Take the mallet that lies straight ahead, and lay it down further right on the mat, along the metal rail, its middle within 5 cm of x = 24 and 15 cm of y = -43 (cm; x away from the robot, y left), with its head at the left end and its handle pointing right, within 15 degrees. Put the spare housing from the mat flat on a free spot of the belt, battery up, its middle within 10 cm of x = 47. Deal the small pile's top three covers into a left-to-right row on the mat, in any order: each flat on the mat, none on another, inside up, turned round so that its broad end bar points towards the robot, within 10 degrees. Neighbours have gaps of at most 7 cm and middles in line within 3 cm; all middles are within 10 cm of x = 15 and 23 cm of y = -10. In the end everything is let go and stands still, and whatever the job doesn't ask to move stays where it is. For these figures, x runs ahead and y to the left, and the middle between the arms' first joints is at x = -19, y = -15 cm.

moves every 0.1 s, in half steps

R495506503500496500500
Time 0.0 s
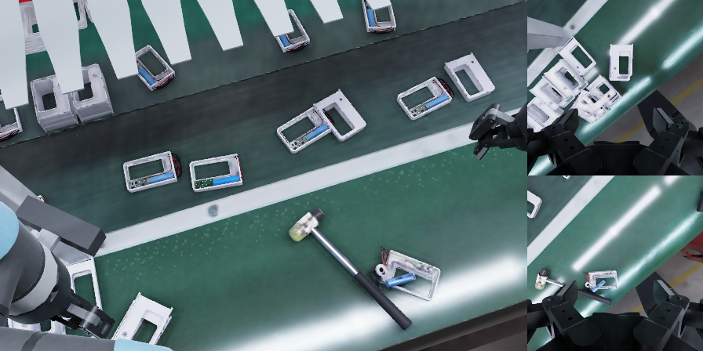C566 R585677338501600499591498458085 L437678288498600496591500458085

R483524515500488500500
R462552530500474500500
R438580540500460500500
R414606540498446502500
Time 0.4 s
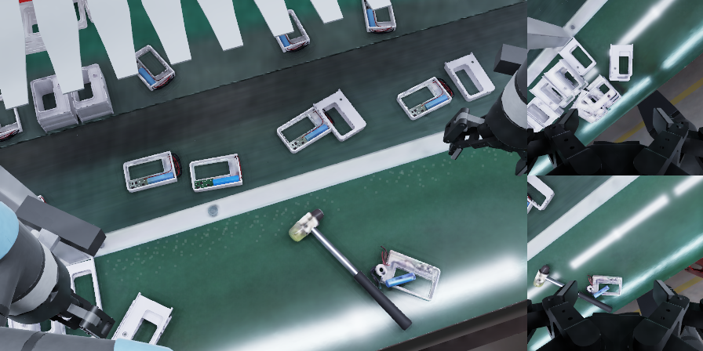C566 R577686344501600500597499475085 L437678288498600496591500458085

R395626531498438502500
R380642516498432502500
R371652496500430500500
R368654476498428500500
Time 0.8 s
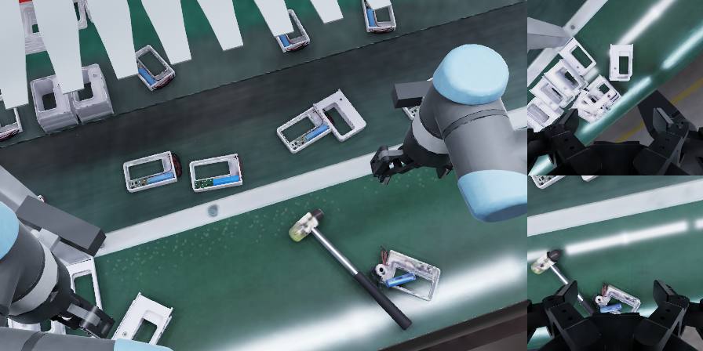C566 R556711348501600501599499517085 L437678288498600496591500458085

R374652454498430500500
R387640438498434500500
R404626429498440502500
R425604428498448500500
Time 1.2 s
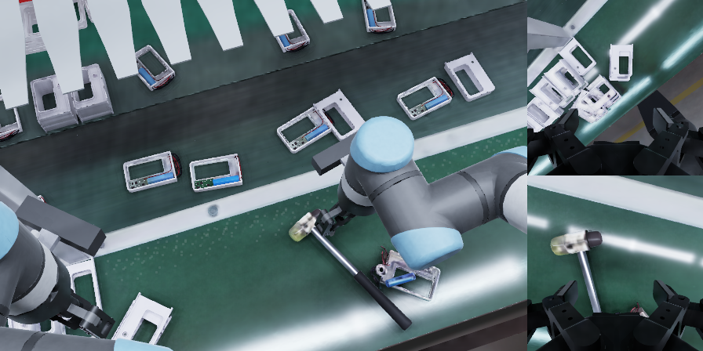C566 R536735338500600500584500555085 L437678288498600496591500458085

R448580438498460500500
R469552456498476500500
R488526478498490500500
R498510489
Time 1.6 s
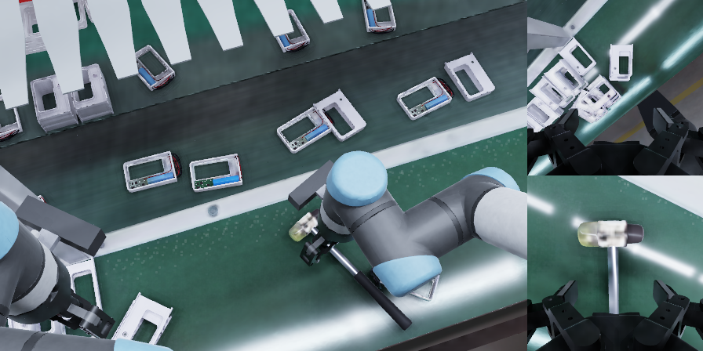C566 R530743332500600500575500566085 L437678288498600496591500458085

R501504494
R503504494
R503504494
R501502496
hold
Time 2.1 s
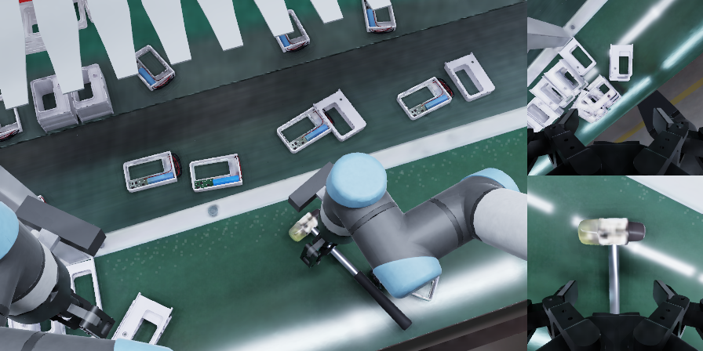C566 R530743331500600500575500566085 L437678288498600496591500458085

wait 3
R500510500
R498524500
R498530500
R498520498
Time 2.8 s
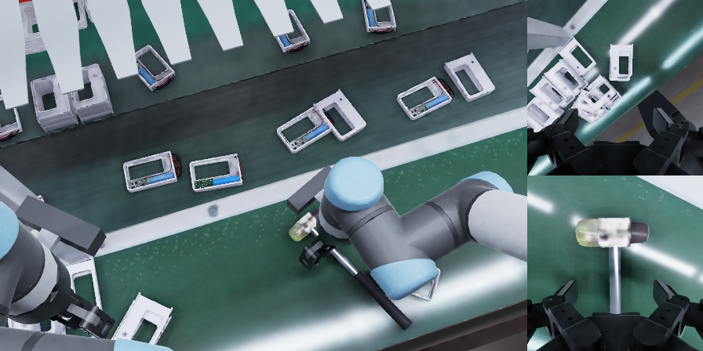C566 R530747331500600500575500566085 L437678288498600496591500458085

R500508498
hold
hold
hold
R500500500500498500460
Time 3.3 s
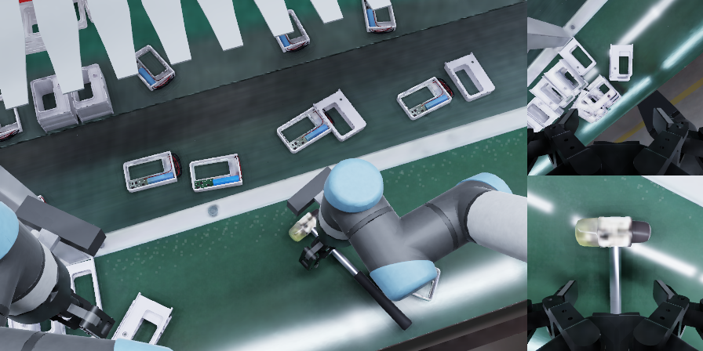C566 R530747331500600500575500566085 L437678288498600496591500458085

R500500500500498500460
R500500500500498500460
R500500500500500500460
R500500500500500500460
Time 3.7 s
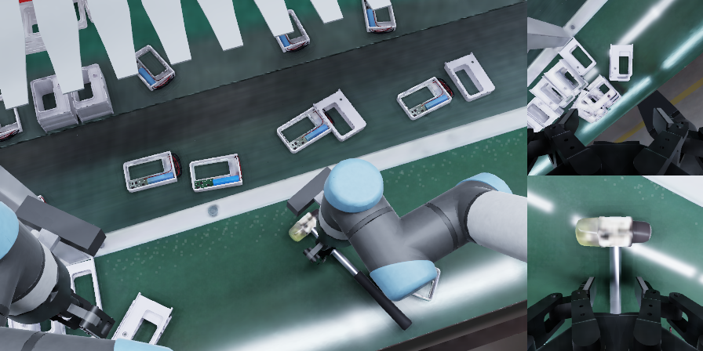C566 R530747331500600500574500567038 L437678288498600496591500458085

R500500500500500500470
R500500500500500500483
hold
hold
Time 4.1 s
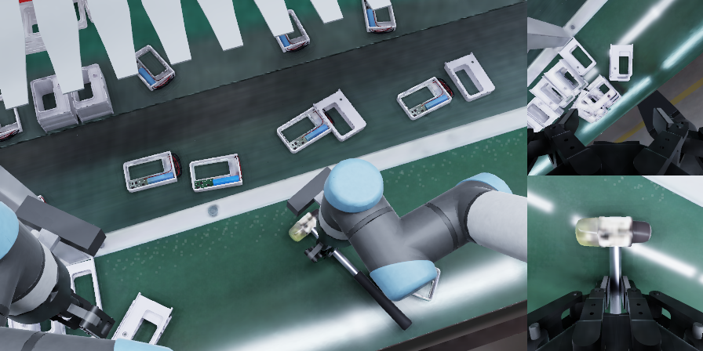C566 R530747331500600500574500567015 L437678288498600496591500458085

hold
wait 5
R500474500500500500485
R500450500500500500485
R500430502502500500486
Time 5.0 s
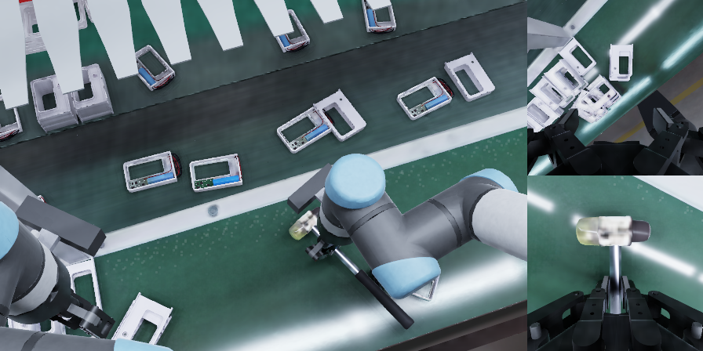C566 R530742331501600499574500567013 L437678288498600496591500458085

R500428502502500500487
R508444514502482500487
R516458523500466502487
R523472530500454502490
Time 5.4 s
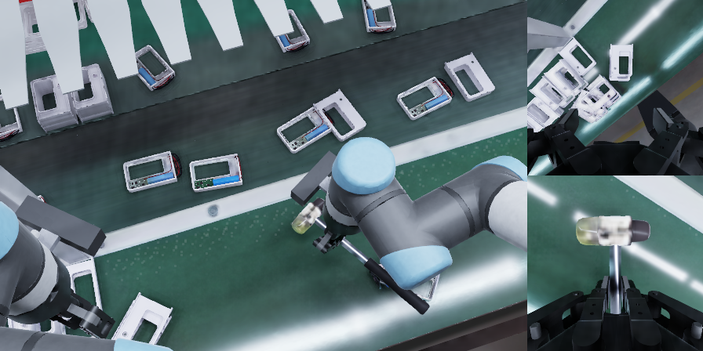C566 R532734333500600499565500576013 L437678288498600496591500458085

R525470531500456500490
R525472533502454500490
R525470533502454500490
R516478523502438502490
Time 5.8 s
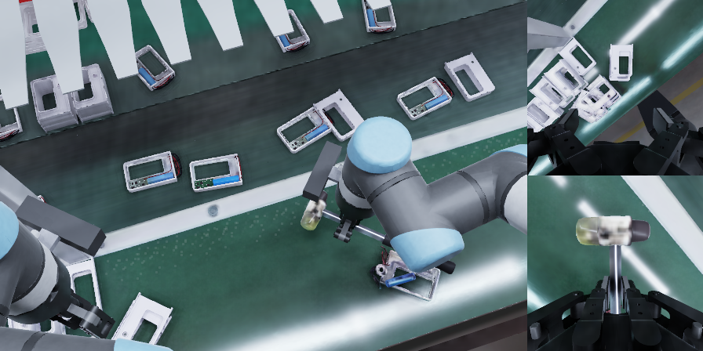C566 R536730337500600499539501592013 L437678288498600496591500458085

R506486511502424500490
R501494504502412500490
R499496504502414500490
R499496504500446500490
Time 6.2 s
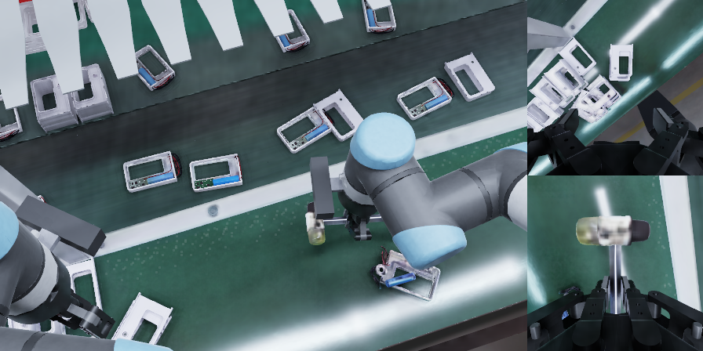C566 R537729338500600500489500599013 L437678288498600496591500458085

R499496504500478500490
R500496502
R500496502
R500496502
R500496502
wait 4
R508508514500496500490
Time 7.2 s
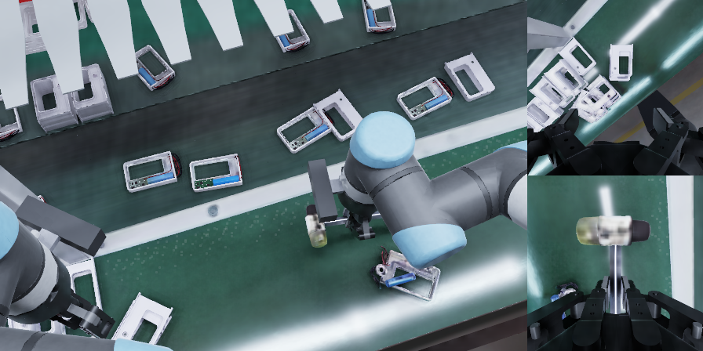C566 R537729338500600500484500599013 L437678288498600496591500458085

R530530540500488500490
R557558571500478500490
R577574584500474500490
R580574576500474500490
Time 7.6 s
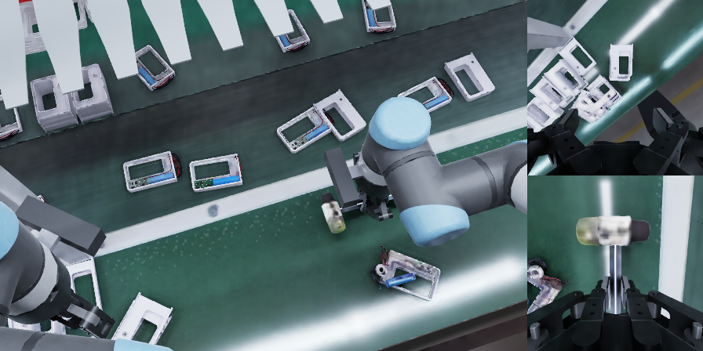C566 R547738351500600500471500596013 L437678288498600496591500458085

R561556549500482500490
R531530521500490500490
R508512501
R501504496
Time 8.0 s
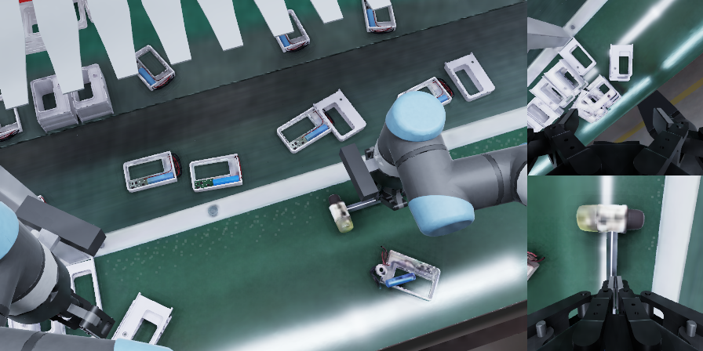C566 R552743355500600501466499594002 L437678288498600496591500458085

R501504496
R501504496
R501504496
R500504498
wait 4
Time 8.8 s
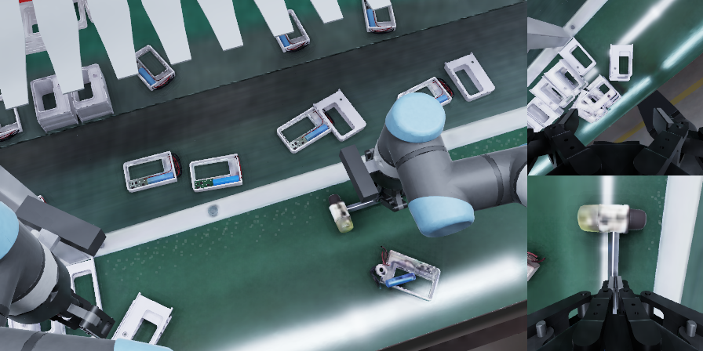C566 R552743355500600500466500594002 L437678288498600496591500458085

R500500500498500500540
R500500500498500500540
R500500500500500500540
R500500500500500500529
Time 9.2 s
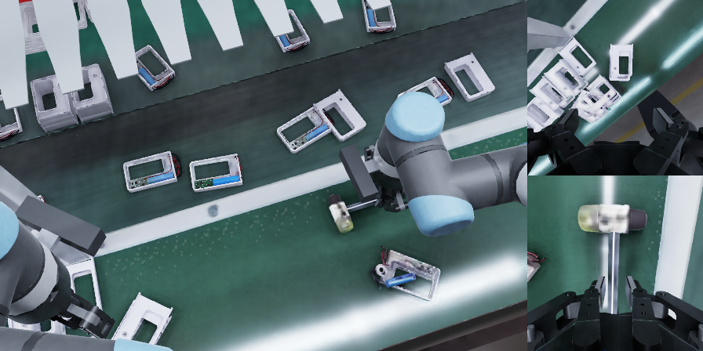C566 R552743355500600500465500594030 L437678288498600496591500458085

R500500500500500500518
R500498500500500500506
hold
hold
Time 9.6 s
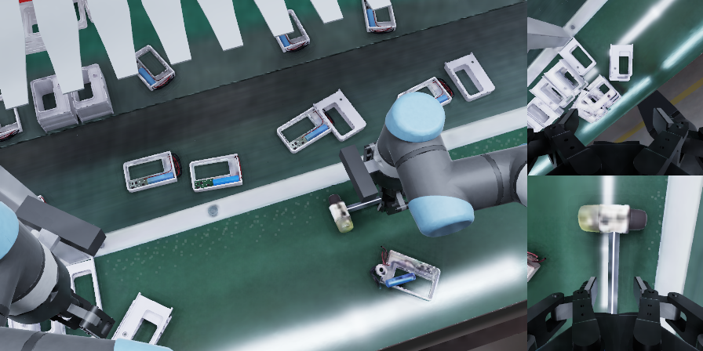C566 R552743355500600500465500594042 L437678288498600496591500458085

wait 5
R496502497
R493504495500502500500
R489504494
R489504494500504500500
R489504494
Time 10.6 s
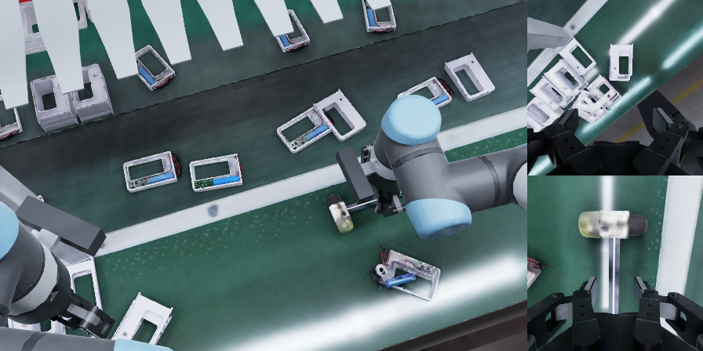C566 R551744354500600500467500594042 L437678288498600496591500458085

R491506494
R491506492
R493506495498502500500
R494506497
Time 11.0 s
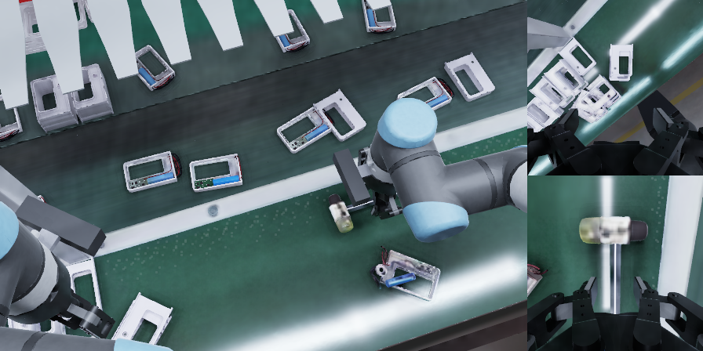C566 R550744353500600500468500595042 L437678288498600496591500458085

R498508500
R498508498
R498508498
R498508498
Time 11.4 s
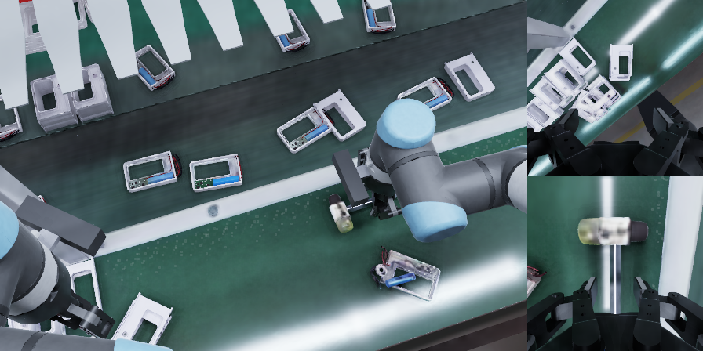C566 R549745353500600500468500595042 L437678288498600496591500458085

R500508500
R500508498
R500508498
R500508498
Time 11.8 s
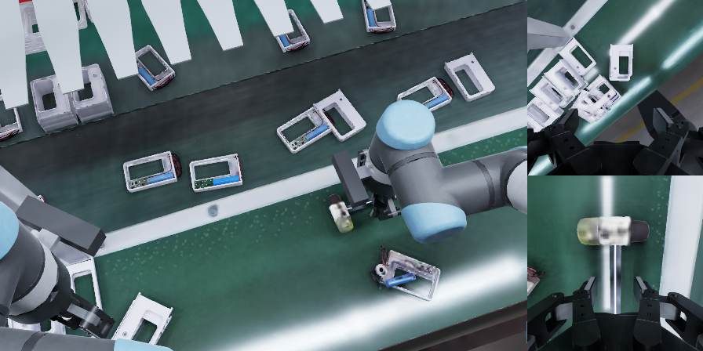C566 R550746353500600500468500595042 L437678288498600496591500458085

R500508500
R498508500
R498508498
R500508498
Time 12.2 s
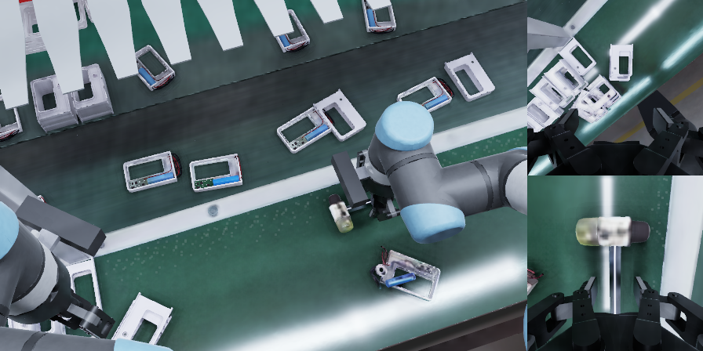C566 R549747353500600500468500595042 L437678288498600496591500458085

R500506500
R500506500
hold
hold
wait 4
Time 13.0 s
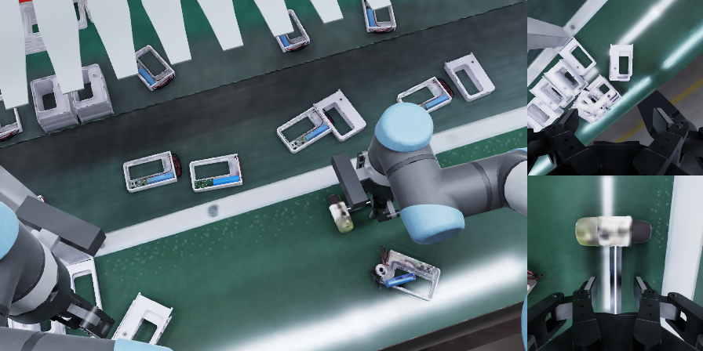C566 R549748353500600500468501595042 L437678288498600496591500458085

hold
R500500500500500500473
R500500500500500500473
R500500500500500500473
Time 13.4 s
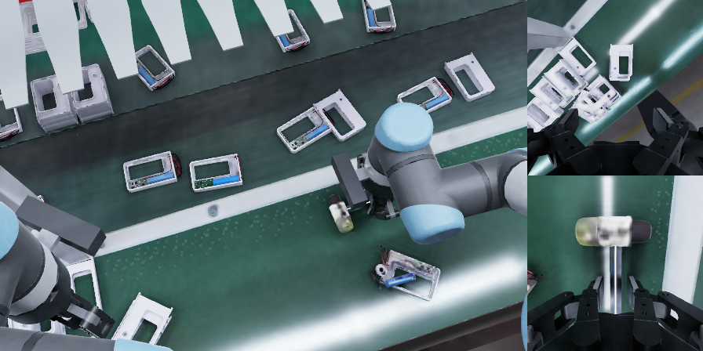C566 R549748353500600500468501595022 L437678288498600496591500458085

R500500500500500500487
hold
hold
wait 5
R500476500500500500485
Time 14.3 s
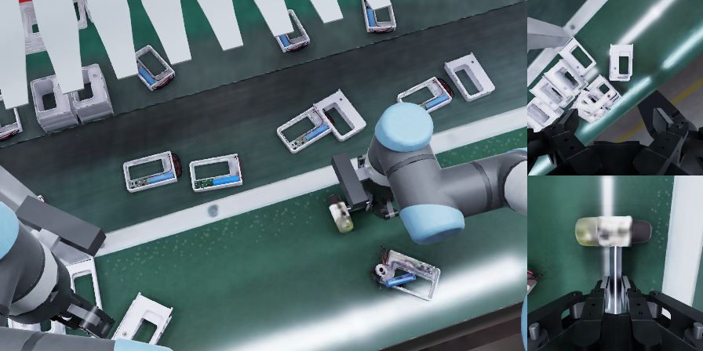C566 R549748353500600499468501595015 L437678288498600496591500458085

R500452500500500500485
R500456502502500500486
R500478502502500500487
R500496502502500500487
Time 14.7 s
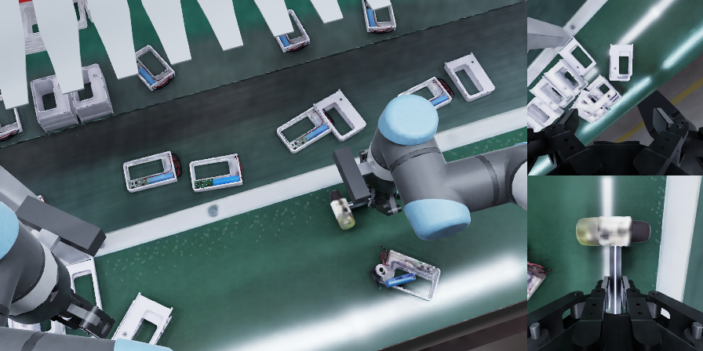C566 R549742353500600500468500595013 L437678288498600496591500458085

R500498500500500500487
hold
R505502505
R512508510
R511520508
R508528503
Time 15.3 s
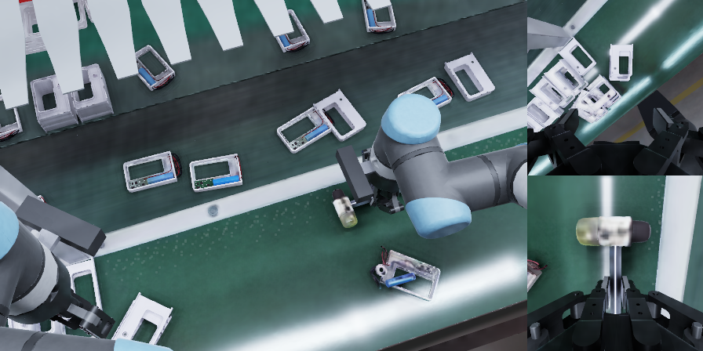C566 R551744354500600500468500595013 L437678288498600496591500458085

R502522500
R502514500
R500508500
R500506500
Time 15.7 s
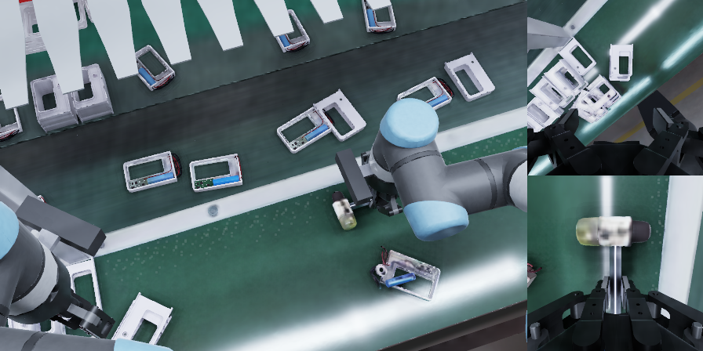C566 R551746354500600500468500595013 L437678288498600496591500458085

R500504500
R500502498500500500522
R500502498500500500522
R500502498500500500522
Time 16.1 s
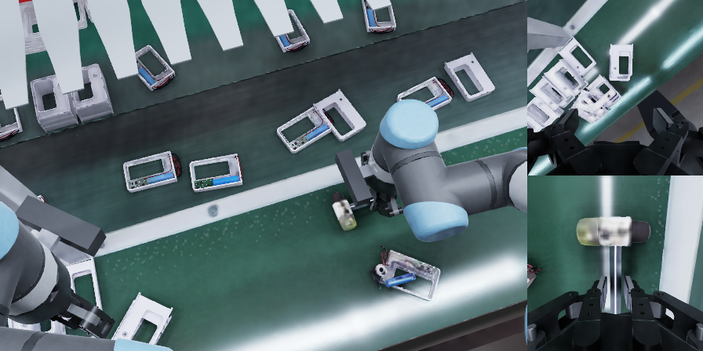C566 R551747354500600500468500595027 L437678288498600496591500458085

R500500500500500500514
hold
hold
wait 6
R500472500
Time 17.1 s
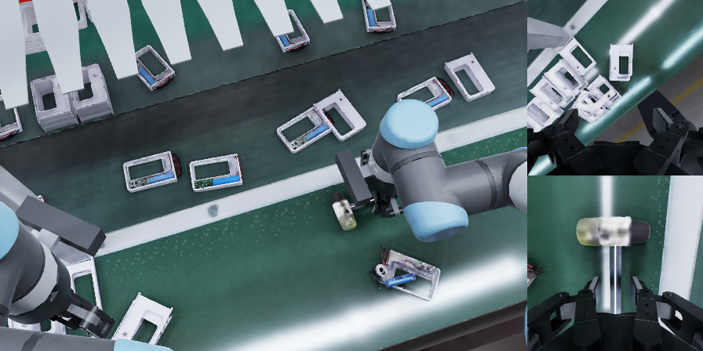C566 R551746354500600500468500595035 L437678288498600496591500458085

R500444500
R507438483500516500540
R516454466500534500540
R513478472500530500540
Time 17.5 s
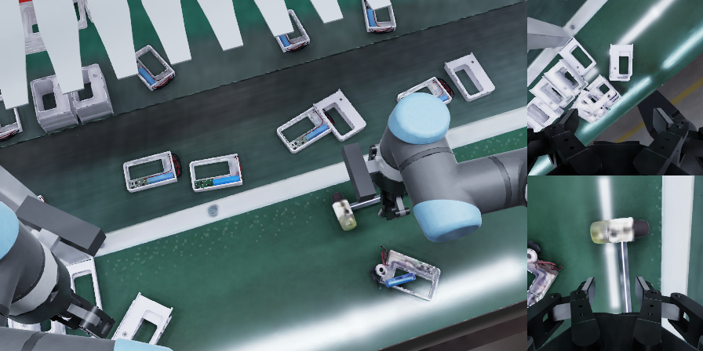C566 R552737350500600500480500598052 L437678288498600496591500458085

R506490489500512500539
R500500500500500500527
R500500500500500500516
hold
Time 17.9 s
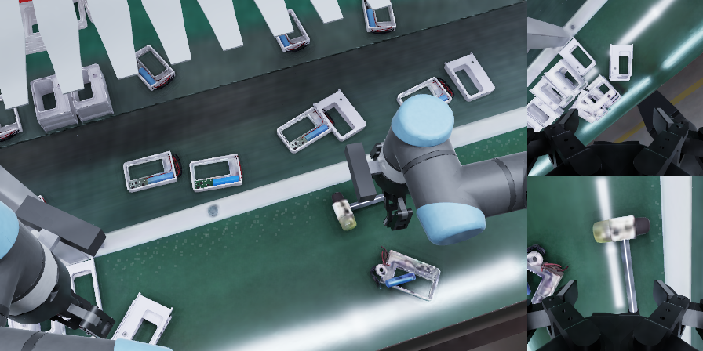C566 R553737350500600500482500598085 L437678288498600496591500458085

hold
hold
R508500487500508500500
R524502451500526500500
R545508404502550500500
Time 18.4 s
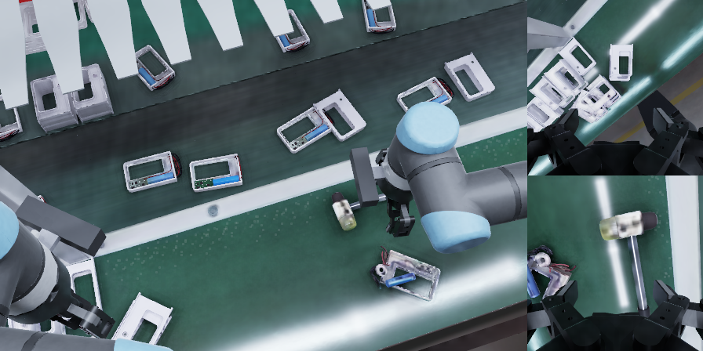C566 R555737344500600499492501600085 L437678288498600496591500458085

R557518368502566500500
R559526358502572500500
R550530375500564500500
R531524414500544500500
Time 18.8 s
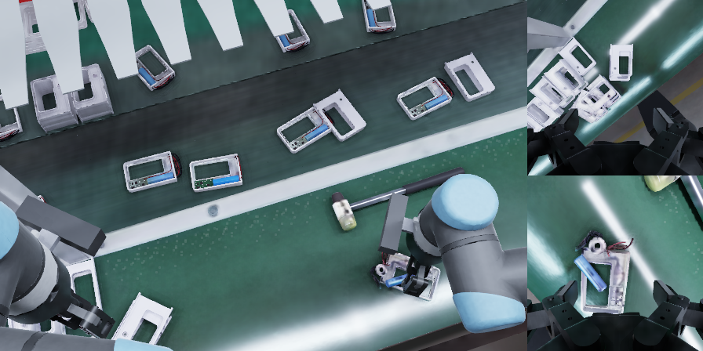C566 R565742320500600500532500595085 L437678288498600496591500458085

R515514460500520500500
R504504490
hold
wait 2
R500514502
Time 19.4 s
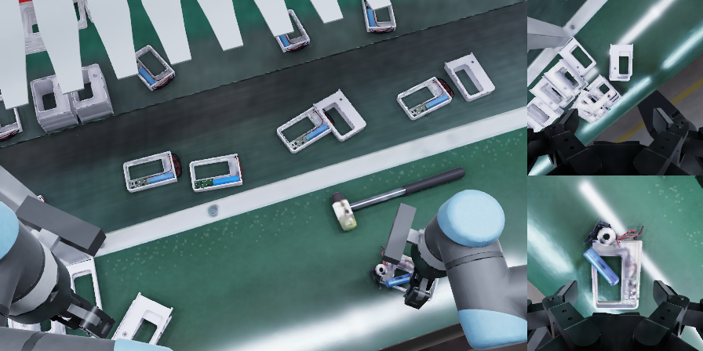C566 R566743317500600500537500593085 L437678288498600496591500458085

R500540502
R500550500
R500532498
R500510498
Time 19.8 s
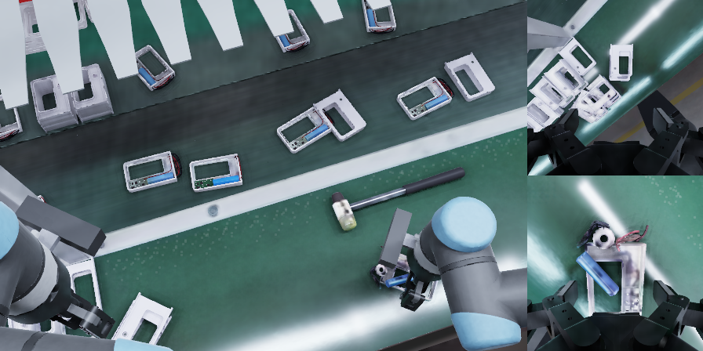C566 R566749318500600500537500593085 L437678288498600496591500458085

hold
hold
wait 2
R500500500500502500475
R500500500500502500475
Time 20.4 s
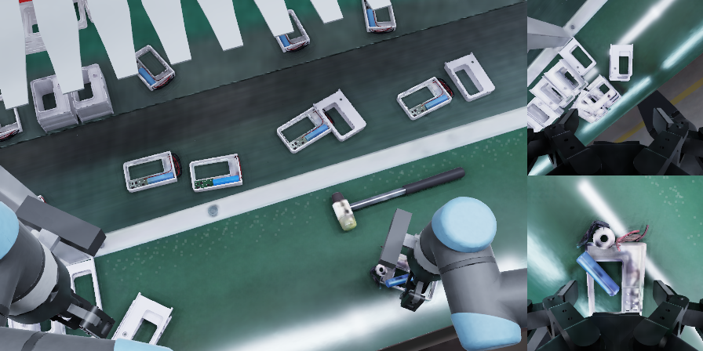C566 R566749318500600500538500593078 L437678288498600496591500458085

R500500500500500500476
R500500500500500500489
hold
hold
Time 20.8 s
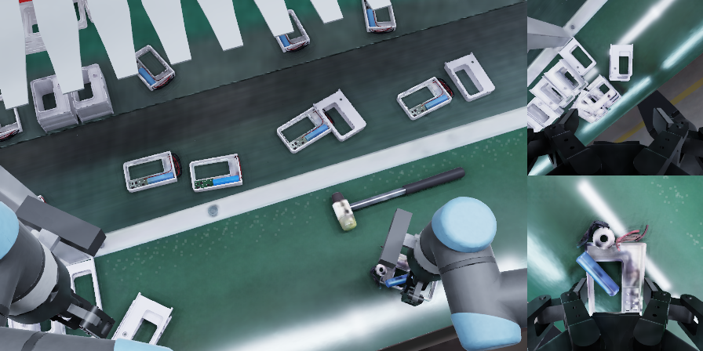C566 R566749318500600500538500592060 L437678288498600496591500458085

hold
hold
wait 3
R500472500500500500460
R500444500500500500460
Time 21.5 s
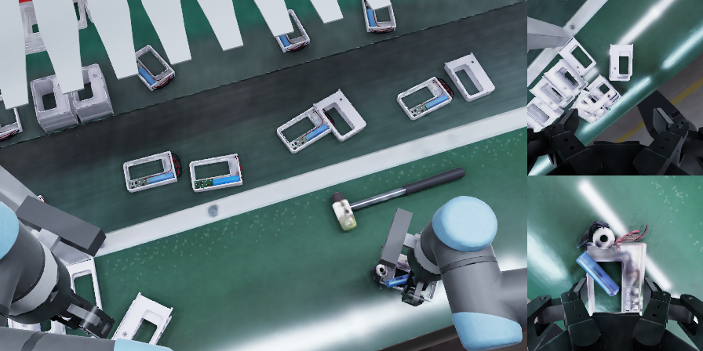C566 R566747317500600500538500592060 L437678288498600496591500458085

R477428527500500500460
R455436551
R437440571
R438442569
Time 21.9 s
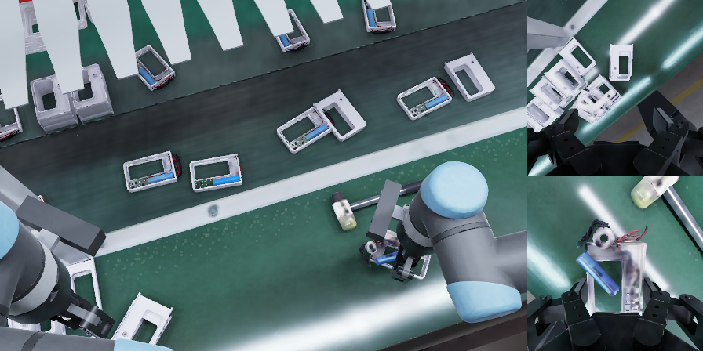C566 R558735326500600500538500592059 L437678288498600496591500458085

R460462544
R483484519
hold
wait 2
R495496507500498500490
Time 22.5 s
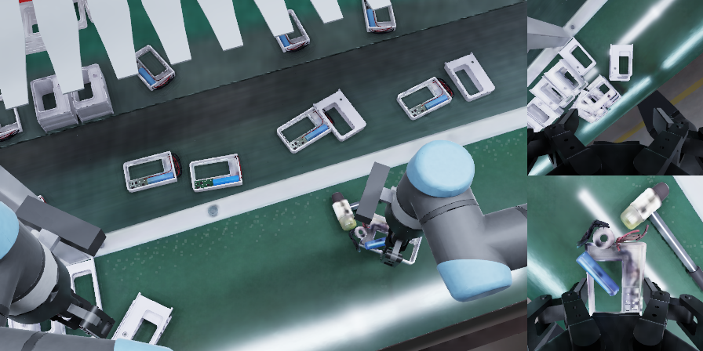C566 R555732330500600500538500592059 L437678288498600496591500458085

R485490526500494500490
R471482554500488500490
R455476584500482500490
R438476605500476500490
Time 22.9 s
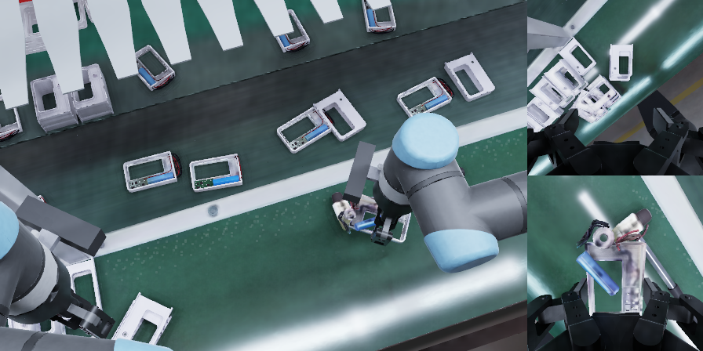C566 R549729341500600500531500595059 L437678288498600496591500458085

R422478623500472500490
R406484634500468500490
R395490642500466500490
R383502642500464500490
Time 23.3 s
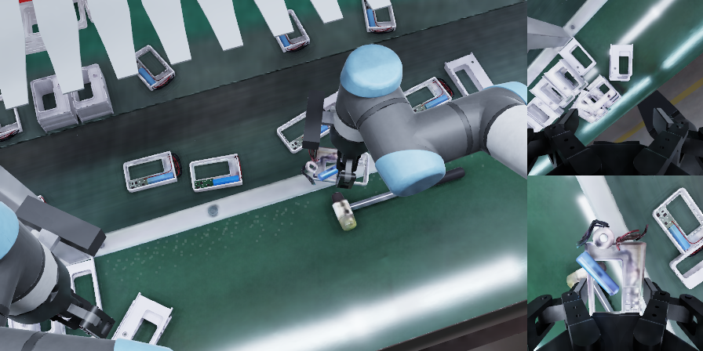C566 R532726365500600500511500599059 L437678288498600496591500458085

R375514639500462500490
R370528630500462500490
R371538616500464500490
R375546601500466500490
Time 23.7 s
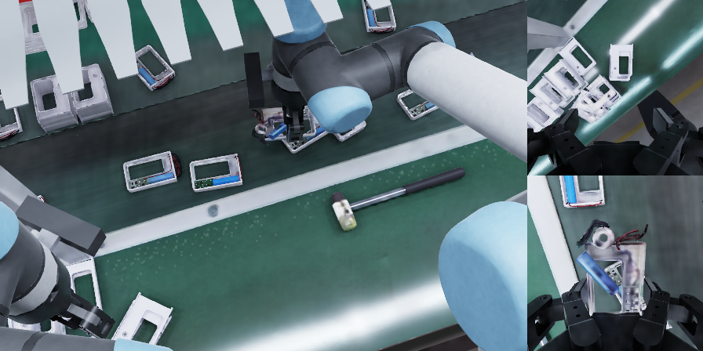C566 R509731389500600500488500599059 L437678288498600496591500458085

R384548584500470500490
R397548568500472500490
R412544550498478500490
R433538533498482500490
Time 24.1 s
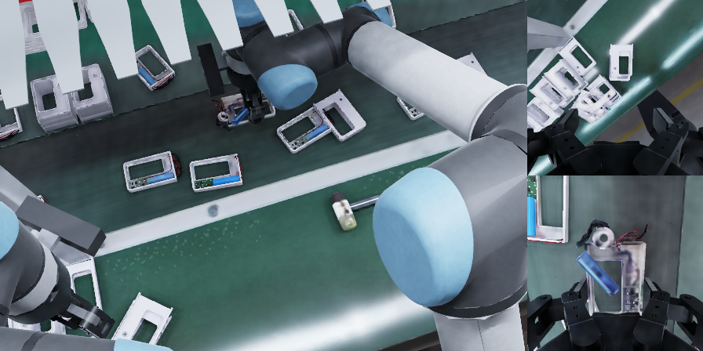C566 R491739401500600500472500596059 L437678288498600496591500458085

R458526519500490500490
R483512507
R494504501
hold
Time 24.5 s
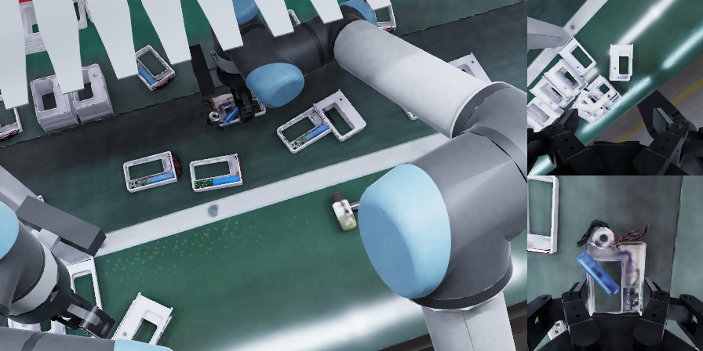C566 R487741403500600500469500595059 L437678288498600496591500458085

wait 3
R500514500
R500524500
R500534498
R500534498
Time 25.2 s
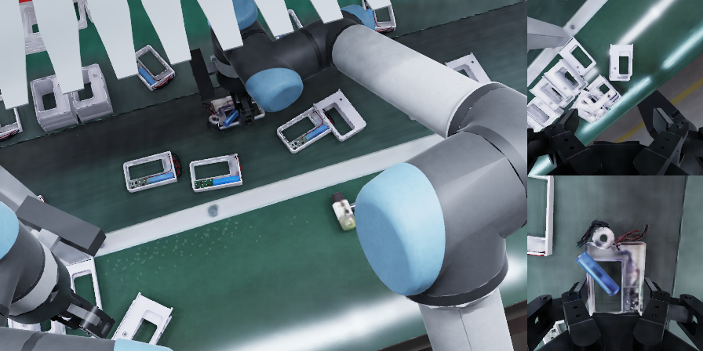C566 R487745403500600500469499595059 L437678288498600496591500458085

R500536498
R502530498
R502522498
R502514498
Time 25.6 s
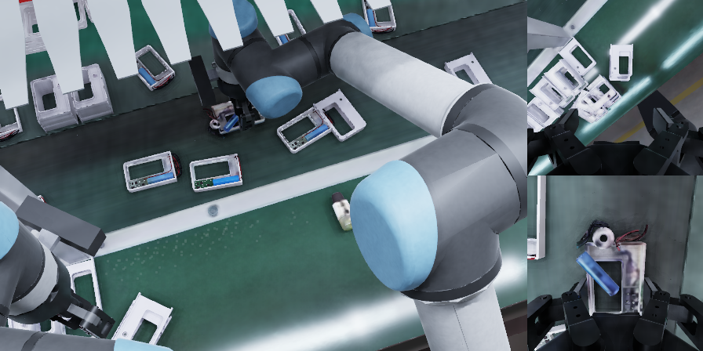C566 R487749403500600500469499595059 L437678288498600496591500458085

R500510498
R502506498
R502504498498500500523
R502502498498500500523
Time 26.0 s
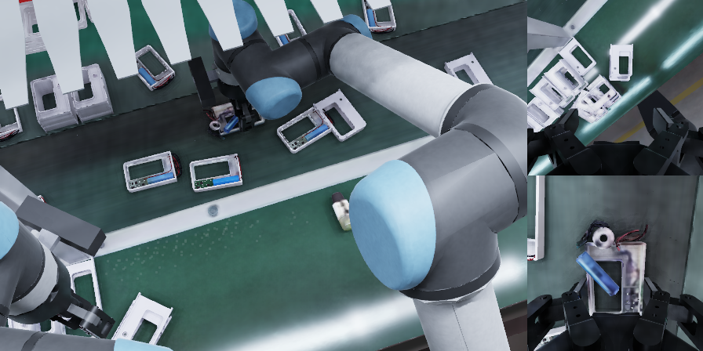C566 R487750403500600500469500595062 L437678288498600496591500458085

R502502498500500500523
R502502500500500500518
R502500500500500500507
hold
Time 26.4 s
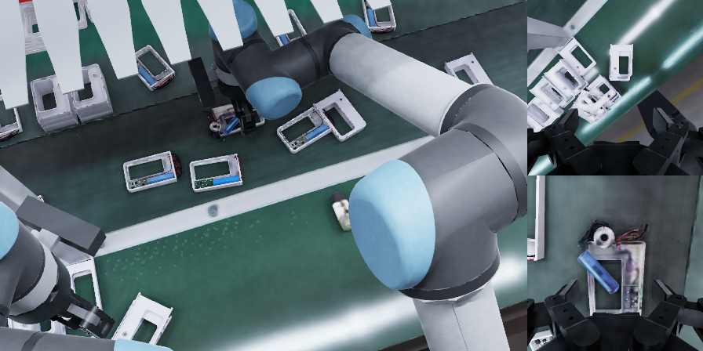C566 R487750403500600500469500595082 L437678288498600496591500458085

hold
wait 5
R500472500
R500444500
R532428493
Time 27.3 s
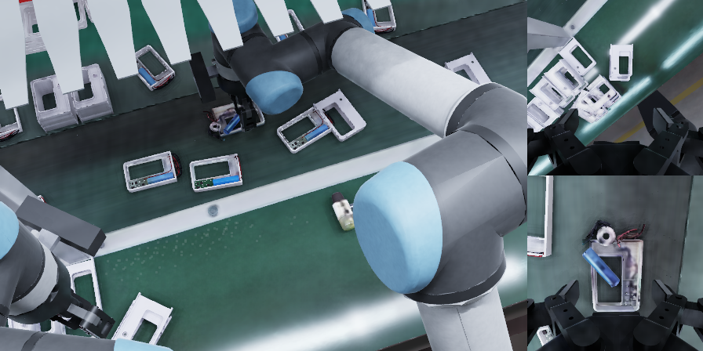C566 R488744402500600500469500595082 L437678288498600496591500458085

R563432484
R589436479
R587438478
R587440478
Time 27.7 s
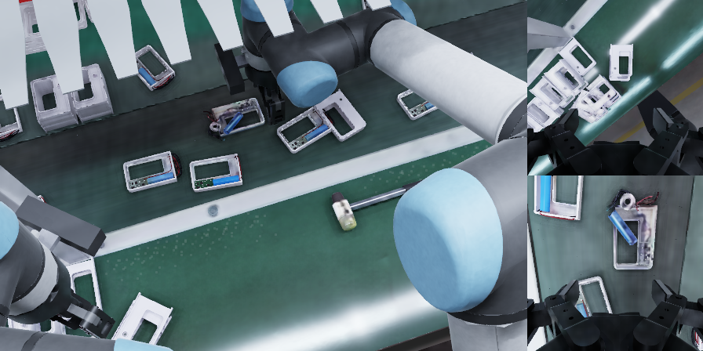C566 R502733399500600500469500595082 L437678288498600496591500458085

R587440476
R589438477
R589440477
R589440477
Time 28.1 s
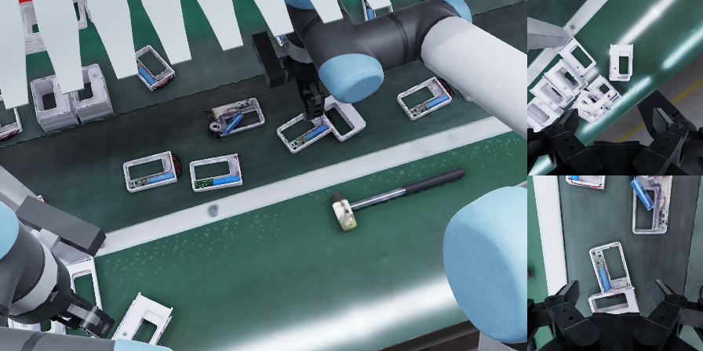C566 R518722395500600500469500595082 L437678288498600496591500458085

R588442474
R556462483
R524486492
hold
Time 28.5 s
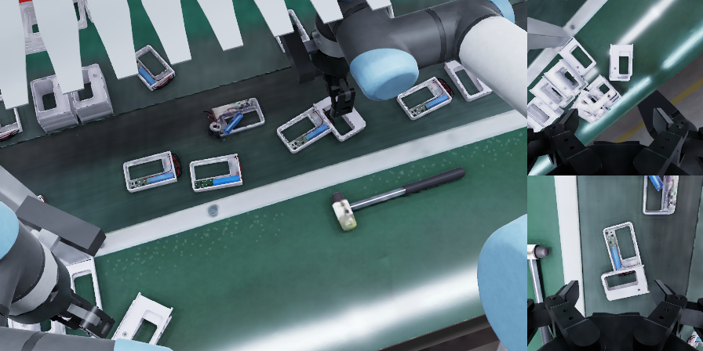C566 R528715392500600500469500595082 L437678288498600496591500458085

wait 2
L501506504
L506526515
L509556530
L515586541502498500500
L519610544
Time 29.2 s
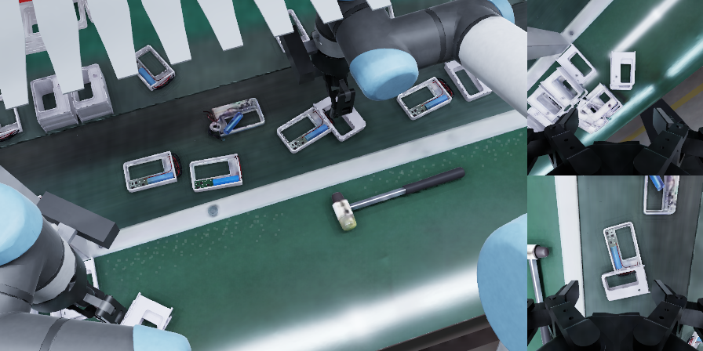C566 R528716392500600500469500595082 L439689294498600497591500459085

L523628542
L523640534500500498500
L522646524502498498500
L521644510
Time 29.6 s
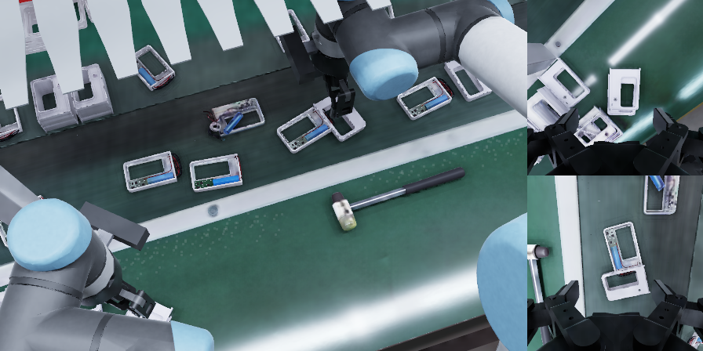C566 R528716392500600500469500595082 L443713300499600498591500459085

L521636497502498498500
L517622485
L514606478
L510586475500498500500
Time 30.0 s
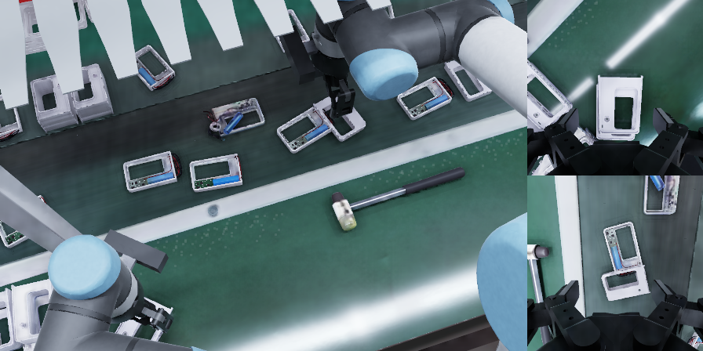C566 R528716392500600500469500595082 L446735298500600499592500460085

L506564479
L503540484
L501518492
L501506496
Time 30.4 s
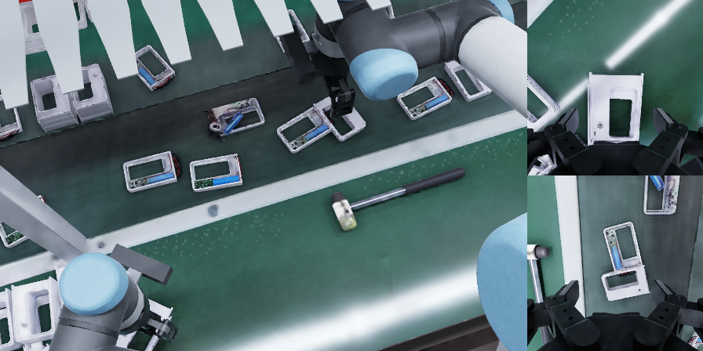C566 R528716392500600500469500595082 L446741296500600500592500461085

hold
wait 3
L500512498
L500532498500502500500
L501540496
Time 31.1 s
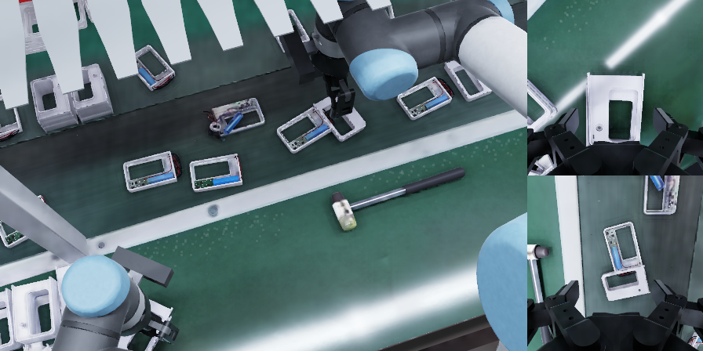C566 R528716392500600500469500595082 L446745295500600500592500460085

L501528496
L500508498
hold
hold
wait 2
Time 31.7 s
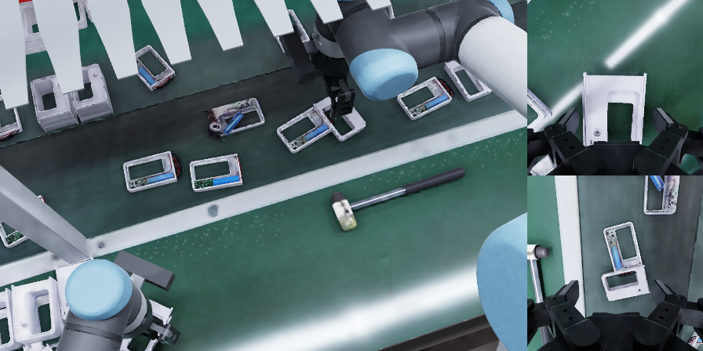C566 R528716392500600500469500595082 L446747295500600499592500460085

L500500500502500500478
L500500500502500500478
L500500500500500500480
L500500502500500500495
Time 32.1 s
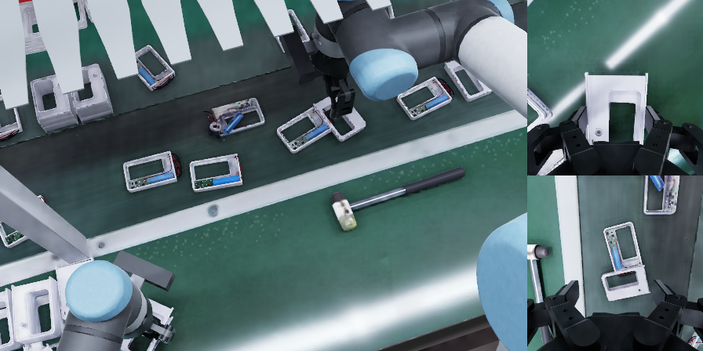C566 R528716392500600500469500595082 L446747295499600500592500460064

hold
hold
hold
hold
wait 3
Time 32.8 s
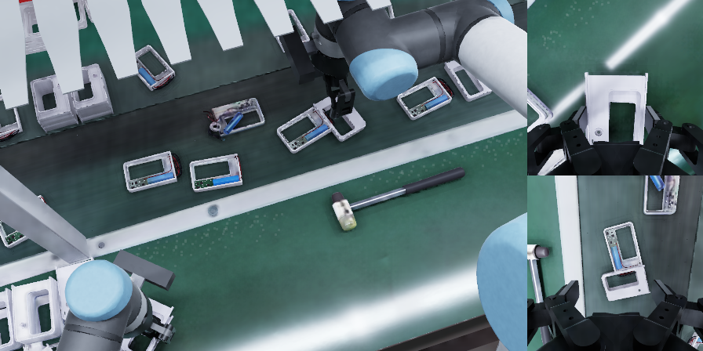C566 R528716392500600500469500595082 L446747295500600500592501460064

L498490498500500500460
L498480498500500500460
L525466506500484500460
L552460517500466500490
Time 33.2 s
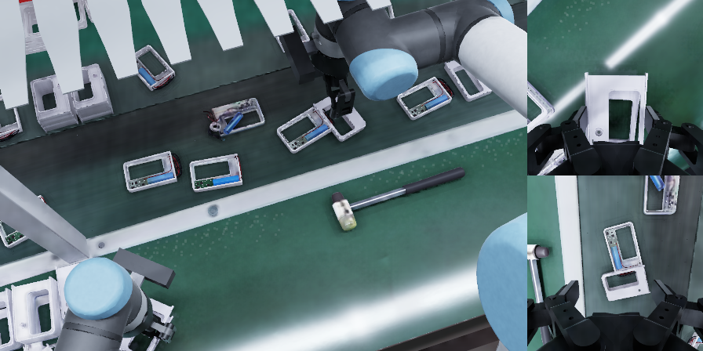C566 R528716392500600500469500595082 L449743296499600500594500465063

L571452524500454500490
L571452524500454498490
L546468516500428498490
L521486508502400500490
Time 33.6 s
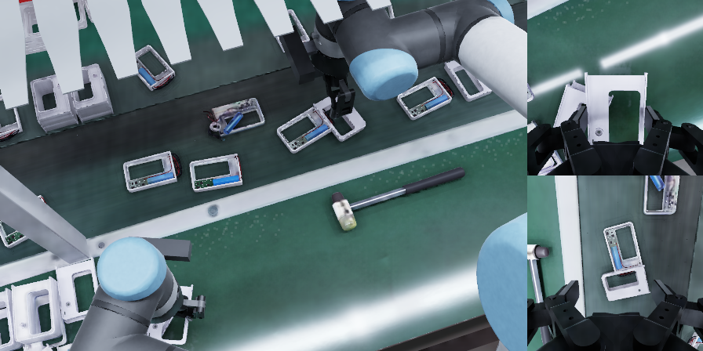C566 R528716392500600500469500595082 L459736299500600499600500502063

L502498502500380500490
L500498502502380500490
L500498502500382500490
L500498502500382500490
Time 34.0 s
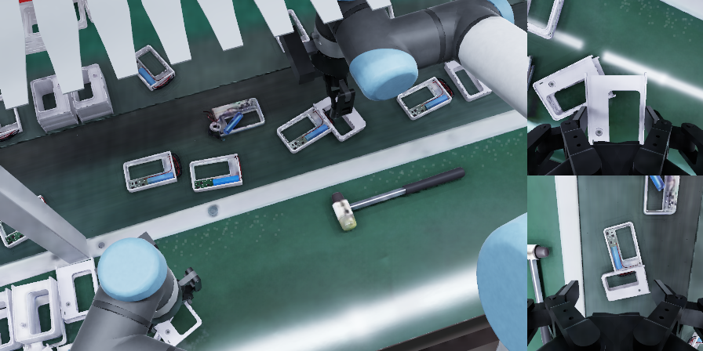C566 R528716392500600500469500595082 L459736299500600500571500571063

L502498502500382500490
L500498500502380500490
L500500500500380500490
L500500500500382500490
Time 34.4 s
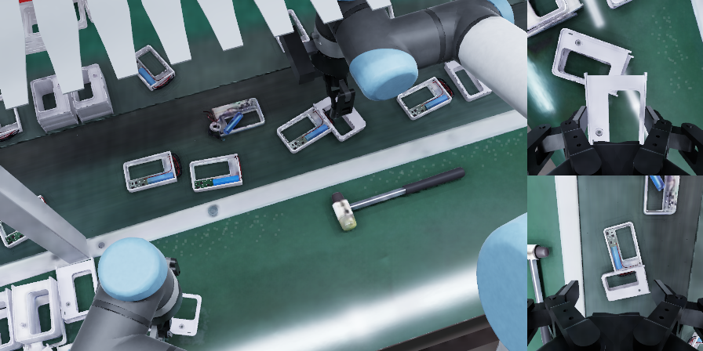C566 R528716392500600500469500595082 L459736299500600500503500600063

L500500500500382500490
L500498500500382500490
L500498500500380500490
L500500502500382500490
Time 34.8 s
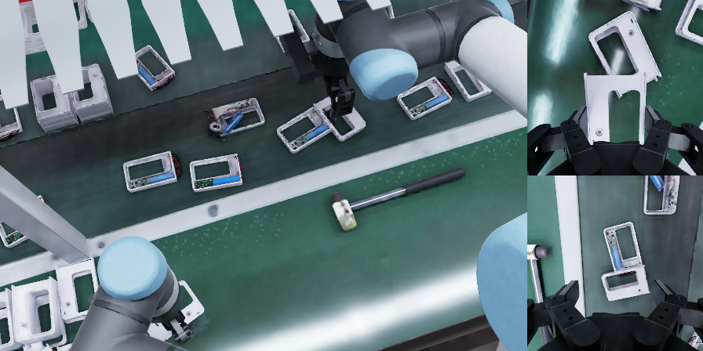C566 R528716392500600500469500595082 L459736299500600499433501575063

L500500502502380500490
L500500502502382500490
L500498500500380500490
L500498500500382500490
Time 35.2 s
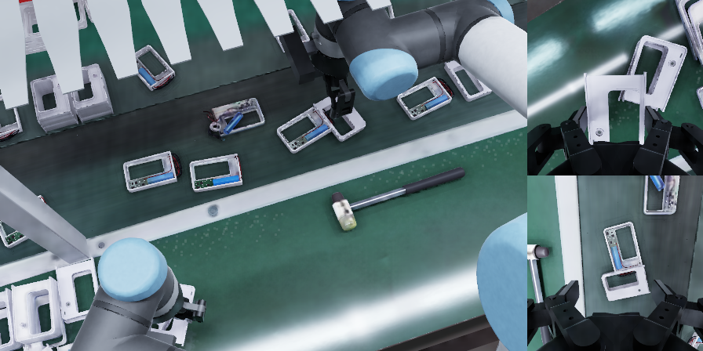C566 R528716392500600500469500595082 L459736299500600500400500508063

L500498502500424500490
L500500502500468500490
hold
hold
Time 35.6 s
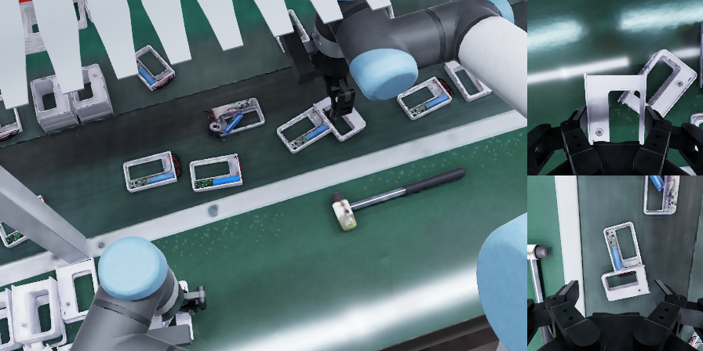C566 R528716392500600500469500595082 L459736299500600499401500485063

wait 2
L512500510
L551504535500496500490
L605510564500490500490
L661522582502486500490
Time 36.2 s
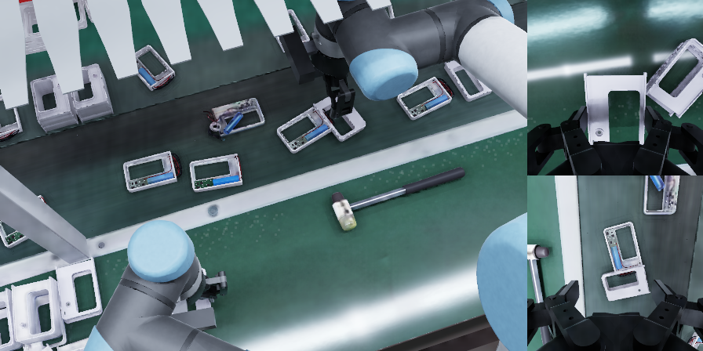C566 R528716392500600500469500595082 L471737306500600500402500481063

L699532582502484500490
L718544567500484500490
L711548546500484500490
L679548522500486500490
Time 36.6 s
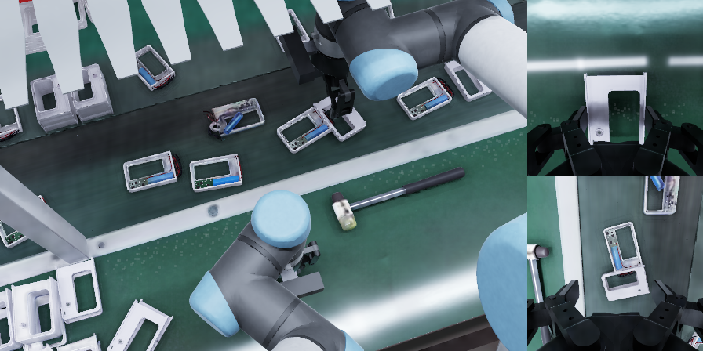C566 R528716392500600500469500595082 L508745318500600500404500471063

L621534506500492500490
L557516501
L514504500
hold
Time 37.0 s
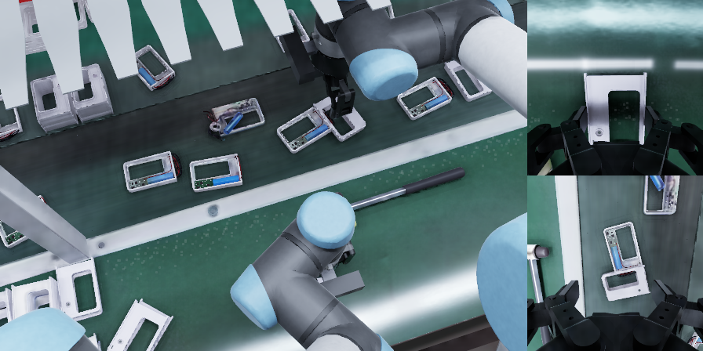C566 R528716392500600500469500595082 L519748318500600500405500469063

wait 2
L500510498
L500518498
L500518498
L500514500
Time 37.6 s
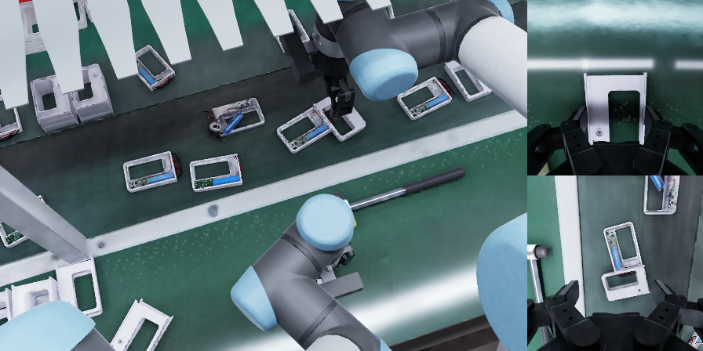C566 R528716392500600500469500595082 L519750318500600500405500469063

L500506498
L500504498
L500502498500500500522
L500502498500500500522
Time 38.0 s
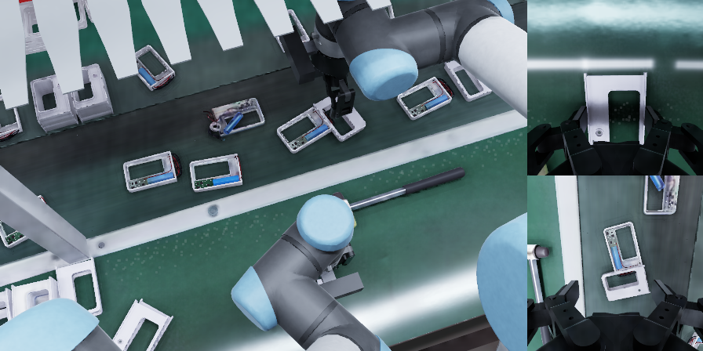C566 R528716392500600500469500595082 L519750318500600500405500469066

L500500498500500500522
L500500498500500500516
hold
hold
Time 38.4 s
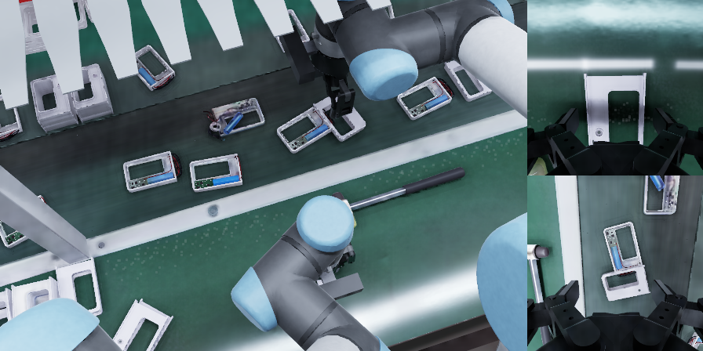C566 R528716392500600500469500595082 L519751318500600500405500469085

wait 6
L500484500
L500468500
L475454494500516500500
L452454486500534500500
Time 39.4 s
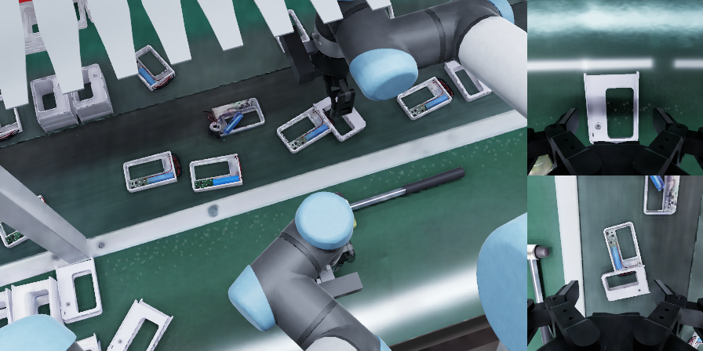C566 R528716392500600500469500595082 L517745317500600500403500474085

L458470487500556500500
L483488495500566500500
L500500502500572500500
L500500502500574500500
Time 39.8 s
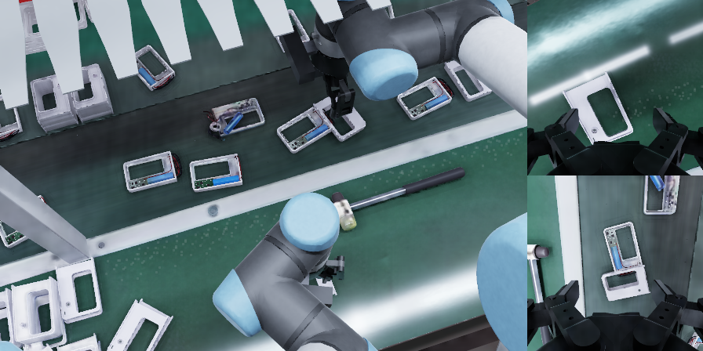C566 R528716392500600500469500595082 L513742316500600500401500515085

L500500502500546500500
L500500502500520500500
hold
hold
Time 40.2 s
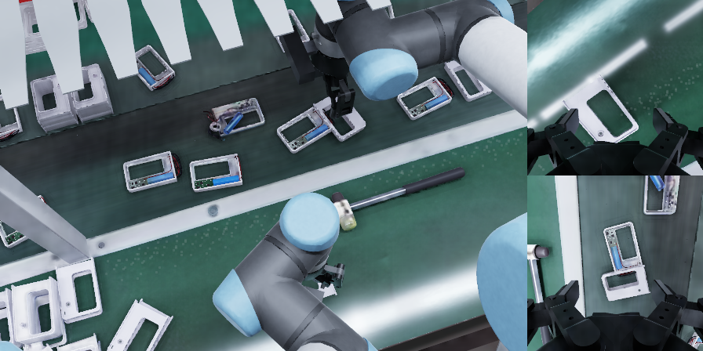C566 R528716392500600500469500595082 L513742316500600500404500529085

L486500502
L451498502500502500500
L401496497500506500500
L354494489500508500500
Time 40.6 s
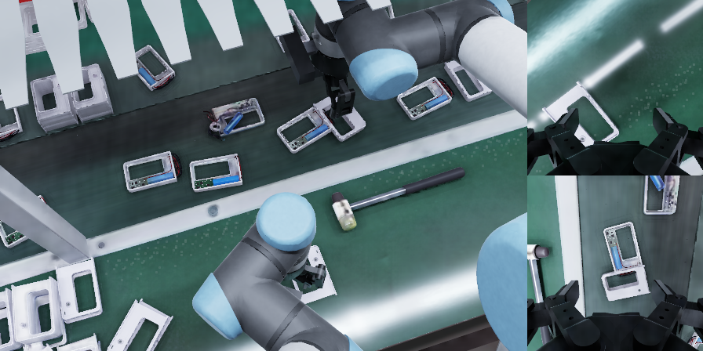C566 R528716392500600500469500595082 L502742316500600500405500532085

L322496474500508500500
L306498457500510500500
L306500439500510500500
L318502425500512500500
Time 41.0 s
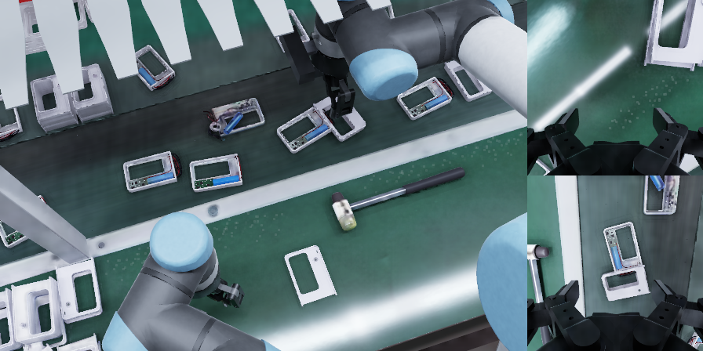C566 R528716392500600500469500595082 L468742307500600499407500537085

L340506416500510500500
L368508417500508500500
L400508430500506500500
L439504453
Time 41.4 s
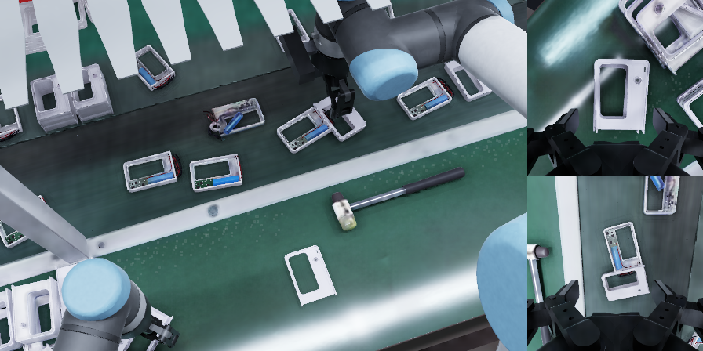C566 R528716392500600500469500595082 L446743293500600499409500542085

L473502479
L493500495
hold
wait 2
L500512502
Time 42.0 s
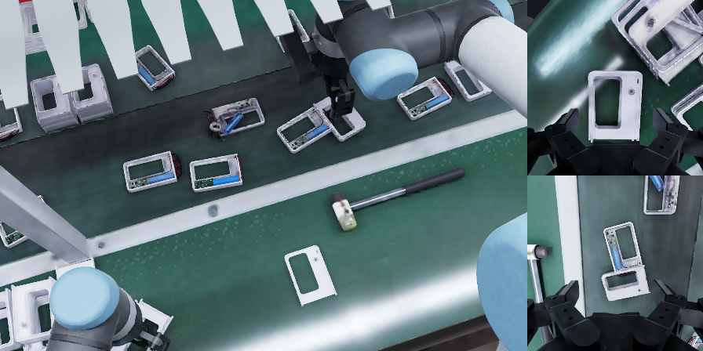C566 R528716392500600500469500595082 L444743292500600500409500542085

L501530504
L503538507
L502526502
L502510500
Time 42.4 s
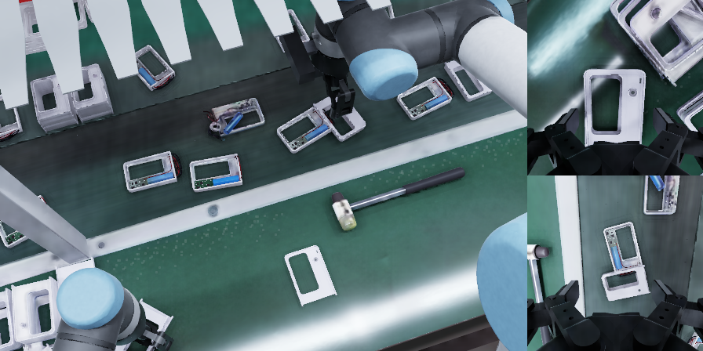C566 R528716392500600500469500595082 L444748293500600500409500542085

hold
hold
hold
L500500500500500500479
L500500500500500500479
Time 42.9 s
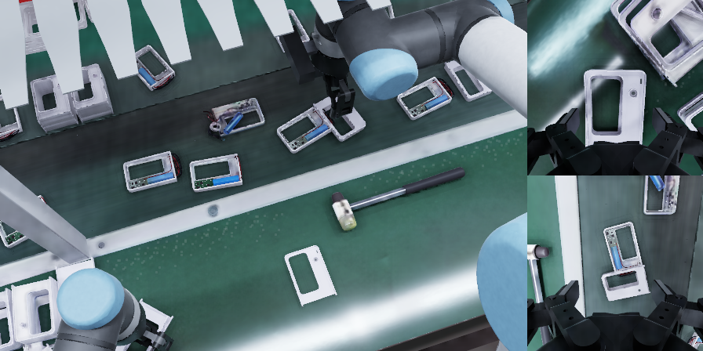C566 R528716392500600500469500595082 L444748293500600500409500542076

L500500500500500500480
L500500500500500500495
hold
hold
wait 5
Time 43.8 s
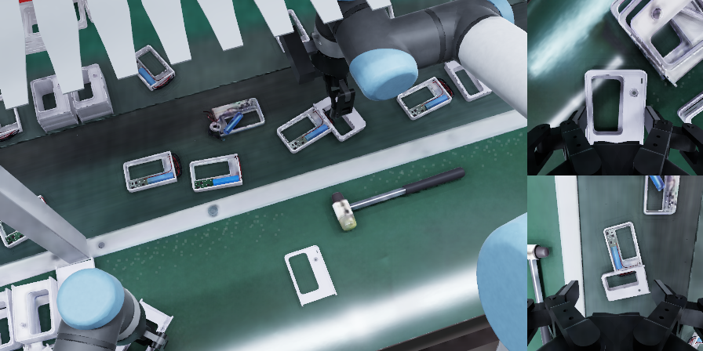C566 R528716392500600500469500595082 L444748293500600500409500542064

L500490500500500500460
L500480500500500500460
L525464510500518500460
L552456519502534500490
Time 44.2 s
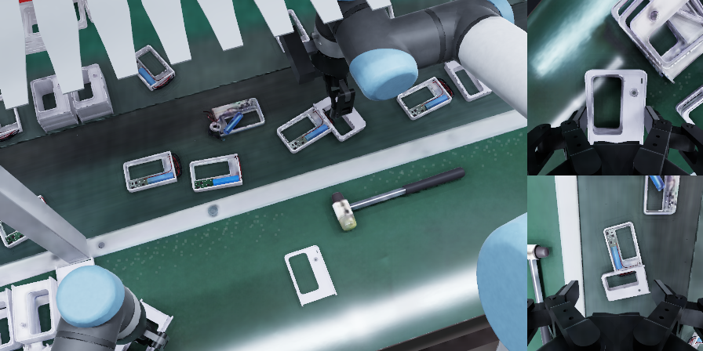C566 R528716392500600500469500595082 L446744293500600499412500547063

L573450526502546500490
L573452526502546500490
L545468520500566500490
L519484509500586498490
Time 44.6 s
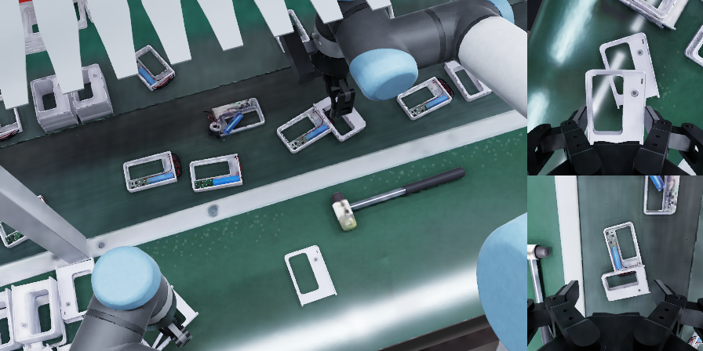C566 R528716392500600500469500595082 L457738297500600499434500575063

L500496502500600498490
L502496502500600498490
L501498504502600500490
L501498504502600500490
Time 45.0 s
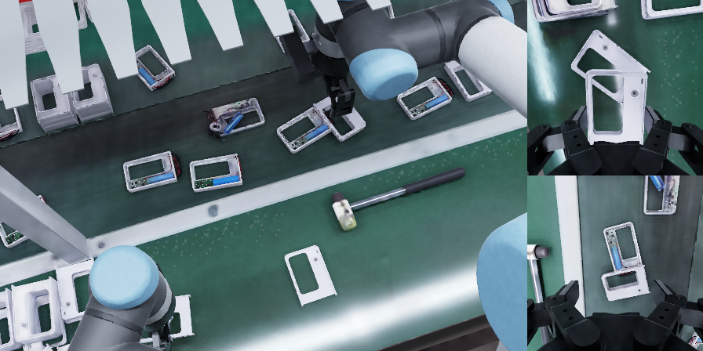C566 R528716392500600500469500595082 L457738297500600500492500600063

L500498502500600500490
L500498500500600500490
L500498502500564500490
L502498502500528500490
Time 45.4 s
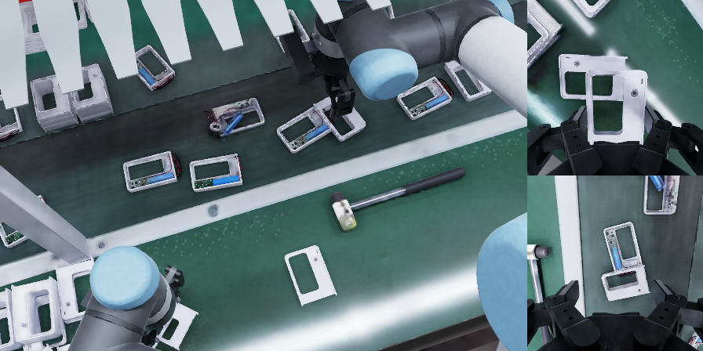C566 R528716392500600500469500595082 L457738297500600500543501590063

hold
hold
hold
hold
L516502511502510500490
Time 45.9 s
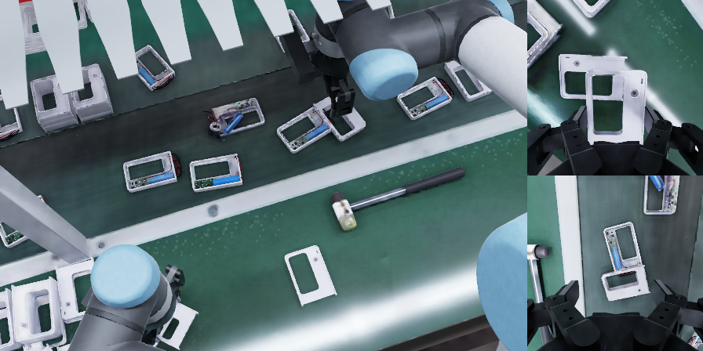C566 R528716392500600500469500595082 L457737297500600499543501590063

L559510534500536500490
L616524560500570500490
L664538572500596500490
L684548562500604498490
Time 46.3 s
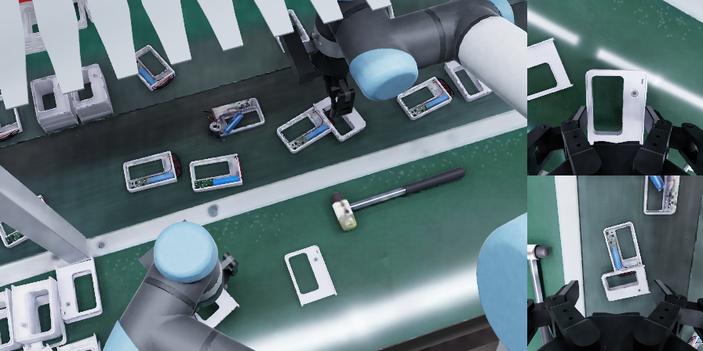C566 R528716392500600500469500595082 L478742307500600500578501563063

L672548541500594500490
L620536520500564500490
L558518508500530500490
L516504503500508500490
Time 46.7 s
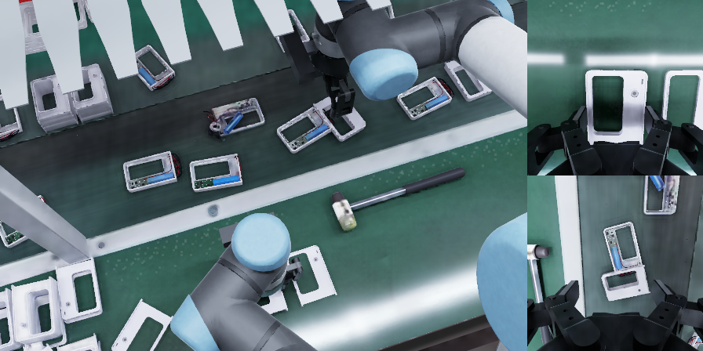C566 R528716392500600500469500595082 L497748311500600500595500531063

hold
hold
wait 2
L500508500
L500516500
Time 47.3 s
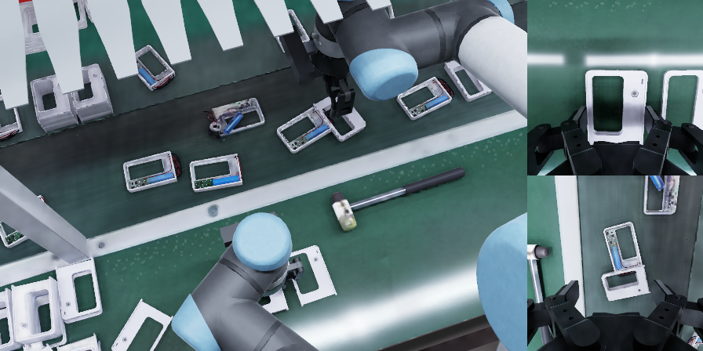C566 R528716392500600500469500595082 L498748311499600500595500531063

L500518500
L498514500
L498508498
L500500500
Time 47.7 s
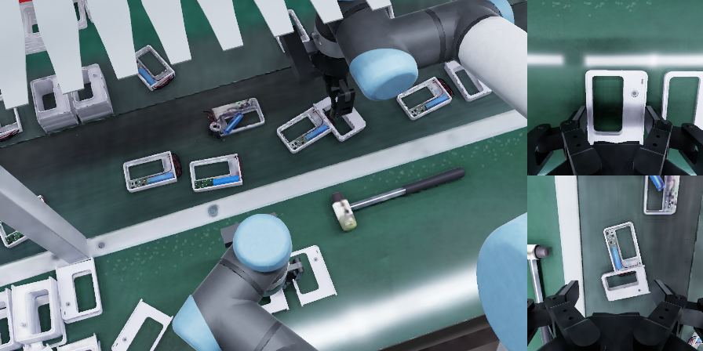C566 R528716392500600500469500595082 L498750312500600500595500531063

L500500500
L498492498
hold
hold
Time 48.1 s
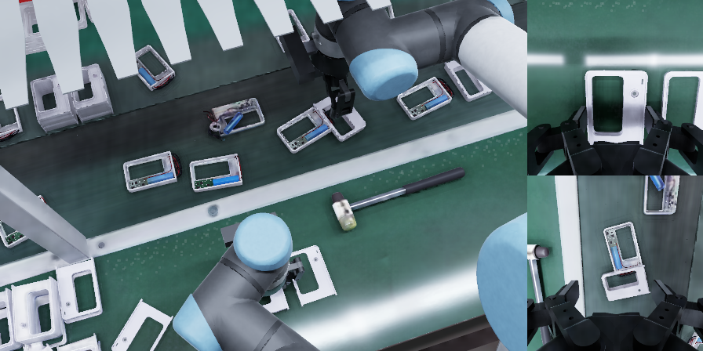C566 R528716392500600500469500595082 L498749311499600500595501531063

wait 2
L500500500
L500502500
L500502500500500498514
L500502500500500498513
L500502500500500500513
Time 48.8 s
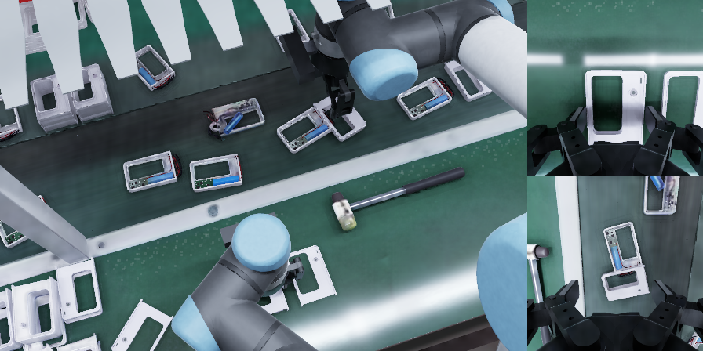C566 R528716392500600500469500595082 L498749311500600500595500531072

L500500500500500500508
hold
hold
hold
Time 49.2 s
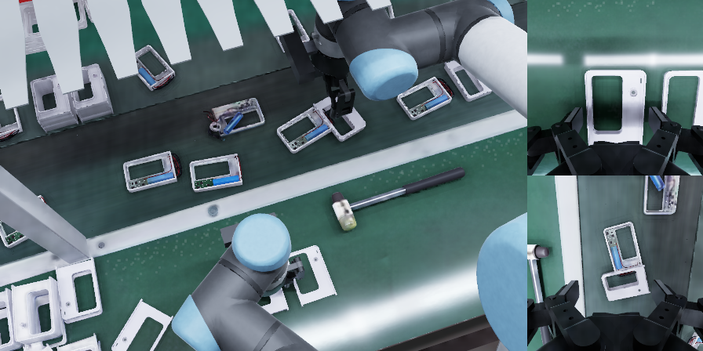C566 R528716392500600500469500595082 L498749311500600500595500531076

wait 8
L498502500
hold
L500502500500500500488
L500502500500500500488
L500502500500500500489
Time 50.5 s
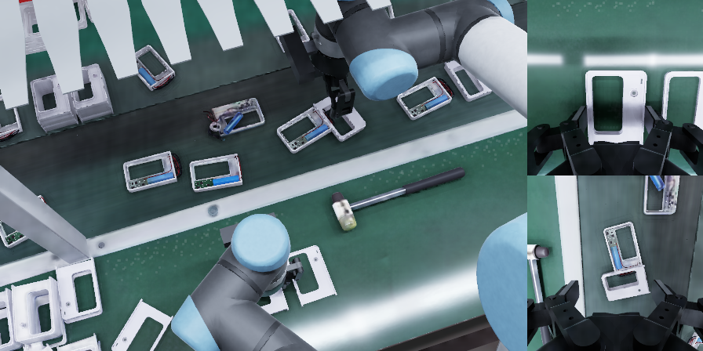C566 R528716392500600500469500595082 L498749311500600500595500531064

hold
hold
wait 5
L500488500500500502460
L500476500500500502460
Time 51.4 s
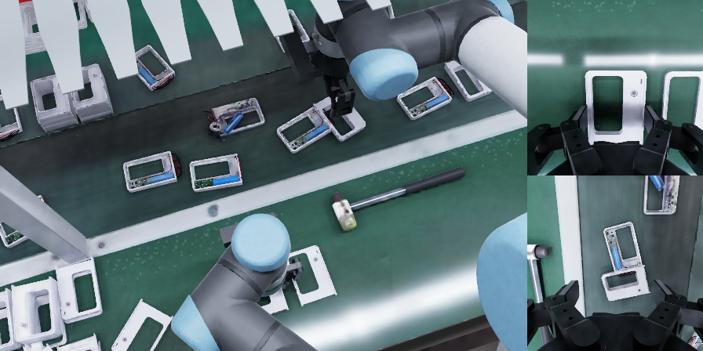C566 R528716392500600500469500595082 L498748311500600500595500531063

L485468493500500500460
L469468489
L456466486
L456466486
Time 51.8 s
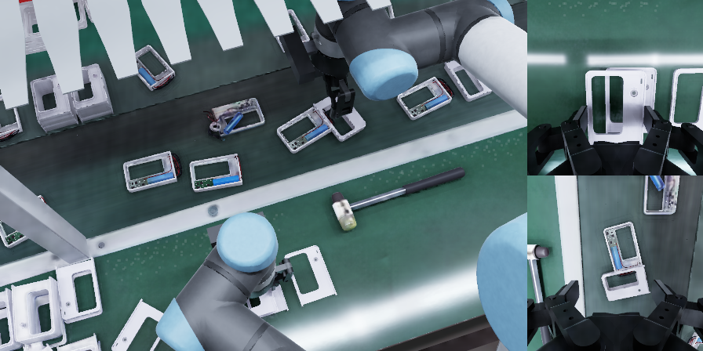C566 R528716392500600500469500595082 L492743309500600500595500531062

L471478491
L489490496
hold
hold
L473512493
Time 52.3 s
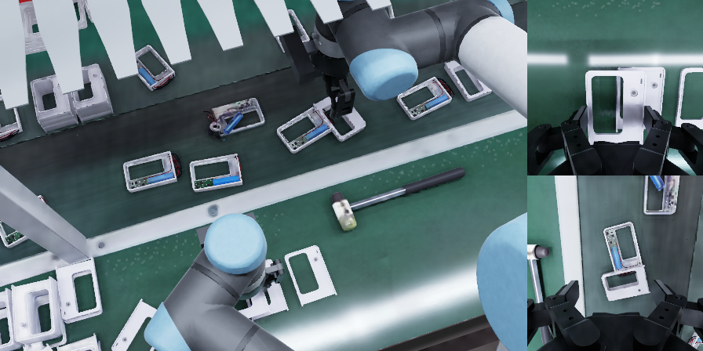C566 R528716392500600500469500595082 L489741308500600500595500531062

L421536476
L402546469
L435532479
L481510493
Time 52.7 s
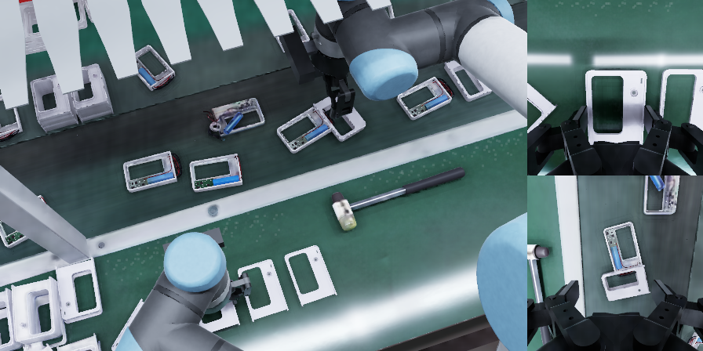C566 R528716392500600500469500595082 L476747305500600500595500531062

hold
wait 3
L502508500
L500518500
L500518500
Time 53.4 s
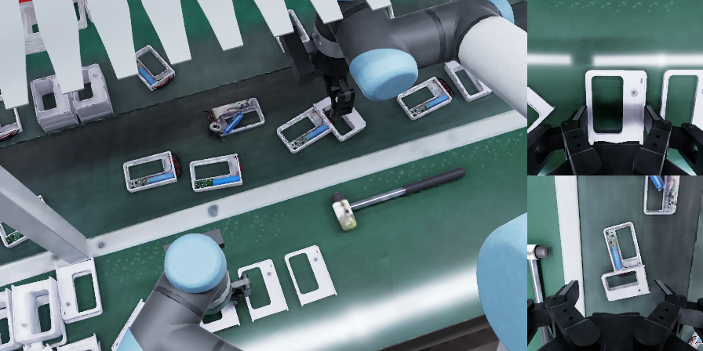C566 R528716392500600500469500595082 L476749305500600500595500531062

L500514500
L500506500
hold
L500500498500500502523
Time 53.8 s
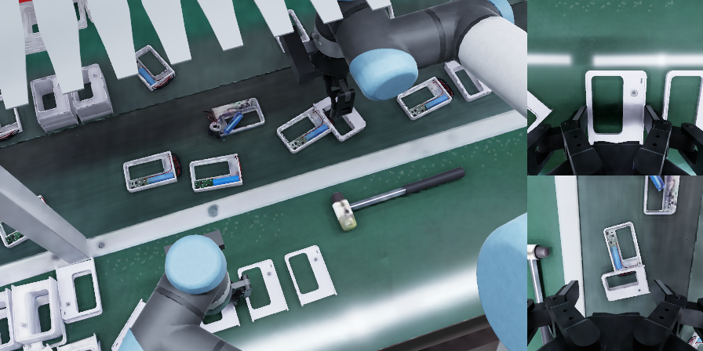C566 R528716392500600500469500595082 L476750305500600500595500531062

L500500500500500500523
L500500500500500500523
L500500500500500500516
hold
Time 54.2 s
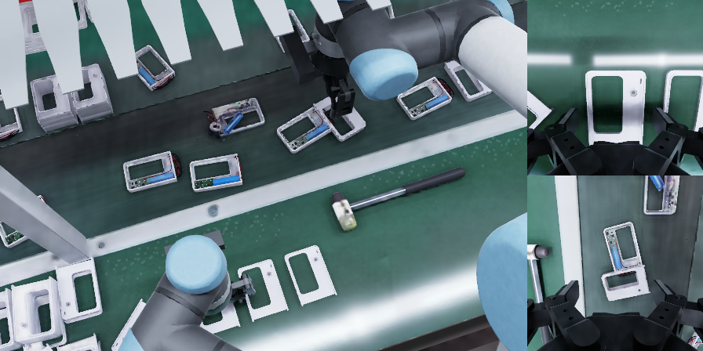C566 R528716392500600500469500595082 L476750304500600500595500531085

hold
hold
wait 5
L500484500
L500468500
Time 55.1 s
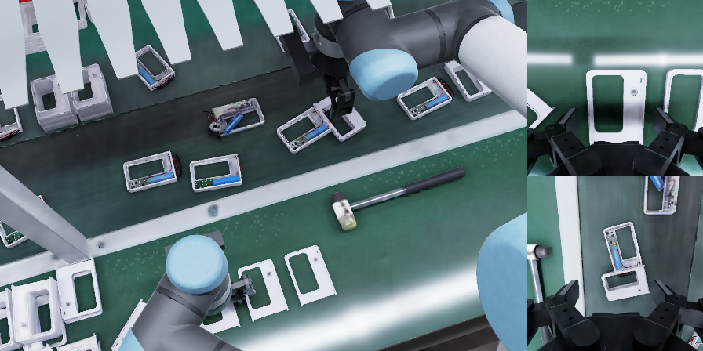C566 R528716392500600500469500595082 L476749304500600500595501531085

L469440491
L438422481
L415410475
L415410475
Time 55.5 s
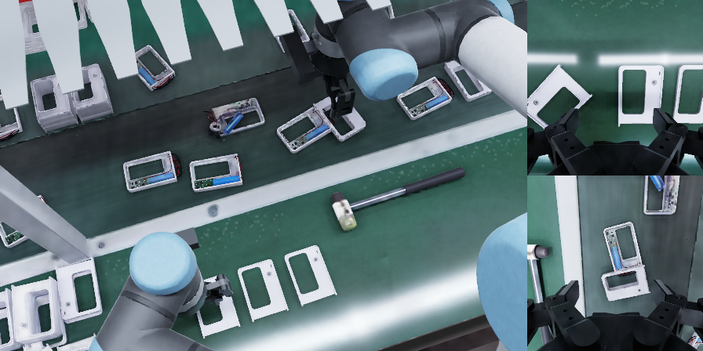C566 R528716392500600500469500595082 L466735300499600500595501531085

L413412475
L413412475
L444444484
L477474494
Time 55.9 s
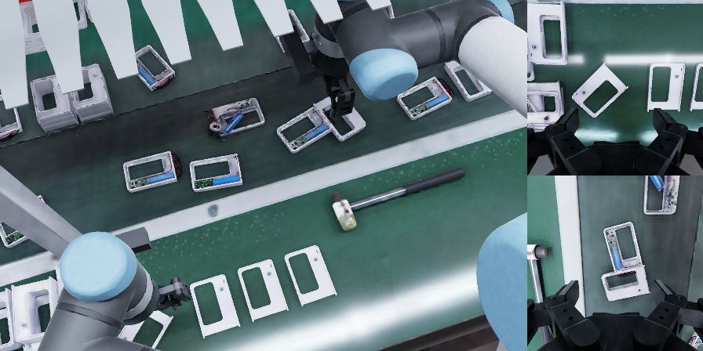C566 R528716392500600500469500595082 L453722296500600500595500531085

hold
hold
hold
hold
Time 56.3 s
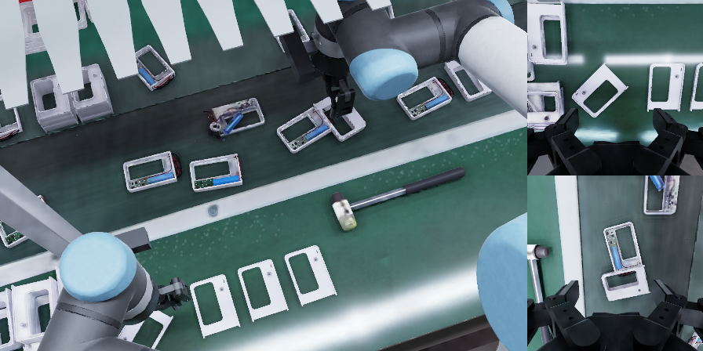C566 R528716392500600500469500595082 L453722296500600500595500531085

hold
hold
hold
hold
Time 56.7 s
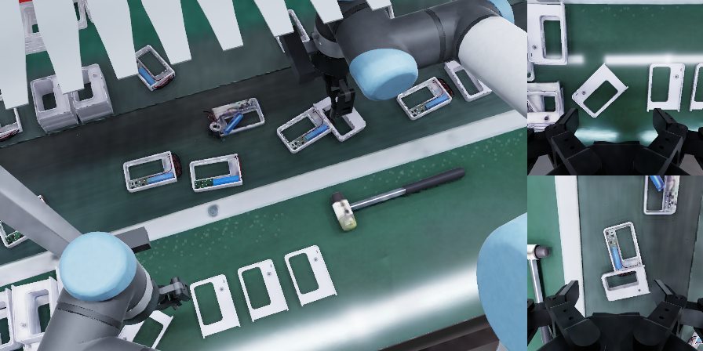C566 R528716392500600500469500595082 L453722296500600500595500531085

hold
hold
hold
hold
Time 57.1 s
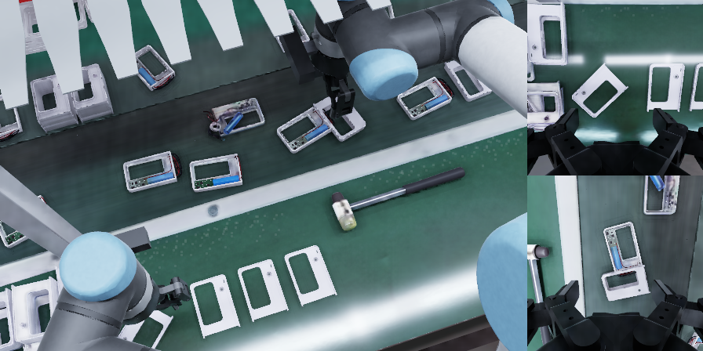C566 R528716392500600500469500595082 L453722296500600500595500531085

done
